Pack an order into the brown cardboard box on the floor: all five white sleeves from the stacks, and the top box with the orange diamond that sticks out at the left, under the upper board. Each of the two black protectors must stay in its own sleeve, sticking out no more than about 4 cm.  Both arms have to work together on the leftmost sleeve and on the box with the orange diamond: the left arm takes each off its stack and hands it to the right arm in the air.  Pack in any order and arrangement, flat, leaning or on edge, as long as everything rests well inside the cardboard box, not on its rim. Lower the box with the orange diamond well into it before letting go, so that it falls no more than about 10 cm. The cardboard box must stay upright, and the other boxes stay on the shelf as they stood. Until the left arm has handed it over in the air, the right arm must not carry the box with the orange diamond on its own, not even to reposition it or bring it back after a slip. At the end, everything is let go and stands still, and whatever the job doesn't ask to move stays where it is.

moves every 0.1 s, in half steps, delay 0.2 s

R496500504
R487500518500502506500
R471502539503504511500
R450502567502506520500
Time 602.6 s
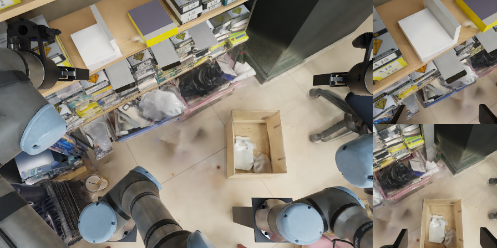C571 R602643329499589546600501500088 L424640334503588548600499496088

R431504596505508528500
R410508624505510537500
R393514649506510544500
R380522669506512550500
R369530685506512555500
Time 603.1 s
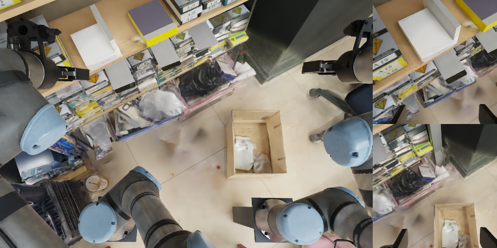C571 R594644340491588547599512497088 L424640334503588548600499496088

R362540697504512560500
R359552703503510564500
R359564706501510568500
R362576700500508569500
R369590690498506571500
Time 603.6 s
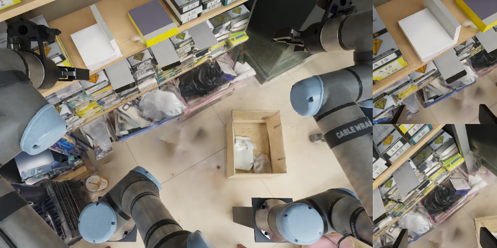C571 R574649368470581551591540492088 L424640334503588548600499496088

R378602676498502571500
R388614658497500569500
R402626637495496568500
R413634615494494564500
R427640591493492559500
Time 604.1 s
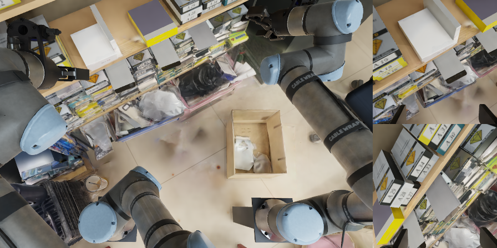C571 R556661394446567551573567489088 L424640334503588548600499496088

R439642566491490555500
R451642544493488551500
R461638523492486546500
R472630508492486541500
R479618495492488535500
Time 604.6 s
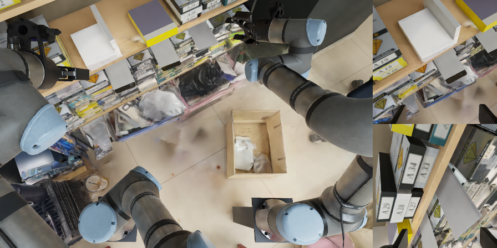C571 R543683410425546547547588489088 L424640334503588548600499496088

R486602488494488528500
R489582486494490522500
R493560487495494515500
R497540491498496510500
R499524496500498506500
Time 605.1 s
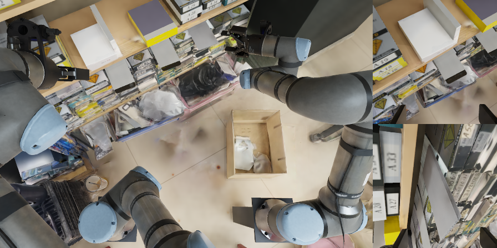C571 R540699410415534540532594488088 L424640334503588548600499496088

R500512497
R500506500
hold
hold
hold
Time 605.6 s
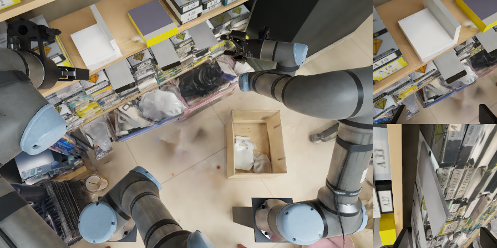C571 R540703408413531539529595488088 L424640334503588548600499496088

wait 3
L501508499497500500500
L507532496489500497500
L516570491473500492500
L526616481455500490500
L540662467435502490500
L552698448417504496500
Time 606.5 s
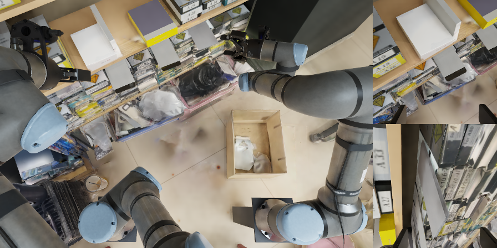C571 R540703409413531539528595488088 L424644333504590544600498496088

L564724425401508506500
L568736400389514520500
L555682415412514520500
L549674398406522534500
L541664386404532550500
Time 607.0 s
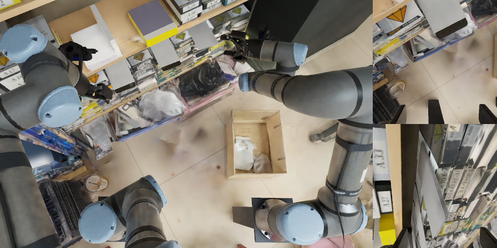C571 R540703409413531539528595488088 L432673325506600502600495496088

L533660375398546569500
L522648372399560588500
L510626389407576602500
L502602415422592610500
L503580448436606610500
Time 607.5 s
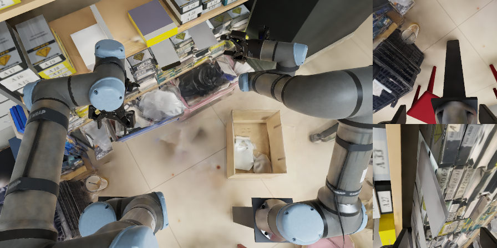C571 R540704409413531539528595488088 L438699308475585454596515476088

L509564480451616605500
L524556508464620595500
L537550528472618584500
L551548537480612569500
L558546538486600555500
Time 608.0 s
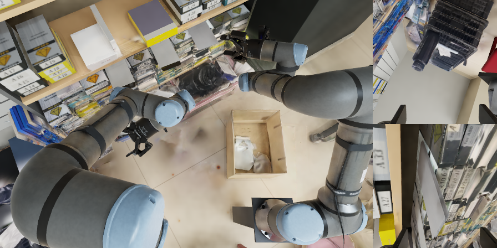C571 R540704409413531539528595488088 L439711299415538463551542425088

L557540534489584541500
L546532525494562528500
L532522516495540518500
L520514509497524511500
L510508505497512506500
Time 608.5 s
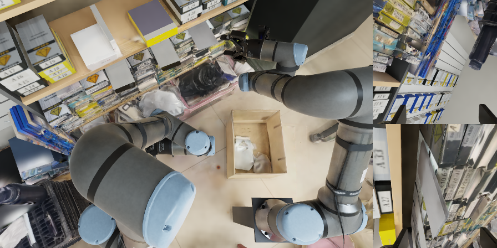C571 R540703409413531539528595488088 L446717305401510507498542409088

L506504503499506501500
hold
hold
L500498503501502501500
L497490511506504500500
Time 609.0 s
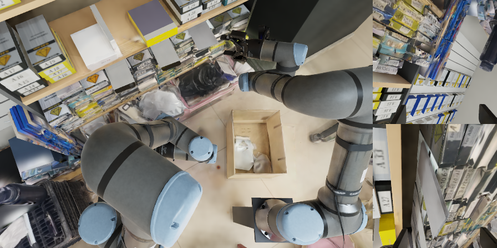C571 R540703409413531539528595488088 L448719305401507515490541409088

L492480524513508502500
L488468539520512503500
L483456558527518502500
L478446573534522501500
L478438587541528500500
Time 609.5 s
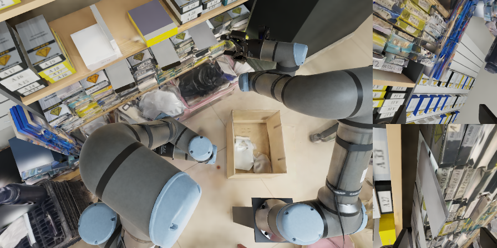C571 R540703409413531539528595488088 L448717308402505518486545412088

L478434598547534494500
L479434608548538490500
L481434614551542484500
L484440617553544477500
L488446616552546470500
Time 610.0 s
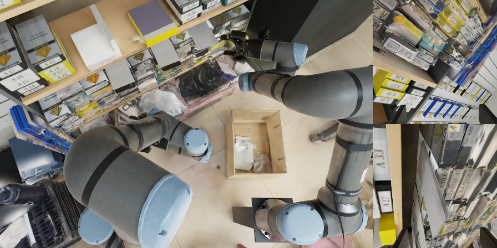C571 R540703409413531539528595488088 L445709320405501532475560424088

L493454612550546463500
L497464605546546456500
L503474599542544449500
L508484589537542443500
L511492578533538439500
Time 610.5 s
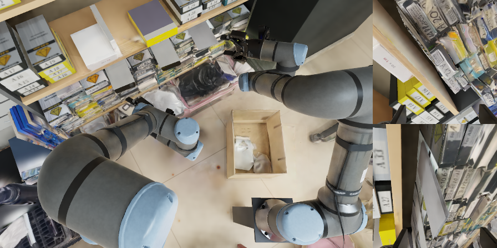C571 R540703409413531539528595488088 L443700338417502556470583453088

L514500567527534438500
L516504554524528438500
L517508541520524440500
L518510533516518444500
L516510523511514451500
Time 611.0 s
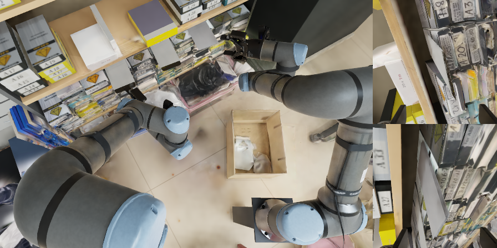C571 R540703409413531539528595488088 L445699350433514573490595472088

L512508516508510459500
L508506512505506470500
L504502507505504482500
L501500504503502489500
L500498503503500494500
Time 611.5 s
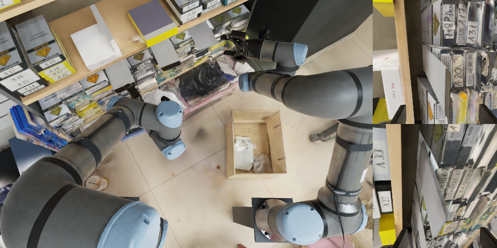C571 R540703409413531539528595488088 L448701353444525579511597477088

hold
hold
hold
hold
hold
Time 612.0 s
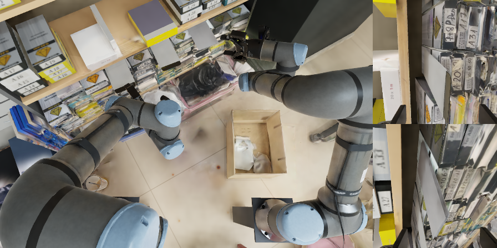C571 R540703409413531539528595488088 L448701354445526580514597478088

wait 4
R490502504503500506485 L494502511503502503485
R481504509504500513485 L488506519508502506485
R474506513505500517485 L481510529513502507485
R467510515507500519490 L478514532514502509490
R466510516508500520483 L475514535515502510483
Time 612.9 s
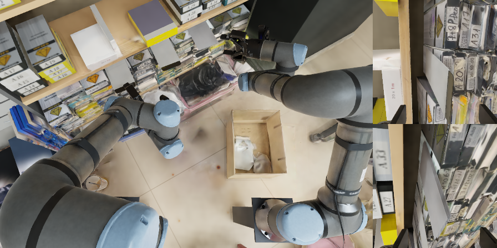C571 R539703409413529539527596489081 L447701355445524580514597480081

R464512517509498521485 L475514538517502512485
R463512519509498524485 L475514538517502512485
R464512517509498524485 L475514538517502512485
R461512517509498524483 L475516538517502512483
R463512516508500523484 L475516538517502512485
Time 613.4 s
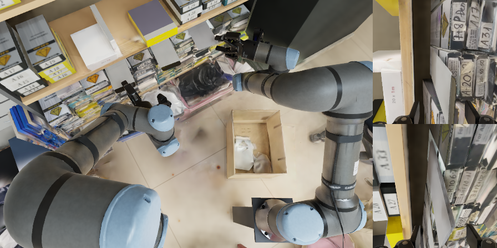C571 R535704412410519540517598493060 L444703360444515582509599487059

R461512517508500523484 L475516538517502512485
R463512516509500521484 L475516538517500512485
R467510515508500517500 L479512531512500510500
R473508512505500511500 L482508525508500506500
R480508508503500506460 L488506517504500504460
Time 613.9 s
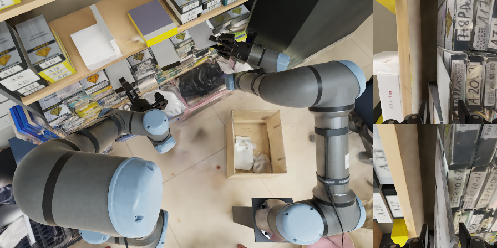C571 R528705415409505540504600498042 L440705366444504583502600497042

R486506505500500503460 L493504510501500501460
R491506503499500501460 L496504507500500500460
R496506501 L498504504
R499506501500500500473 L500502503500502500474
R499504501500500500489 L500502500500502500490
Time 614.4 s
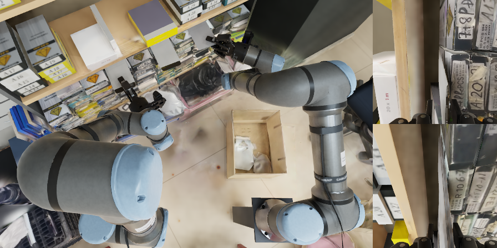C571 R526705416409500540500600500020 L438705369444500583500600500019

R500504500500500500494
R500504500500500500494
R503500492500500500494 L503498492
R507496485 L507494485
R511494476 L512492475
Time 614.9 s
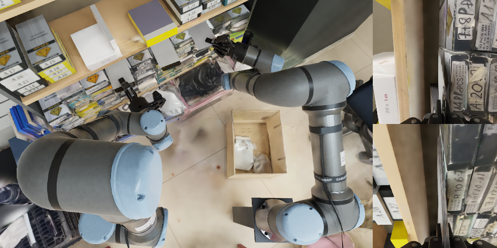C571 R525706416409500540500600500007 L438706369445500583500600500005

R515492472 L518492467
R516488468 L521494461
R518488467 L521494458
R519488465 L522494457
R519488465 L521494455
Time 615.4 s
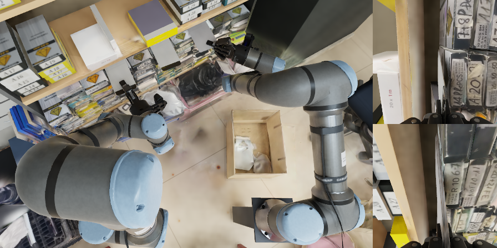C571 R527706413409501540500600499007 L439705365445500583500600500005

R518488467 L521494458
R518488467 L521494458
R518488467 L521496458
R518488467 L522496457
R519488465 L521496455
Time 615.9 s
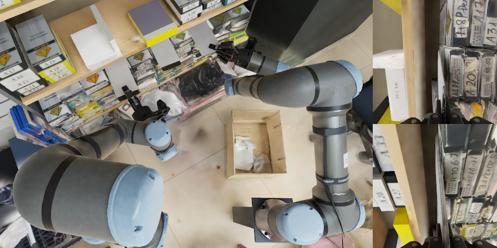C571 R529706408409501540500600499007 L442705359445500583500600500005

R519488465 L522494454
R519488465 L522494454
R518488467 L521494458
R518488467 L521494458
R518488467 L521496458
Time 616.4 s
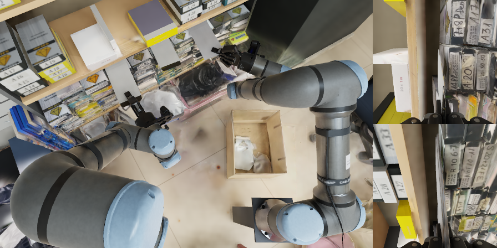C571 R532705403409501540500600499007 L446704352445500583500600500005

R519488465 L522496457
R519488465 L521496455
R519490465 L521494455
R519490465 L522494454
R518490467 L521494458
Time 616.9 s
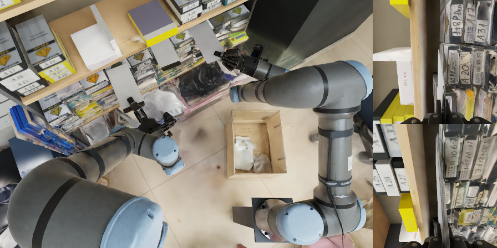C571 R534705398409501540500600499007 L448704347445500583500600500005

R519490465501502501494 L521500467
R519490462501506501494 L520504475
R521492458501508501494 L519508482
R522492457500510500494 L519510488
R522494457500510500494 L519512491
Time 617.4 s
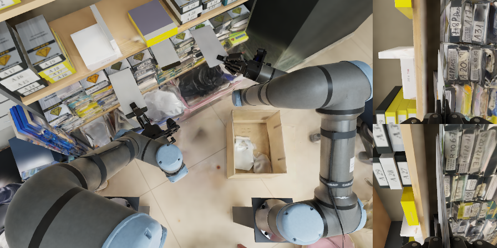C571 R537705393409500541500600499007 L452703341445500583500600500005

R521494458500510500494 L519512491
R516494468501508499494 L514508495
R516494471503508500494 L514508495
R515494472503508500494 L513506496501502501496
R513492473503508500494 L513506496
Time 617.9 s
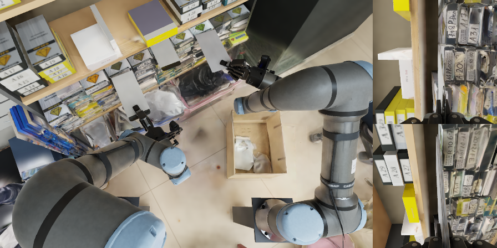C571 R539705387411501545500600499007 L454705339445500583500600500005

R513492473500508500494 L513506496
R512492475500506500494 L511508495
R512494475500506500494 L511508495
R511494476 L510506496
R510494479503504500494 L509506495
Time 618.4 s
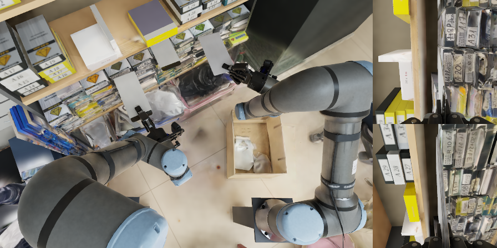C571 R542705383413501549500600499007 L456706338446500584499600500005

R509494480503504500494 L507504496
R509494483 L509504497
R507494485501504501494 L509504497
R506492486 L507502499
R506492489500504500494 L507502499
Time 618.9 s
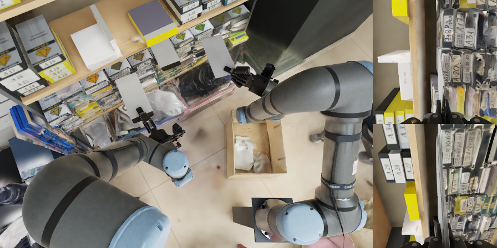C571 R543705380414500551500600499007 L457707338446500584499600500005

R505492490 L506502497
R503492492 L504502499
R503484494 L504490499
R502474496 L503480500
R500474497 L503480500
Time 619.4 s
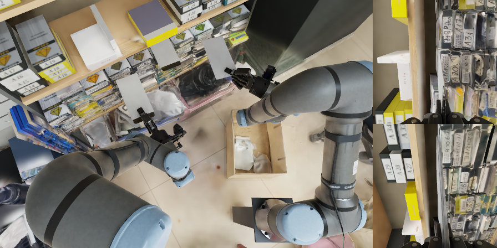C571 R544705378415501552500600499007 L458708337446500584499600500005

R501478499 L503482500
R501484499 L503488500
R501488499 L500492500
R501492499 L500494500
R501492499
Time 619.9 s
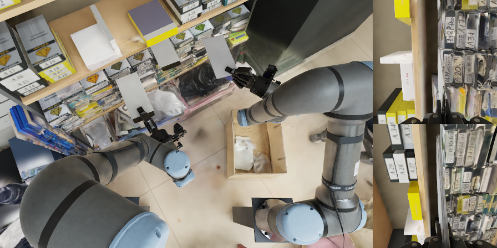C571 R544703378415501553500600499007 L458706337446500584499600500005

R501494499
R500496500
hold
hold
hold
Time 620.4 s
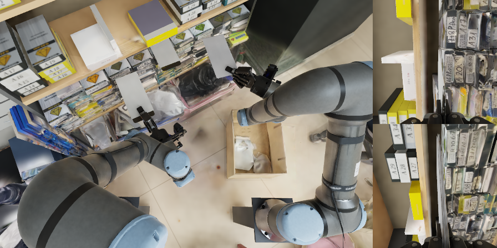C571 R544702378415500553500600499007 L458705337446499584499600500005

hold
R503508500501502499494
R511526500500506494494
R524554502499510487494
R540592501498518477494
R557630496495522466494
R575664486494526453494
R594696471492528442494
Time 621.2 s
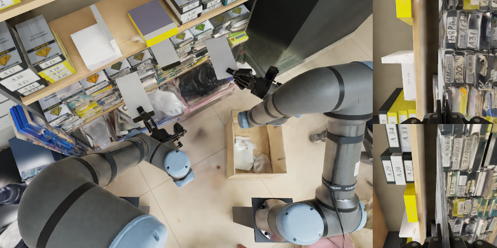C571 R546706378417504556505600500007 L458705337446499584499600500005

R609720452490526432494
R622738428487522422494
R598688438488514437494
R605692416483510433494
R613692393481504427494
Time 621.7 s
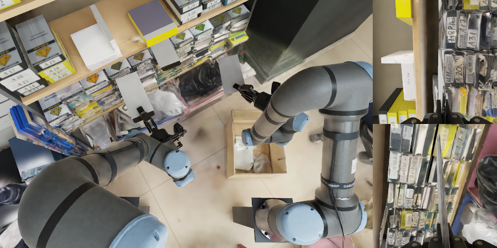C571 R558731375429526565530595495007 L458705337446499584499600500005

R627702366477498420494
R602660387480496436494
R607656368476490434494
R607644354473486434494
R612640339469480433494
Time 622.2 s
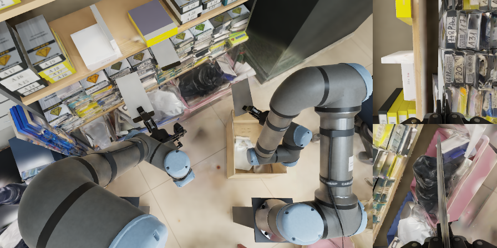C571 R577763359448558563565575485007 L458705337446499584499600500005

R609628330468476434494
R600608339469476441494
R583584361473478451494
R561560393480482464494
R540538429486488477494
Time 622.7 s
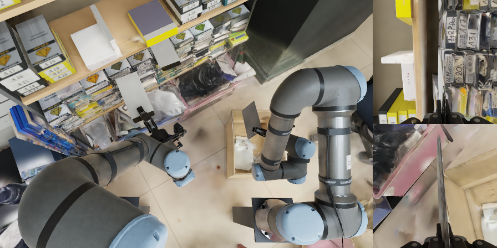C571 R592782336466580549587547484007 L458705337446499584499600500005

R522522457490492487494
R512514475494496494494
R506508486
R503506492
R503504494
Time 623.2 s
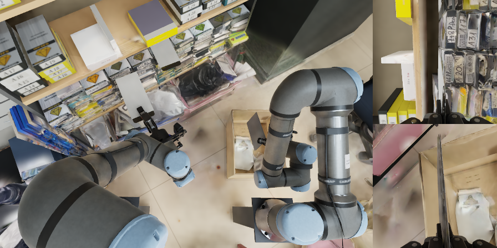C571 R598787326473587542593535486007 L458705337446499584499600500005

R502504496
hold
hold
hold
hold
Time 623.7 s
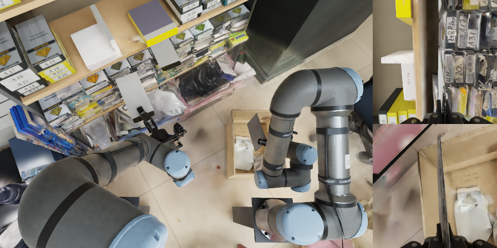C571 R599788325473587541593535486007 L458705337446499584499600500005

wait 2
R498512507
R499552520
R499610534501498499494
R500676544501496499494
R502736542501494499494
R502700531
R504728516503494500494
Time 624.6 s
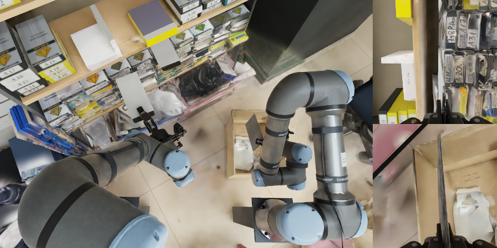C571 R598800329473587541593534487007 L458705337446499584499600500005

R506742497503494500494
R508754479503494500494
R508738468503494500494
R505692465
R504628472
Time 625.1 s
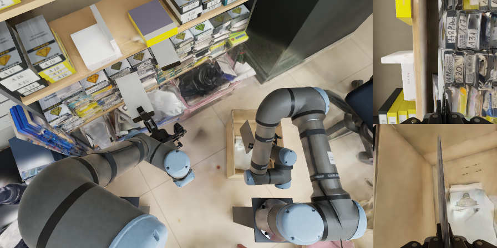C571 R599835331472587541593534490007 L458705337446499584499600500005

R502576482
R502540490
R502518496
R500508497
hold
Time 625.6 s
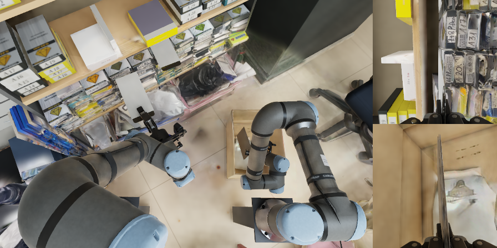C571 R600854327471587541593535492007 L458705337446499584499600500005

hold
hold
hold
R501498501500500500540
R500498500500500500540
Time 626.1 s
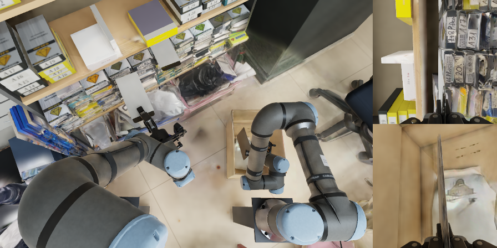C571 R600855327471587541593535492007 L458705337446499584499600500005

R500498500500500500540
R500498500500500500540
R500498500500500500532
R501498501500500500517
R501498501500500500506
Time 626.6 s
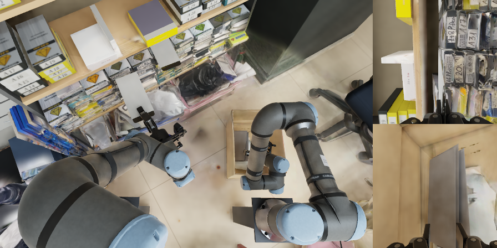C571 R600855327471587541594535492041 L458705337446499584499600500005

R500498503500500500506
hold
hold
hold
hold
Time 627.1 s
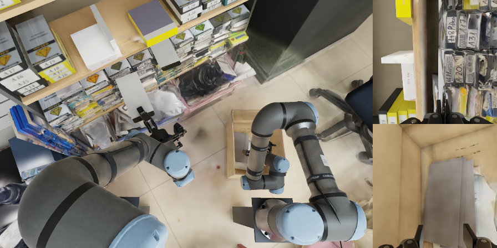C571 R600855327472587541594534492053 L458705337446499584499600500005

R501498504
R501490518497502500500
R499474540493506498500
R498456565487508498500
R496432586483512497500
R494408605479516498500
R493382612475518497500
R491356613473522495500
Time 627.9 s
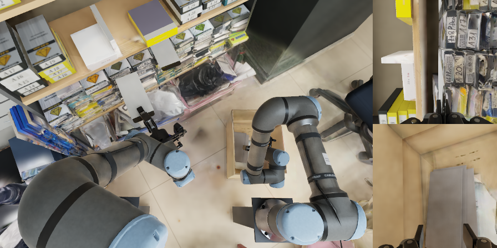C571 R599850334473589538593534488053 L458705337446499584499600500005

R490332606472524494500
R488310592469524491500
R488292569468526489500
R489278544468526489500
R493272515468528486500
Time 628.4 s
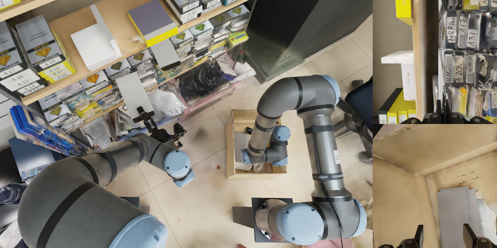C571 R598828351479594527592528473053 L458705337446499584499600500005

R496272487469528485500
R500278462471526484500
R504288441474524484500
R510306424476522484500
R514326415478522485500
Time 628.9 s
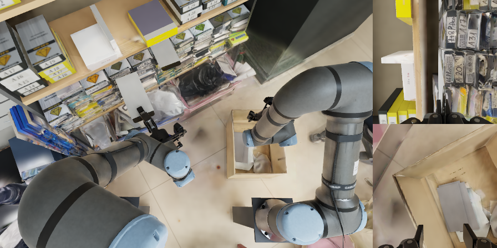C571 R597798354487598515589518458053 L458705337446499584499600500005

R516350413481518485500
R516376416485516487500
R516404427488512490500
R513432444492510491500
R509458463494506494500
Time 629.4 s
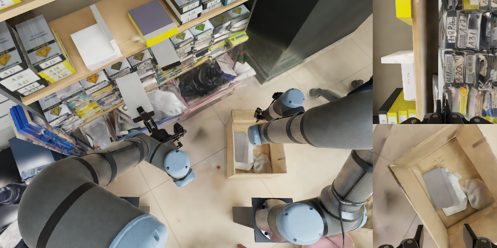C571 R599769341497600503584504446053 L458705337446499584499600500005

R505476479496504496500
R503488489
R502494496
hold
hold
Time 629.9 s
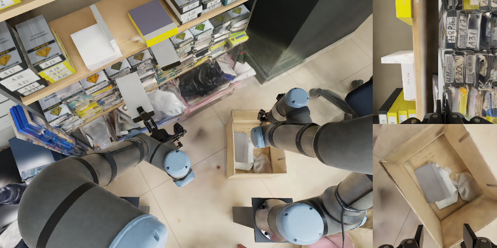C571 R600762336500600500582500443053 L458705337446499584499600500005

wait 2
L506502503500502500496
L519506512497506506496
L545514527494512511496
L574522543490518521496
L607534558486526529496
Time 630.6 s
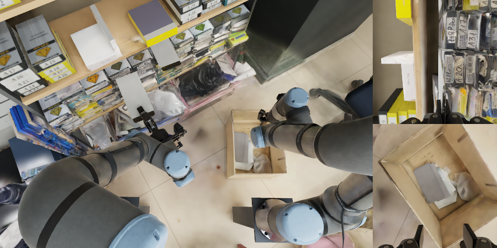C571 R600762336500600499582499443053 L458705337446499584499600500005

L640546569482534539496
L671558575482540548496
L700574575480546557496
L727588571481550565496
L749604562485554572496
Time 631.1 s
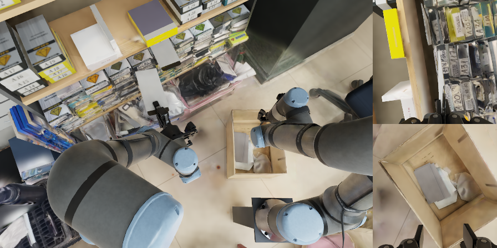C571 R600762336500600500582500443053 L475711347459498591482598494005

L697586542490542556496
L709598528494544561496
L720610511497546566496
L746632495501552574496
L697608490503542561496
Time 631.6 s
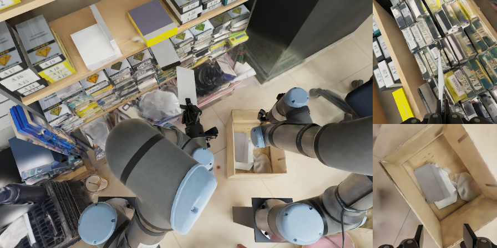C571 R600762336500600500582500443053 L508724355483496599450587495005

L707622472505544564496
L711634452511546567496
L667608458510536554496
L677624440514540558496
L679636421520540561496
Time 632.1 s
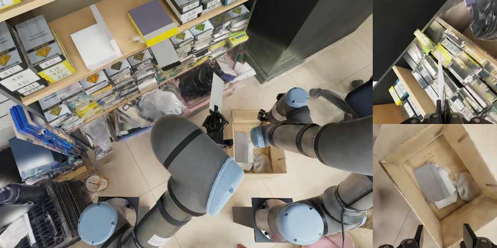C571 R600762336500600500582500443053 L540742354509493599425565511005

L687650400525544564496
L645622415521536551496
L637626403524536552496
L626624394526534547496
L620628386528534547496
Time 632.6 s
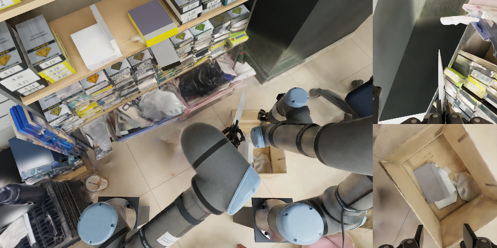C571 R600762336500600500582500443053 L566761343532490594413537533005

L609624383530532546496
L592614391527530540496
L572594407523524533496
L551570429518518525496
L532546453511512514496
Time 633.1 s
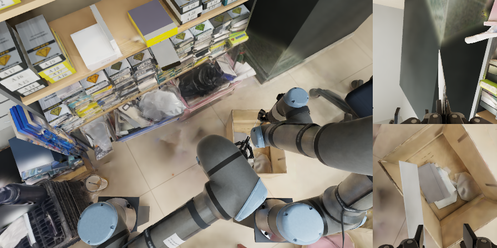C571 R600762336500600500582500443053 L583779327550487586415511551005

L518528472508506509496
L509516483504504504496
L503508492
L500506494
L500504497
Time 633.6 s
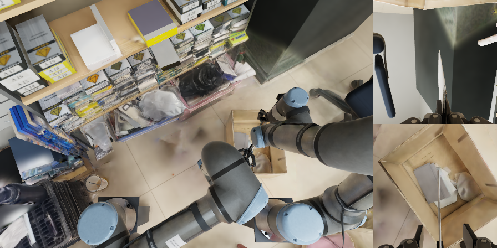C571 R600762336500600500582500443053 L588785320556486582417501556005

L500504497
hold
hold
hold
hold
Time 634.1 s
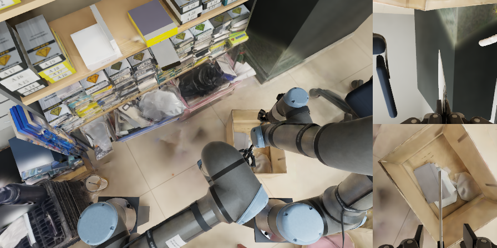C571 R600762336500600500582500443053 L588786320557486581418500557005

hold
R500526503
R497584506
R500642503
R500658497
R500628497
R500586494
R502548496
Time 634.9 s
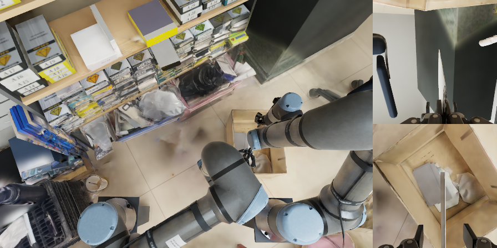C571 R600775336500600500582500443053 L588786319557486581418500557005

R500524497
R500510500
R500504500
hold
hold
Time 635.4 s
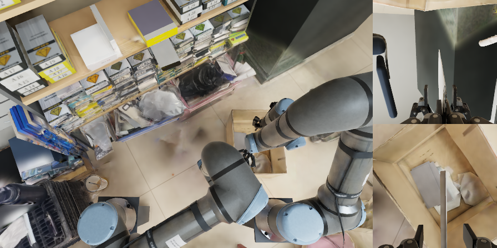C571 R600783336500600500582500443053 L588786320556486581418500557005

hold
R500500500500500500460
R500502500500500500460
R500502500500500500460
hold
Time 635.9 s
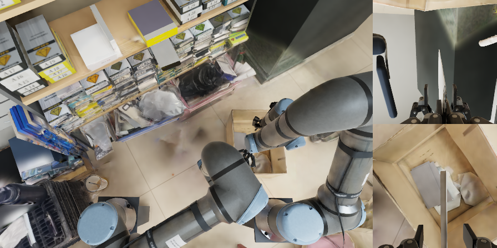C571 R600784336500600500582500443053 L588786320556486581418500557005

R500500500500500500463
R500500500500500500478
R500500500500500500488
R500500500500500500488
hold
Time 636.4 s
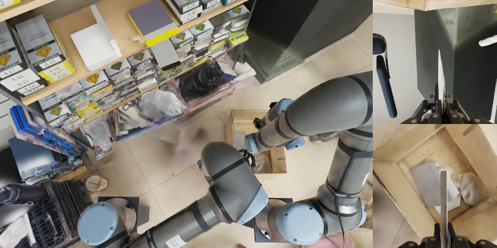C571 R600784336500600500582500443009 L588786320556486581418500557005

L499500499500500500540
L499500499500500500540
L499500499500500500540
L499500499500500500540
L499500499500500500540
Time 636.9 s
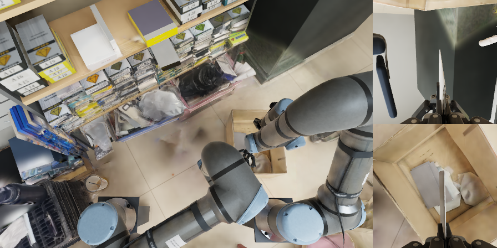C571 R600784336500600500582500443005 L588786320556486581418500557005

L499500499500500500540
L500500500500500500540
L501500499500500500540
L500500500500500500530
L500500500500500500515
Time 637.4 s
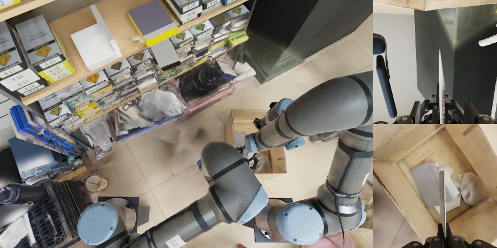C571 R600784336500600500582500443005 L588786319556486581418500557065

hold
hold
hold
hold
L489494491496500498500
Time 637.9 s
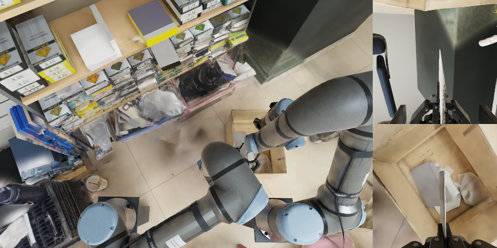C571 R600784336500600500582500443005 L588786319557486581418500557088

L461482468486500491500
L420464436471498484500
L377446405458496476500
L345432386451494472500
L332428384453494470500
L353438403460494475500
L394456432472496482500
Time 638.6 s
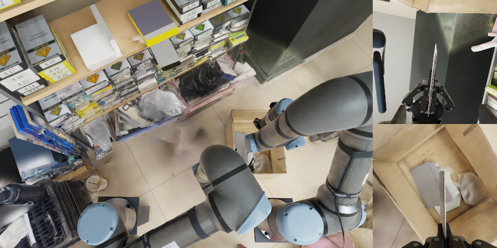C571 R600784336500600500582500443005 L576780309555494584418516555088

L435472460483498488500
L465486478492498494500
L483494488
L492498494
L497500497
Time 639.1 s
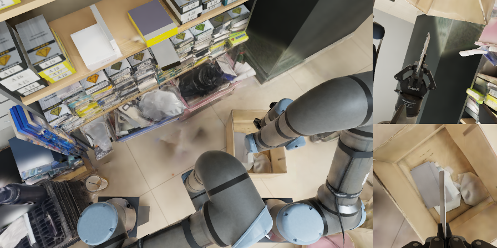C571 R600784336500600500582500443005 L560774300553501585419530550088

hold
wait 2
L497496508499498499500
L489484532494494494500
L473466570490484487500
L449444615485474478500
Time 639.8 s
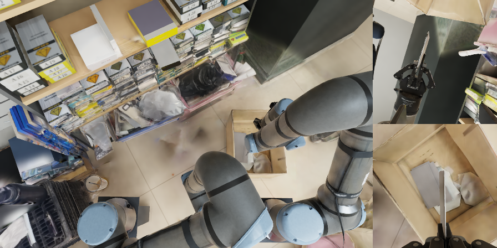C571 R600784336500600500582500443005 L560773299552501585419531549088

L421420658480462470500
L384396695476452460500
L400414661480458467500
L365398678477452458500
L328384688477444450500
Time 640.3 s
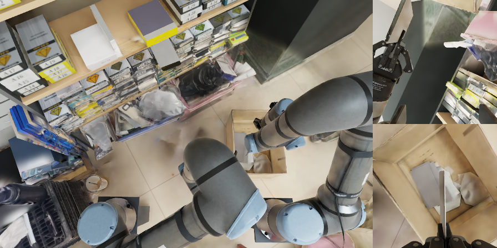C571 R600784336500600500582500443005 L551764317540503592417545534088

L353404650483454459500
L310388661484444449500
L353416615490458463500
L304398625490448452500
L256380624493438443500
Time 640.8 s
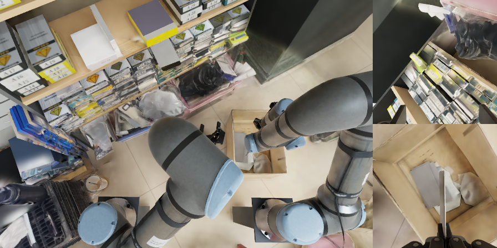C571 R600784336500600500582500443005 L530749342516507598425566508088

L292402598494448453500
L250388588497438445500
L312418557500454459500
L271404546503444451500
L238394528506438445500
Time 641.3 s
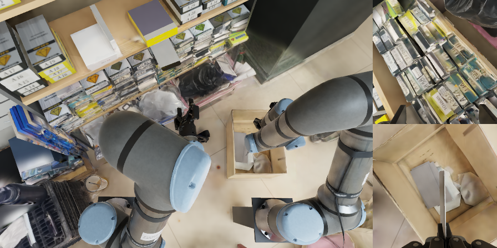C571 R600784336500600500582500443005 L498733359490510599445583486088

L285414517505448453500
L260408496510442449500
L256410475514440448500
L307430474511452459500
L303430458514448459500
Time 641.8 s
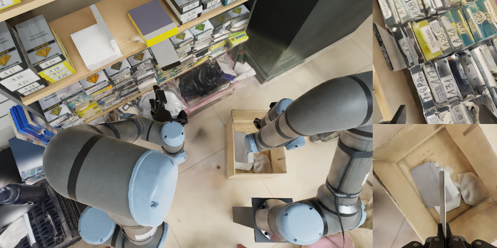C571 R600784336500600500582500443005 L464719364465513593474594477088

L313434446517450462500
L322438437518450464500
L345446438516456468500
L381460447513466476500
L422476464509478483500
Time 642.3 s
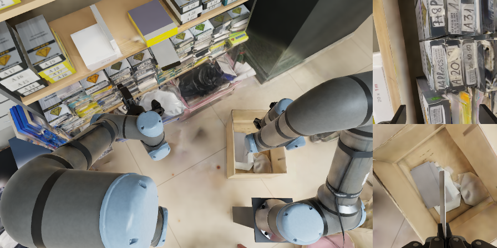C571 R600784336500600500582500443005 L435708358445516582501598481088

L454488478505486490500
L476494487503494494500
L489498494
L494500497
hold
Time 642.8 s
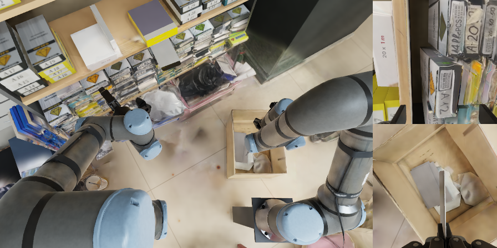C571 R600784336500600500582500443005 L423704352437517576511599487088

hold
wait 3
R498506504501498501496
R495524515498494504496
R492554532498486507496
R487592551497476514496
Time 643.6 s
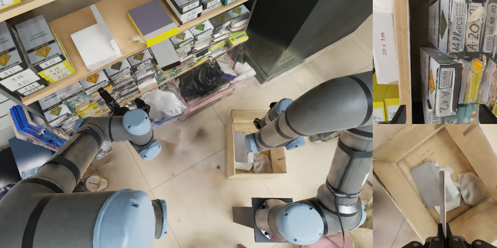C571 R600784336500600500582500443005 L422704352437517575512598487088

R487632565497468520496
R488672572498460524496
R491708572499454528496
R494738561502450531496
R500760544503448533496
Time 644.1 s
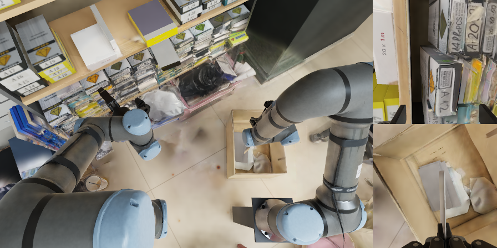C571 R598799343493600498589505454005 L422704352437517575512598487088

R502706526505460526496
R505710509506462527496
R507708490508462526496
R509712478511462526496
R508704468511464526496
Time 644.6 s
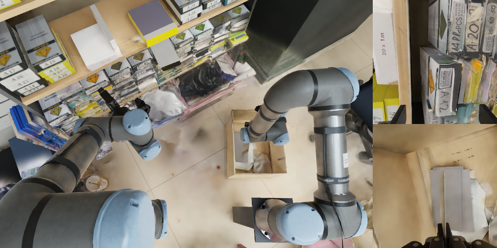C571 R598833350479598496595520476005 L422704352437517575512598487088

R505678462511468523496
R504636466508476517496
R502590473507484510496
R502552484504492507496
R502526490503496503496
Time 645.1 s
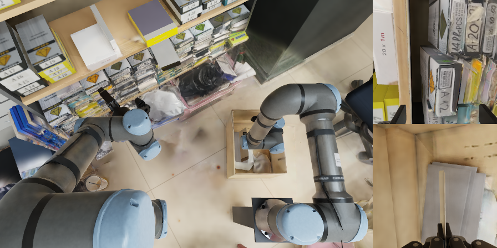C571 R599860346468595496595532494005 L422704352437517575512598487088

R502512496
R500506497
hold
hold
hold
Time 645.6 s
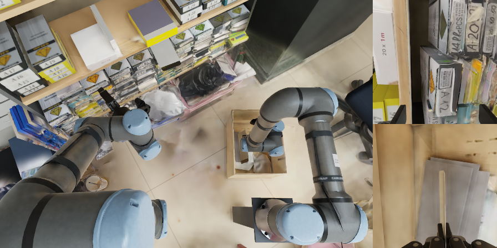C571 R599865344466594496594534497005 L422704352437517575512598487088

R500498500500500500540
R501496501500500500540
R501496501500500500540
R501496501500500500540
R501498501500500500540
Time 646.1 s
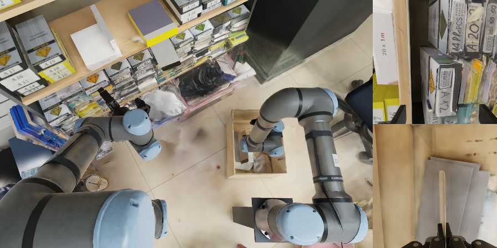C571 R599866344466594496594534497011 L422704352437517575512598487088

R500498503500500500540
R500498503500500500540
R500498503500500500540
R500498503500500500532
R499498501500500500516
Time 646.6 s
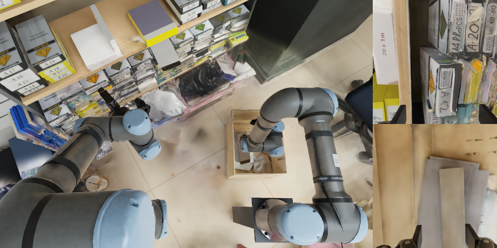C571 R599865344466594496594534497064 L422704352437517575512598487088

R500498500500500500505
hold
hold
hold
hold
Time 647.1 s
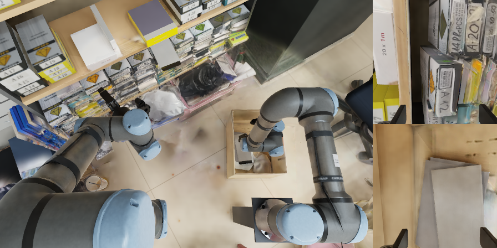C571 R599865344466594496594534497088 L422704352437517575512598487088

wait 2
R497476511504502502500
R491410531511504506500
R483324552519508512500
R476250562526510516500
R482284550522510515500
R479274539524510516500
R484314524518508513500
R488364514514506509500
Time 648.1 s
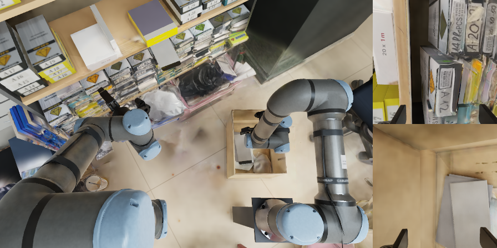C571 R597841351461592506592539497088 L422704352437517575512598487088

R493412507508504506500
R496452504506502503500
R499476501
R500490503
R501496501
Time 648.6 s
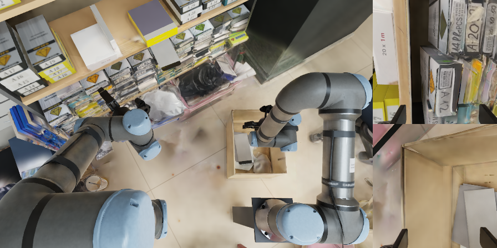C571 R595822353457589513590544498088 L422704352437517575512598487088

hold
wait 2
R497496506
R485484522503504503500
R468462544506508503500
R444436575510512507500
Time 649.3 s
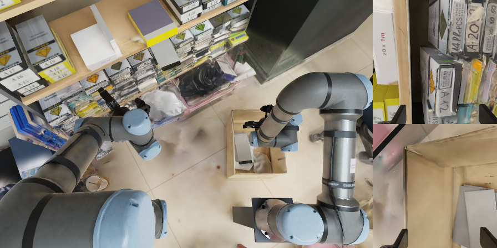C571 R595820354457589514590544498088 L422704352437517575512598487088

R418404603514516512500
R391374626517520517500
R363342641519524523500
R387370610515520519500
R367348612516520526500
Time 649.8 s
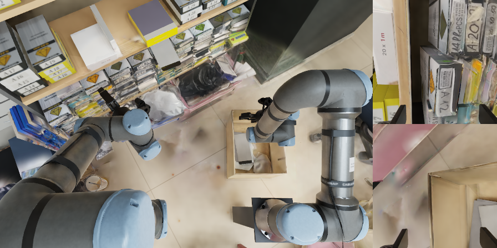C571 R586810365454586522587548494088 L422704352437517575512598487088

R346324611516520532500
R372356586513516526500
R346326588515516533500
R325300580513516540500
R356336560509512533500
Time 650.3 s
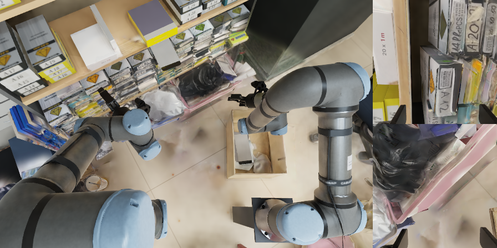C571 R566787383446577534579560489088 L422704352437517575512598487088

R333306554509512538500
R318286540507510545500
R352326527505508537500
R337304517505506543500
R330292501502504545500
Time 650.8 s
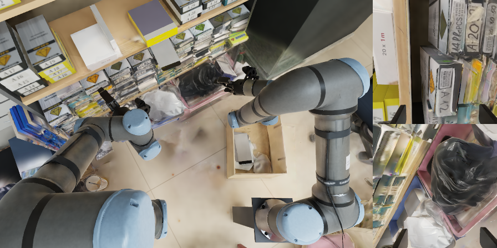C571 R545762392437565542567573488088 L422704352437517575512598487088

R364334496500502538500
R356322485499500542500
R359320474498498541500
R361316464496496542500
R370324458495494541500
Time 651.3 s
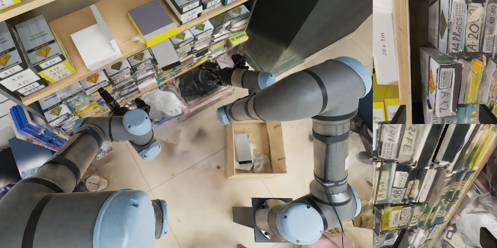C571 R520731393424548545547587487088 L422704352437517575512598487088

R392350459495494535500
R419388467495494527500
R447426476497496517500
R469458485498498510500
R482478492
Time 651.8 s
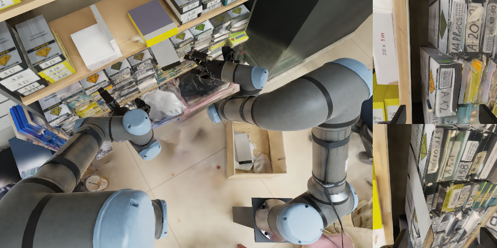C571 R503708389416534542531594486088 L422704352437517575512598487088

R490490495
R494494497
R497498500
hold
hold
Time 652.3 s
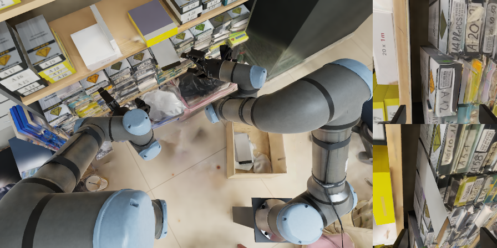C571 R499703387414531541527595486088 L422704352437517575512598487088

hold
R490504507503500506485 L491502508503500503500
R481506512507500513485 L484506518506500506500
R470510518509500519485 L478508526508500509500
R470514518509500519490 L478510526507498507500
R467514518509498519483 L475512529508498509500
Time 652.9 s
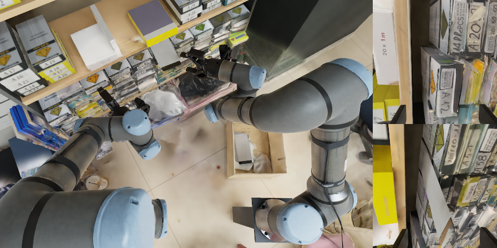C571 R498703388414528542525596487081 L422704353437516576511599488088

R466514519511498520485 L474512530508498509500
R464516520512498522485 L471512533510500510500
R468514519511500520485 L474512530510500510500
R466516519511500520483 L474512530510500510500
R466516519509500521484 L474512533511500509500
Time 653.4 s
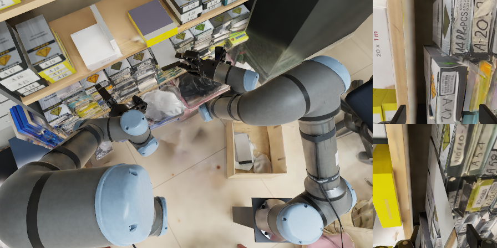C571 R494704390411518543516598492060 L418705357436510576507599492088

R464516520511500523484 L472512535511500509500
R468516519511500520484 L475512532510500507500
R474512516508500514500 L480508525507500507500
R478510512504500510500 L483506519
R484508509501500504460 L488504514503500503460
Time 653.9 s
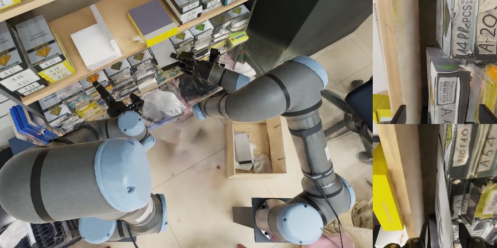C571 R488705394410504544503600499042 L414707362435502576501600498088

R489508505500500503460 L491502508501500501460
R493508504500500500460 L496502507500500500460
R497508503 L497500506
R499506501500500500473 L498500504500500500460
R500506500500500500489 L499502501500500500460
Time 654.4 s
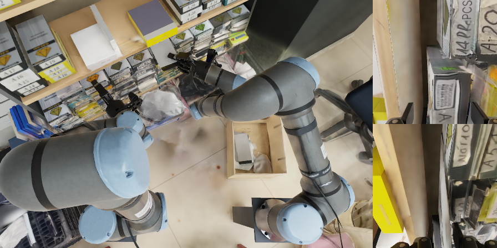C571 R486706395410500544500600500020 L412707364435500576500600500064

R500506500 L499502501500500500460
R500506500 L500502500500500500460
R504502493 L504498493
R507498485 L507496485
R509496480 L515494475
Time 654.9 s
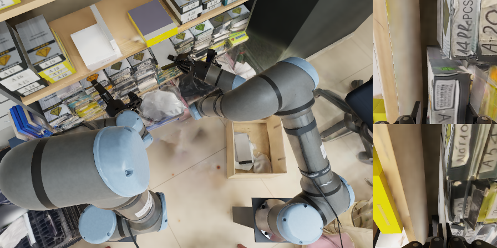C571 R485706395410500544500600501005 L412707365435500576500600500056

R512494478 L519494465
R512490478 L522494460
R512490478 L524494458
R512490478 L525494457
R510490479 L525494457
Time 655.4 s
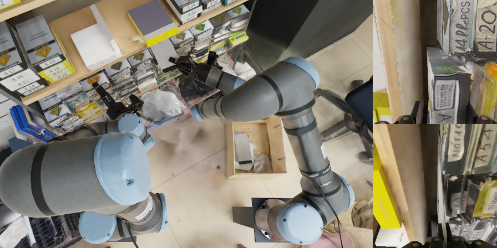C571 R487707392410500544500600500005 L414707361435500576500600499056

R510490479 L525494457
R510490479 L525494457
R510490479 L525494457
R510490479 L524494455
R510490479 L524494455
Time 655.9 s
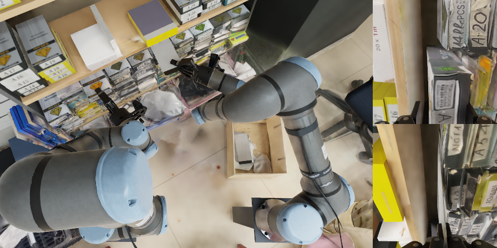C571 R488706389410500544500600500005 L417706355435501576500600499056

R510490479 L525494454
R511490476 L525494454
R510490479 L525496457
R510490479 L525496457
R510490479 L525496457
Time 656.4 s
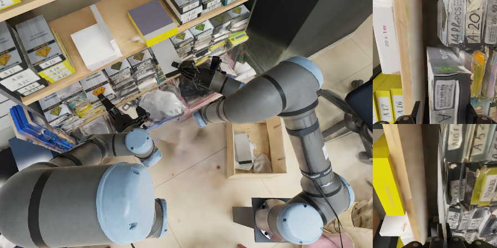C571 R490706386410500544500600500005 L421706349435501576500600499056

R510490479 L525494457
R512490478 L524494455
R512490478 L524494455
R512490478 L525496454
R510490479 L524496455
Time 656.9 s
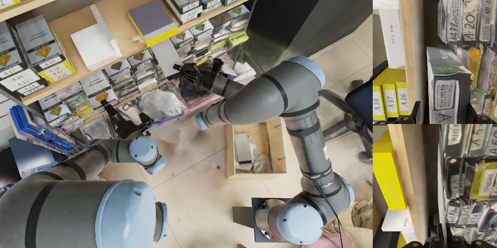C571 R491706383410500544500600500005 L424706342435500576500600499056

R510490479 L525496457
R509490478 L524496455
R509490478 L524496455
R511490476 L524496455
R512490478 L525496454
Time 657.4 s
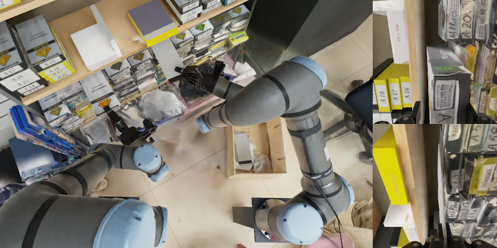C571 R493705380410500544500600500005 L428705336435500576500600500056

R512490478 L525496454
R510490479 L524496455
R516492476 L528498463500504500490
R523494472500502500496 L529498470500506500490
R528496468 L532498475500510500490
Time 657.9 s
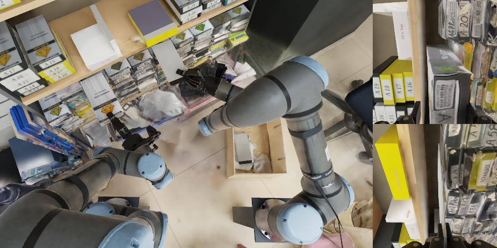C571 R495705377410500544500600500005 L432705329435500576500600500056

R532496467500506500496 L535498478500512500490
R535496467500506500496 L536498480500514500490
R535496467500506500496 L534500481500514500490
R526496475 L529500487500510500490
R523496475 L526500487500510500490
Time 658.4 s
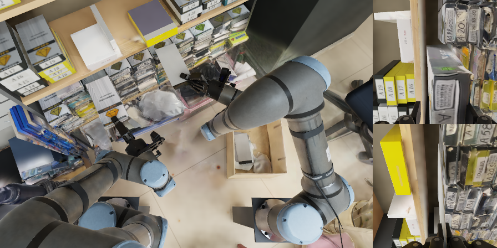C571 R499705372411501545501600500005 L436705325439500579500600499056

R522494477501504501496 L524498488500510500490
R523494478 L523498489501510499490
R523494478 L523498489501510499490
R522496479500504500496 L523498489501508499490
R520496481 L520500489500508500490
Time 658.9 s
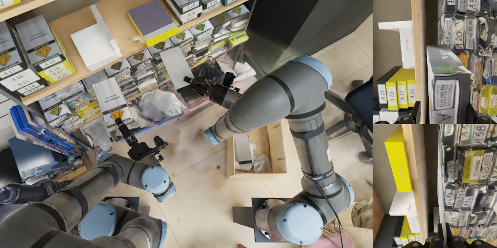C571 R502705369412501547501600500005 L440705324443501582500600499056

R519496482 L519500491500506500490
R516494485 L516500491500506500490
R515494486501504501496 L514498492
R513494488 L514498492500506500490
R513494488 L512498492
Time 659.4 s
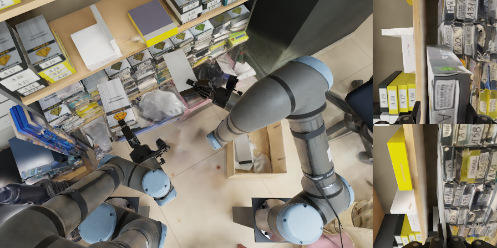C571 R505706366412501548501600499005 L443705323446501584500600499056

R512496489 L510498493
R510496490 L510500493500504500490
R509498492 L509500495
R507498493 L507500496
R506488494 L504488496
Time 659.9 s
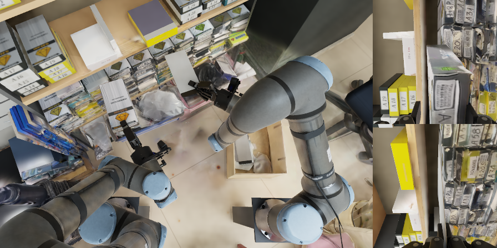C571 R507705364413500549500600500005 L445705322448501586500600499056

R504478496 L503478497
R503478497 L503478497
R503478500 L501482499
R503484500 L501488499
R503488500 L501494499
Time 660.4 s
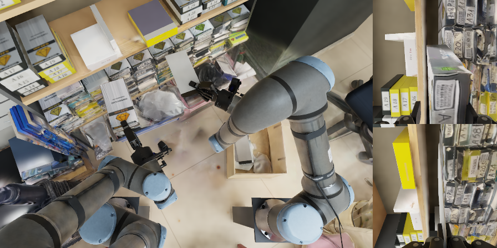C571 R507704363413500549500600500005 L445704321449501586500600499056

R503492500 L501496499
R501494499
R500494500
hold
hold
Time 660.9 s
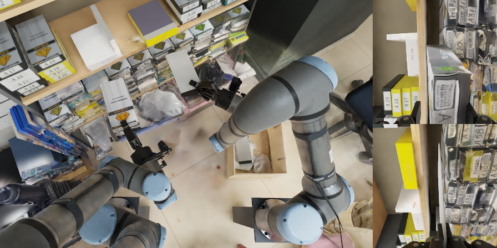C571 R507703363413500550500600500005 L446703321449501586500600499056

hold
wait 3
R504508502500502497496
R518522508500506492496
R541546514503510483496
R569576523504516472496
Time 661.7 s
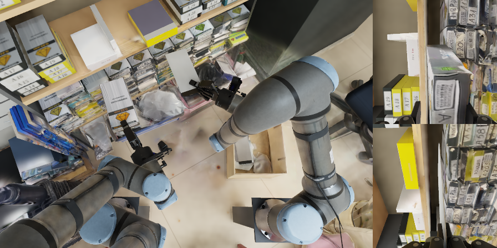C571 R508702363413500550500600500005 L446702321449501586500600499056

R598608528505520462496
R628638527506522451496
R654662522504524441496
R679682512503524431496
R644646504501518443496
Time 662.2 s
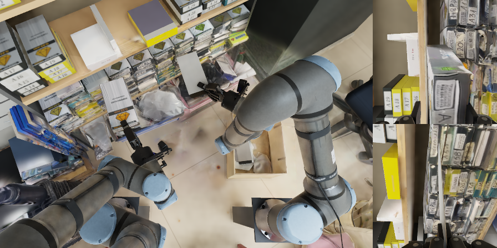C571 R518714366418512557515599502005 L446702321449501586500600499056

R659656490499516438496
R673664473496514435496
R698682453492510425496
R660646456493508440496
R670652435489504436496
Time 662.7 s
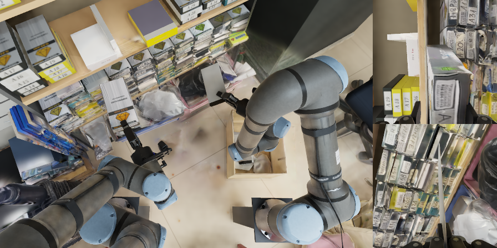C571 R543738367432536564546589500005 L446702321449501586500600499056

R673652415485500437496
R685658393479496432496
R648626409483494447496
R644620393480492447496
R637614383477488450496
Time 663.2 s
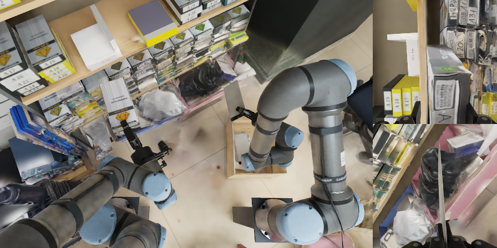C571 R569761357450560563573568494005 L446702321449501586500600499056

R636610371476486451496
R628602365473484454496
R611588370474484461496
R589570388477486470496
R563550413482488478496
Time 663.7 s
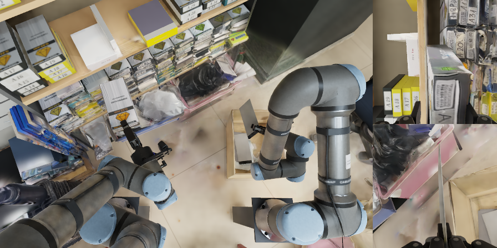C571 R590778340465577553589546493005 L446702321449501586500600499056

R540532443489492486496
R522520465493496493496
R512512481496498496496
R506508489
R504506493
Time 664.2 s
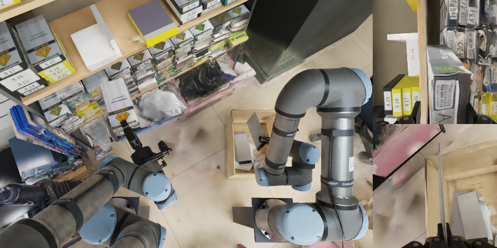C571 R599785328471585544593535494005 L446702321449501586500600499056

R503504494
R502502496
hold
hold
hold
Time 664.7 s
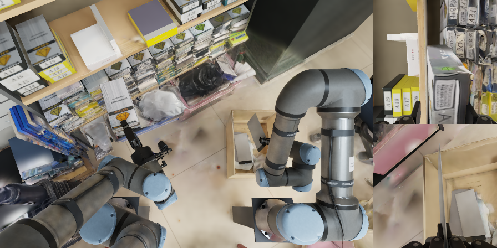C571 R600785327471585544594534494005 L446702321449501586500600499056

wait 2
R500510506
R500538517
R501582533503498500496
R500632544
R500682550506496500496
R502722545506496500496
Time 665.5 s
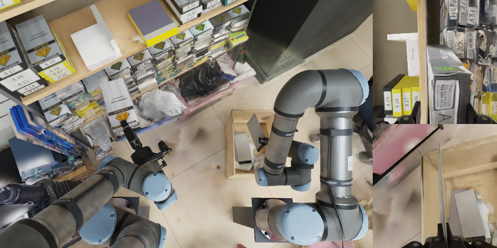C571 R600790329472585543594534494005 L446702321449501586500600499056

R502752531507496502496
R501700518506498500496
R503706500506498500496
R502704484506498500496
R504704472506496500496
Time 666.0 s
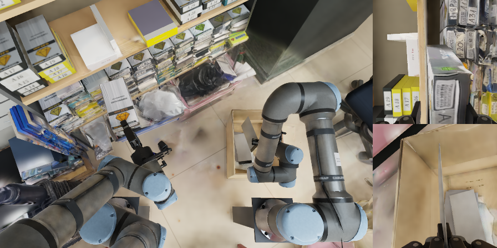C571 R600821335471584545594534497005 L446702321449501586500600499056

R502686465506496500496
R501646466
R501596475
R500556483
R500528492
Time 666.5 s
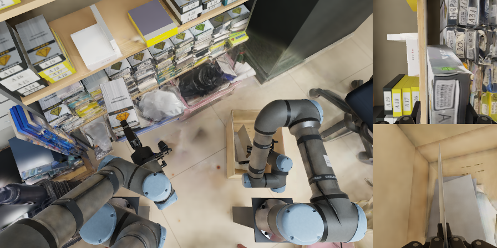C571 R600849331470583547594534499005 L446702321449501586500600499056

R500512497
R500506500
hold
hold
hold
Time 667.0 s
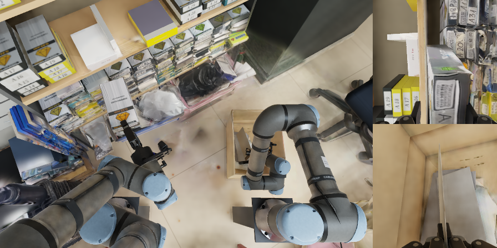C571 R600854329470583547594534500005 L446702321449501586500600499056

hold
hold
R500496500500500500540
R500496500500500500540
R500496500500500500540
R501496501500500500540
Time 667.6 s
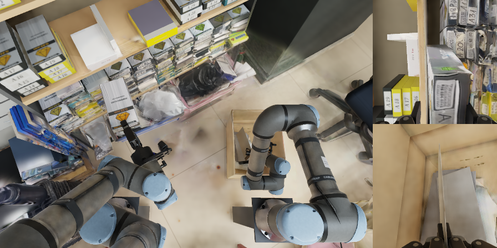C571 R600854329470583547594534500005 L446702321449501586500600499056

R501498501500500500540
R501498501500500500540
R500500500500500500540
R500500500500500500540
R499502499500500500531
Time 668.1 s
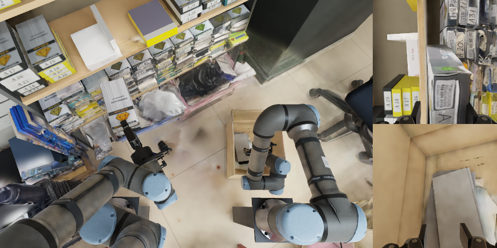C571 R600854329470583547594534500045 L446702321449501586500600499056

R499502499500500500517
R499502499500500500505
hold
hold
hold
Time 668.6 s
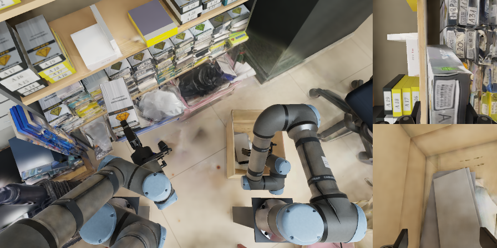C571 R600854330470583547594534500088 L446702321449501586500600499056

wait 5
R503488506500502503500
R507454519501510510500
R515400533502520523500
R526334550503532535500
R541268558506542550500
R536300546506534541500
R548256539506540550500
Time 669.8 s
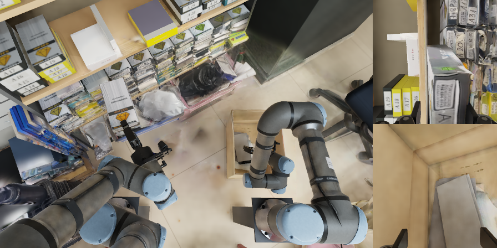C571 R601847331468581549592539495088 L446702321449501586500600499056

R557212523508544555500
R549262514507536545500
R557218493510540554500
R541288488507530540500
R545246466510534548500
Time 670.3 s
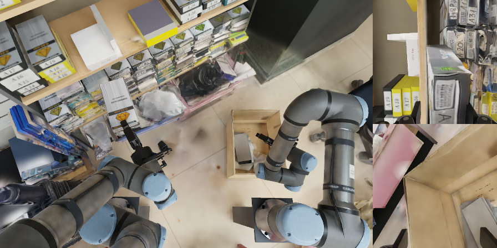C571 R609807338459569560574564477088 L446702321449501586500600499056

R544212442510536554500
R534264446509528544500
R529242426510530548500
R518246411511528547500
R512302425510522537500
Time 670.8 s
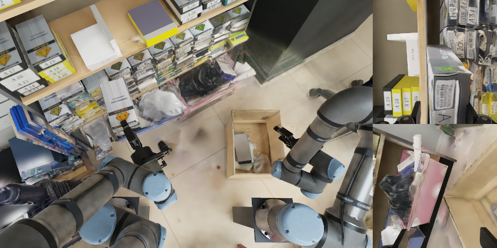C571 R615770333455555571551581469088 L446702321449501586500600499056

R502306418509520536500
R496334424509516530500
R493364435508514526500
R493404452505510517500
R495442469504506510500
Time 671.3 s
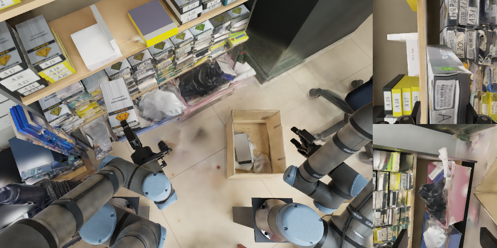C571 R617741323454543578531590468088 L446702321449501586500600499056

R498468483503502506500
R499484493
R500490497
R499494499
R499496499
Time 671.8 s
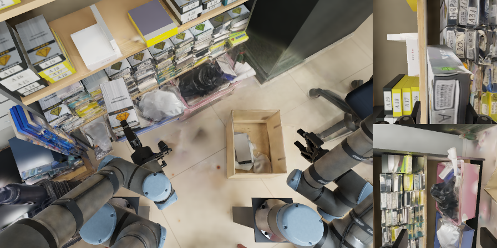C571 R616730317454538580523592469088 L446702321449501586500600499056

hold
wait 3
L511500509501506499490
L543500534503516497490
L594502568504532493490
L660508602506550489490
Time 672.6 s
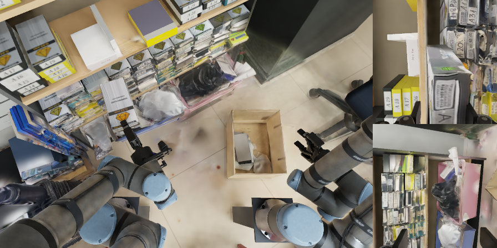C571 R616729317454538580523593470088 L446702321450501586500600499056

L733516632508570482490
L701516607505560485490
L753528610503572480490
L693524576502554484490
L754538576502570482490
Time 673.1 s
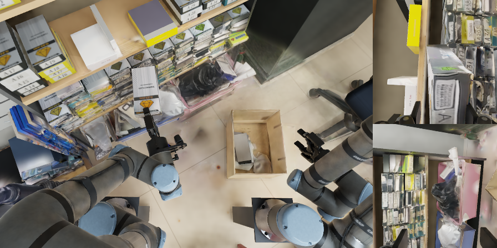C571 R616729317454538581523593470088 L469704336473500596506600501056

L697532553502554484490
L766550548501570480490
L706542531499554484490
L771564516496572482490
L709552506496556484490
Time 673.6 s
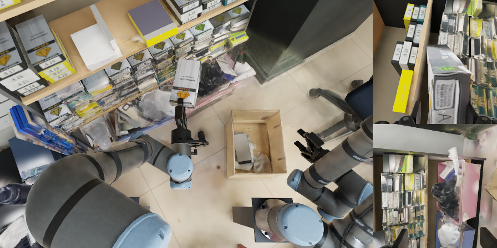C571 R616729317454538580523593470088 L503709347505500600515599499056

L768574483493572481490
L704560480495556486490
L752582454492570483490
L689566458493552487490
L724584431491564484490
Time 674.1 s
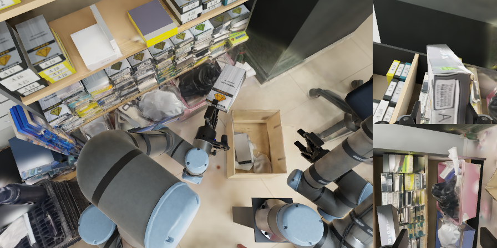C571 R616729317454538580523593470088 L538717347537501593522597491056

L734598407488570484490
L689582420490556487490
L684586406489558488490
L657580407490550490490
L625566420492542491490
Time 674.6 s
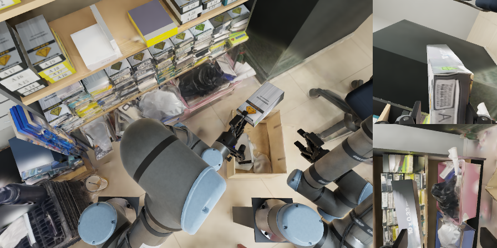C571 R616729317454538580523593470088 L568728339563501578525595479056

L586548440494530494490
L552530462497518497490
L527516480499510499490
L514508489
L509504495
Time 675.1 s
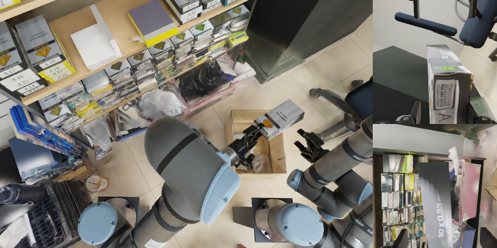C571 R616729317454538580523593470088 L588738327578500562523593470056

L504504496
hold
hold
hold
hold
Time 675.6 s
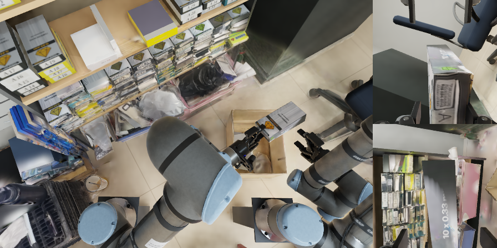C571 R616729317454538580523593470088 L589739326579500561523592470056

hold
R494512522499500499500
R474534569
R449554612
R439558621
R448546596
R462530564
R478516535
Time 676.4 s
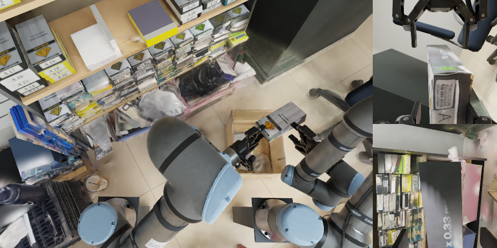C571 R613733325454539580524592469088 L589739326579500561523592470056

R488508517
R496504507
R497504503
hold
hold
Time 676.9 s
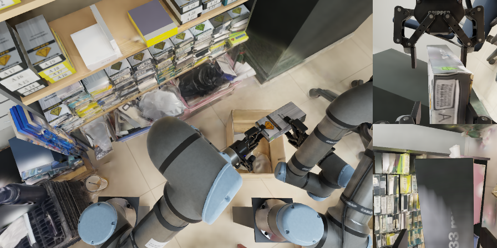C571 R608737333454538580524592469088 L589739326579500561523592470056

hold
hold
R500500500501500501460
R501500501501500501460
R501500501501500501460
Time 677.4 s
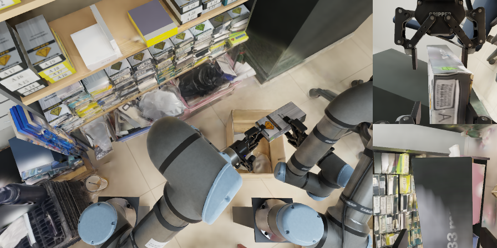C571 R608737333454538580523592469088 L589739326579500561523592470056

hold
R500500500500500500460
R500500500500500500460
R500500500500500500460
R500500500500500500460
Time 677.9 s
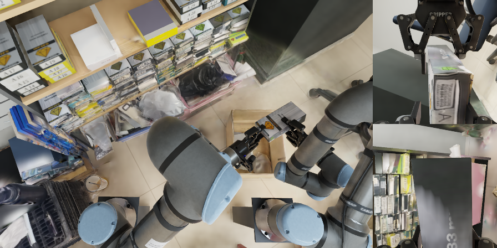C571 R608737333454538580523593470056 L589739326579500561523592470056

R500500500500500500460 L500500500500500500532
L499500499500500500532
L499500499500500500532
L499500499500500500532
L499500499500500500526
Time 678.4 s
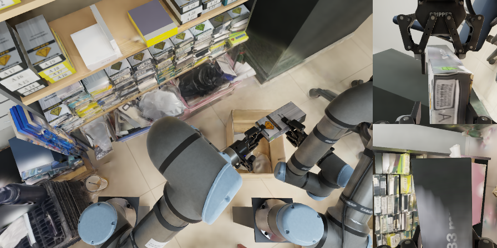C571 R608737333454538580523593470056 L589739326579500561523592470058

L500500500500500500508
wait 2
L486502491
L449508466
L397512429
L350510391
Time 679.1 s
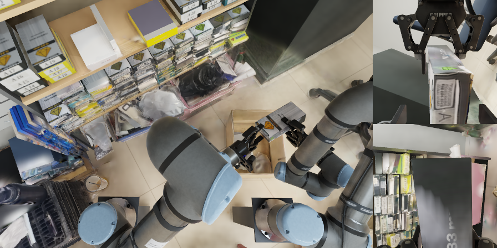C571 R608737333454538580523593470056 L588739326579500561523593470087

L318502364
L317492357
L346486376
L395486412
L436490445
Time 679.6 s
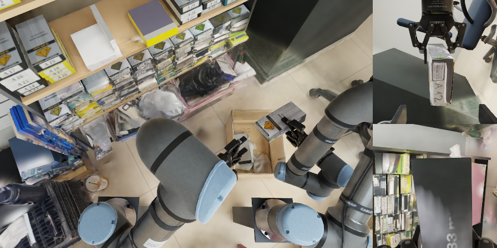C571 R608737333454538580523593470056 L567740310579500561523592470087

L467494471
L485498487
L493498493
hold
hold
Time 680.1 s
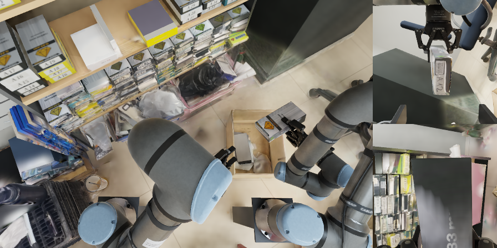C571 R608737333454538580523593470056 L557739302579500561523592470087

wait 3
R501508504499500499490
R502532514494500494490
R505572531488496487490
R506622550482492478490
R505674564474488467490
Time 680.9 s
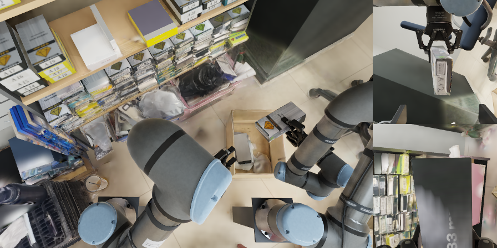C571 R608738334454539580524592469056 L557739301579500561523593470087

R504722571466482458490
R500766572459474448490
R499716554466478458490
R495738544463470452490
R491760531459460445490
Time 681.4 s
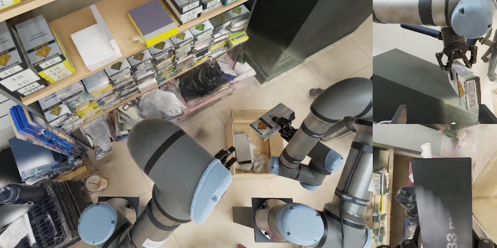C571 R609765343458557570541581459056 L557739301579500561523592470087

R491710520467466457490
R488738508460456449490
R487754493455448444490
R490704490464456454490
R491720476460446449490
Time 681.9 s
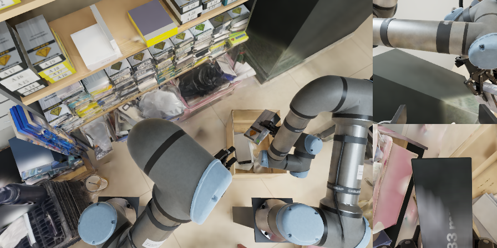C571 R608800348464579550567559455056 L557739301579500561523592470087

R492722463456438448490
R496730449452428444490
R500724439449422443490
R505702435450424448490
R509670437455430455490
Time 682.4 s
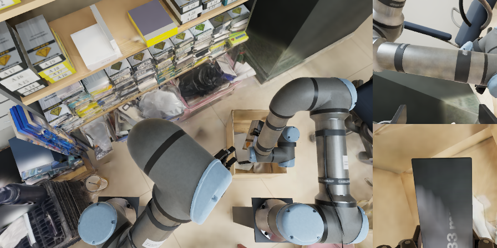C571 R607834344478595522591528469056 L557739301579500561523592470087

R511632445463440464490
R510594458472454474490
R506558472482470484490
R505534485489482491490
R503516492494492494490
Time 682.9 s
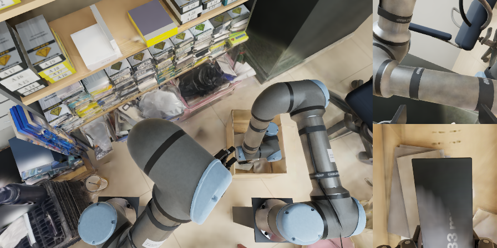C571 R608858336496600497600504497056 L557739301579500561523593470087

R502508496
R500504497
hold
hold
R500500500500500500532
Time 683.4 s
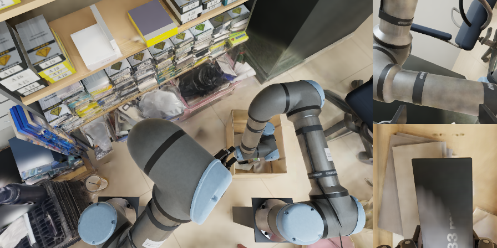C571 R608862335501600493600500504056 L557739301579500561523593470087

R500498500500500500532
R500498500500500500532
R500498500500500500532
R500498500500500500525
R500498500500500500509
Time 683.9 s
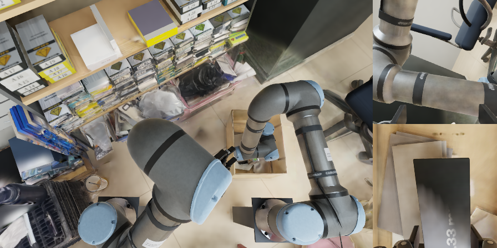C571 R608862334501600493600499504071 L557739301579500561523593470087

hold
hold
hold
R498498504
hold
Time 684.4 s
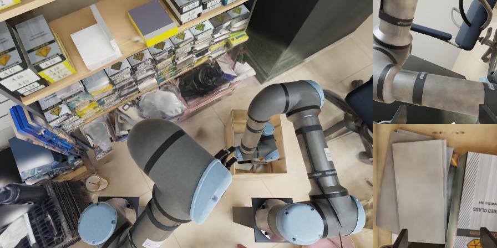C571 R609862334501600492600499504088 L557739301579500561523593470087

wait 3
R500486503
R500450511
R498396518
R498340521
R500294517
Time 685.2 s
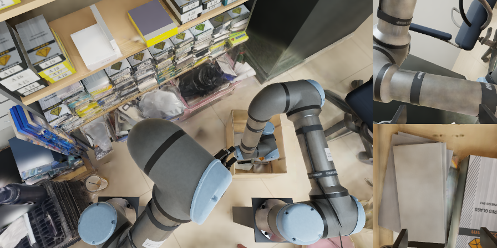C571 R608859335501600493600499504088 L557739301579500561523593470087

R500268503
R502264487
R503288475
R505334470
R505390476
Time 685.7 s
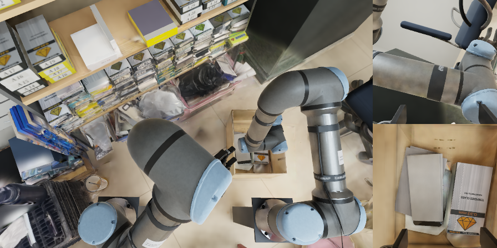C571 R608830338501600493600499504088 L557739301579500561523593470087

R503436483
R502468490
R502486493
R502494496
hold
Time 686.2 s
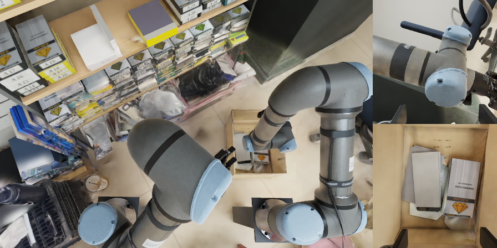C571 R608813335501600493600499504088 L557739301579500561523593470087

hold
hold
hold
hold
hold
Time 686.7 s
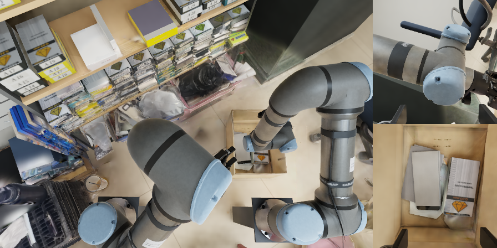C571 R608812334501600493600499504088 L557739301579500561523593470087

hold
hold
hold
hold
hold
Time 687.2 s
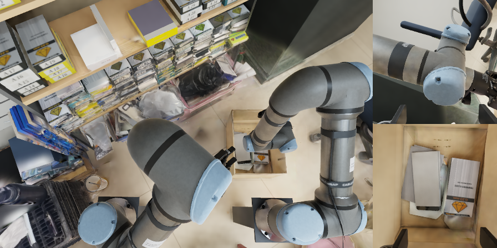C571 R609813334501600493600499504088 L557739301579500561523592470087

hold
hold
hold
hold
hold
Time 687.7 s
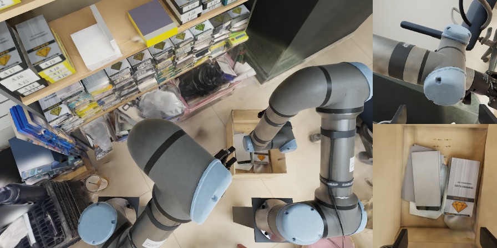C571 R609813334501600493600499504088 L557739301579500561523592470087

done
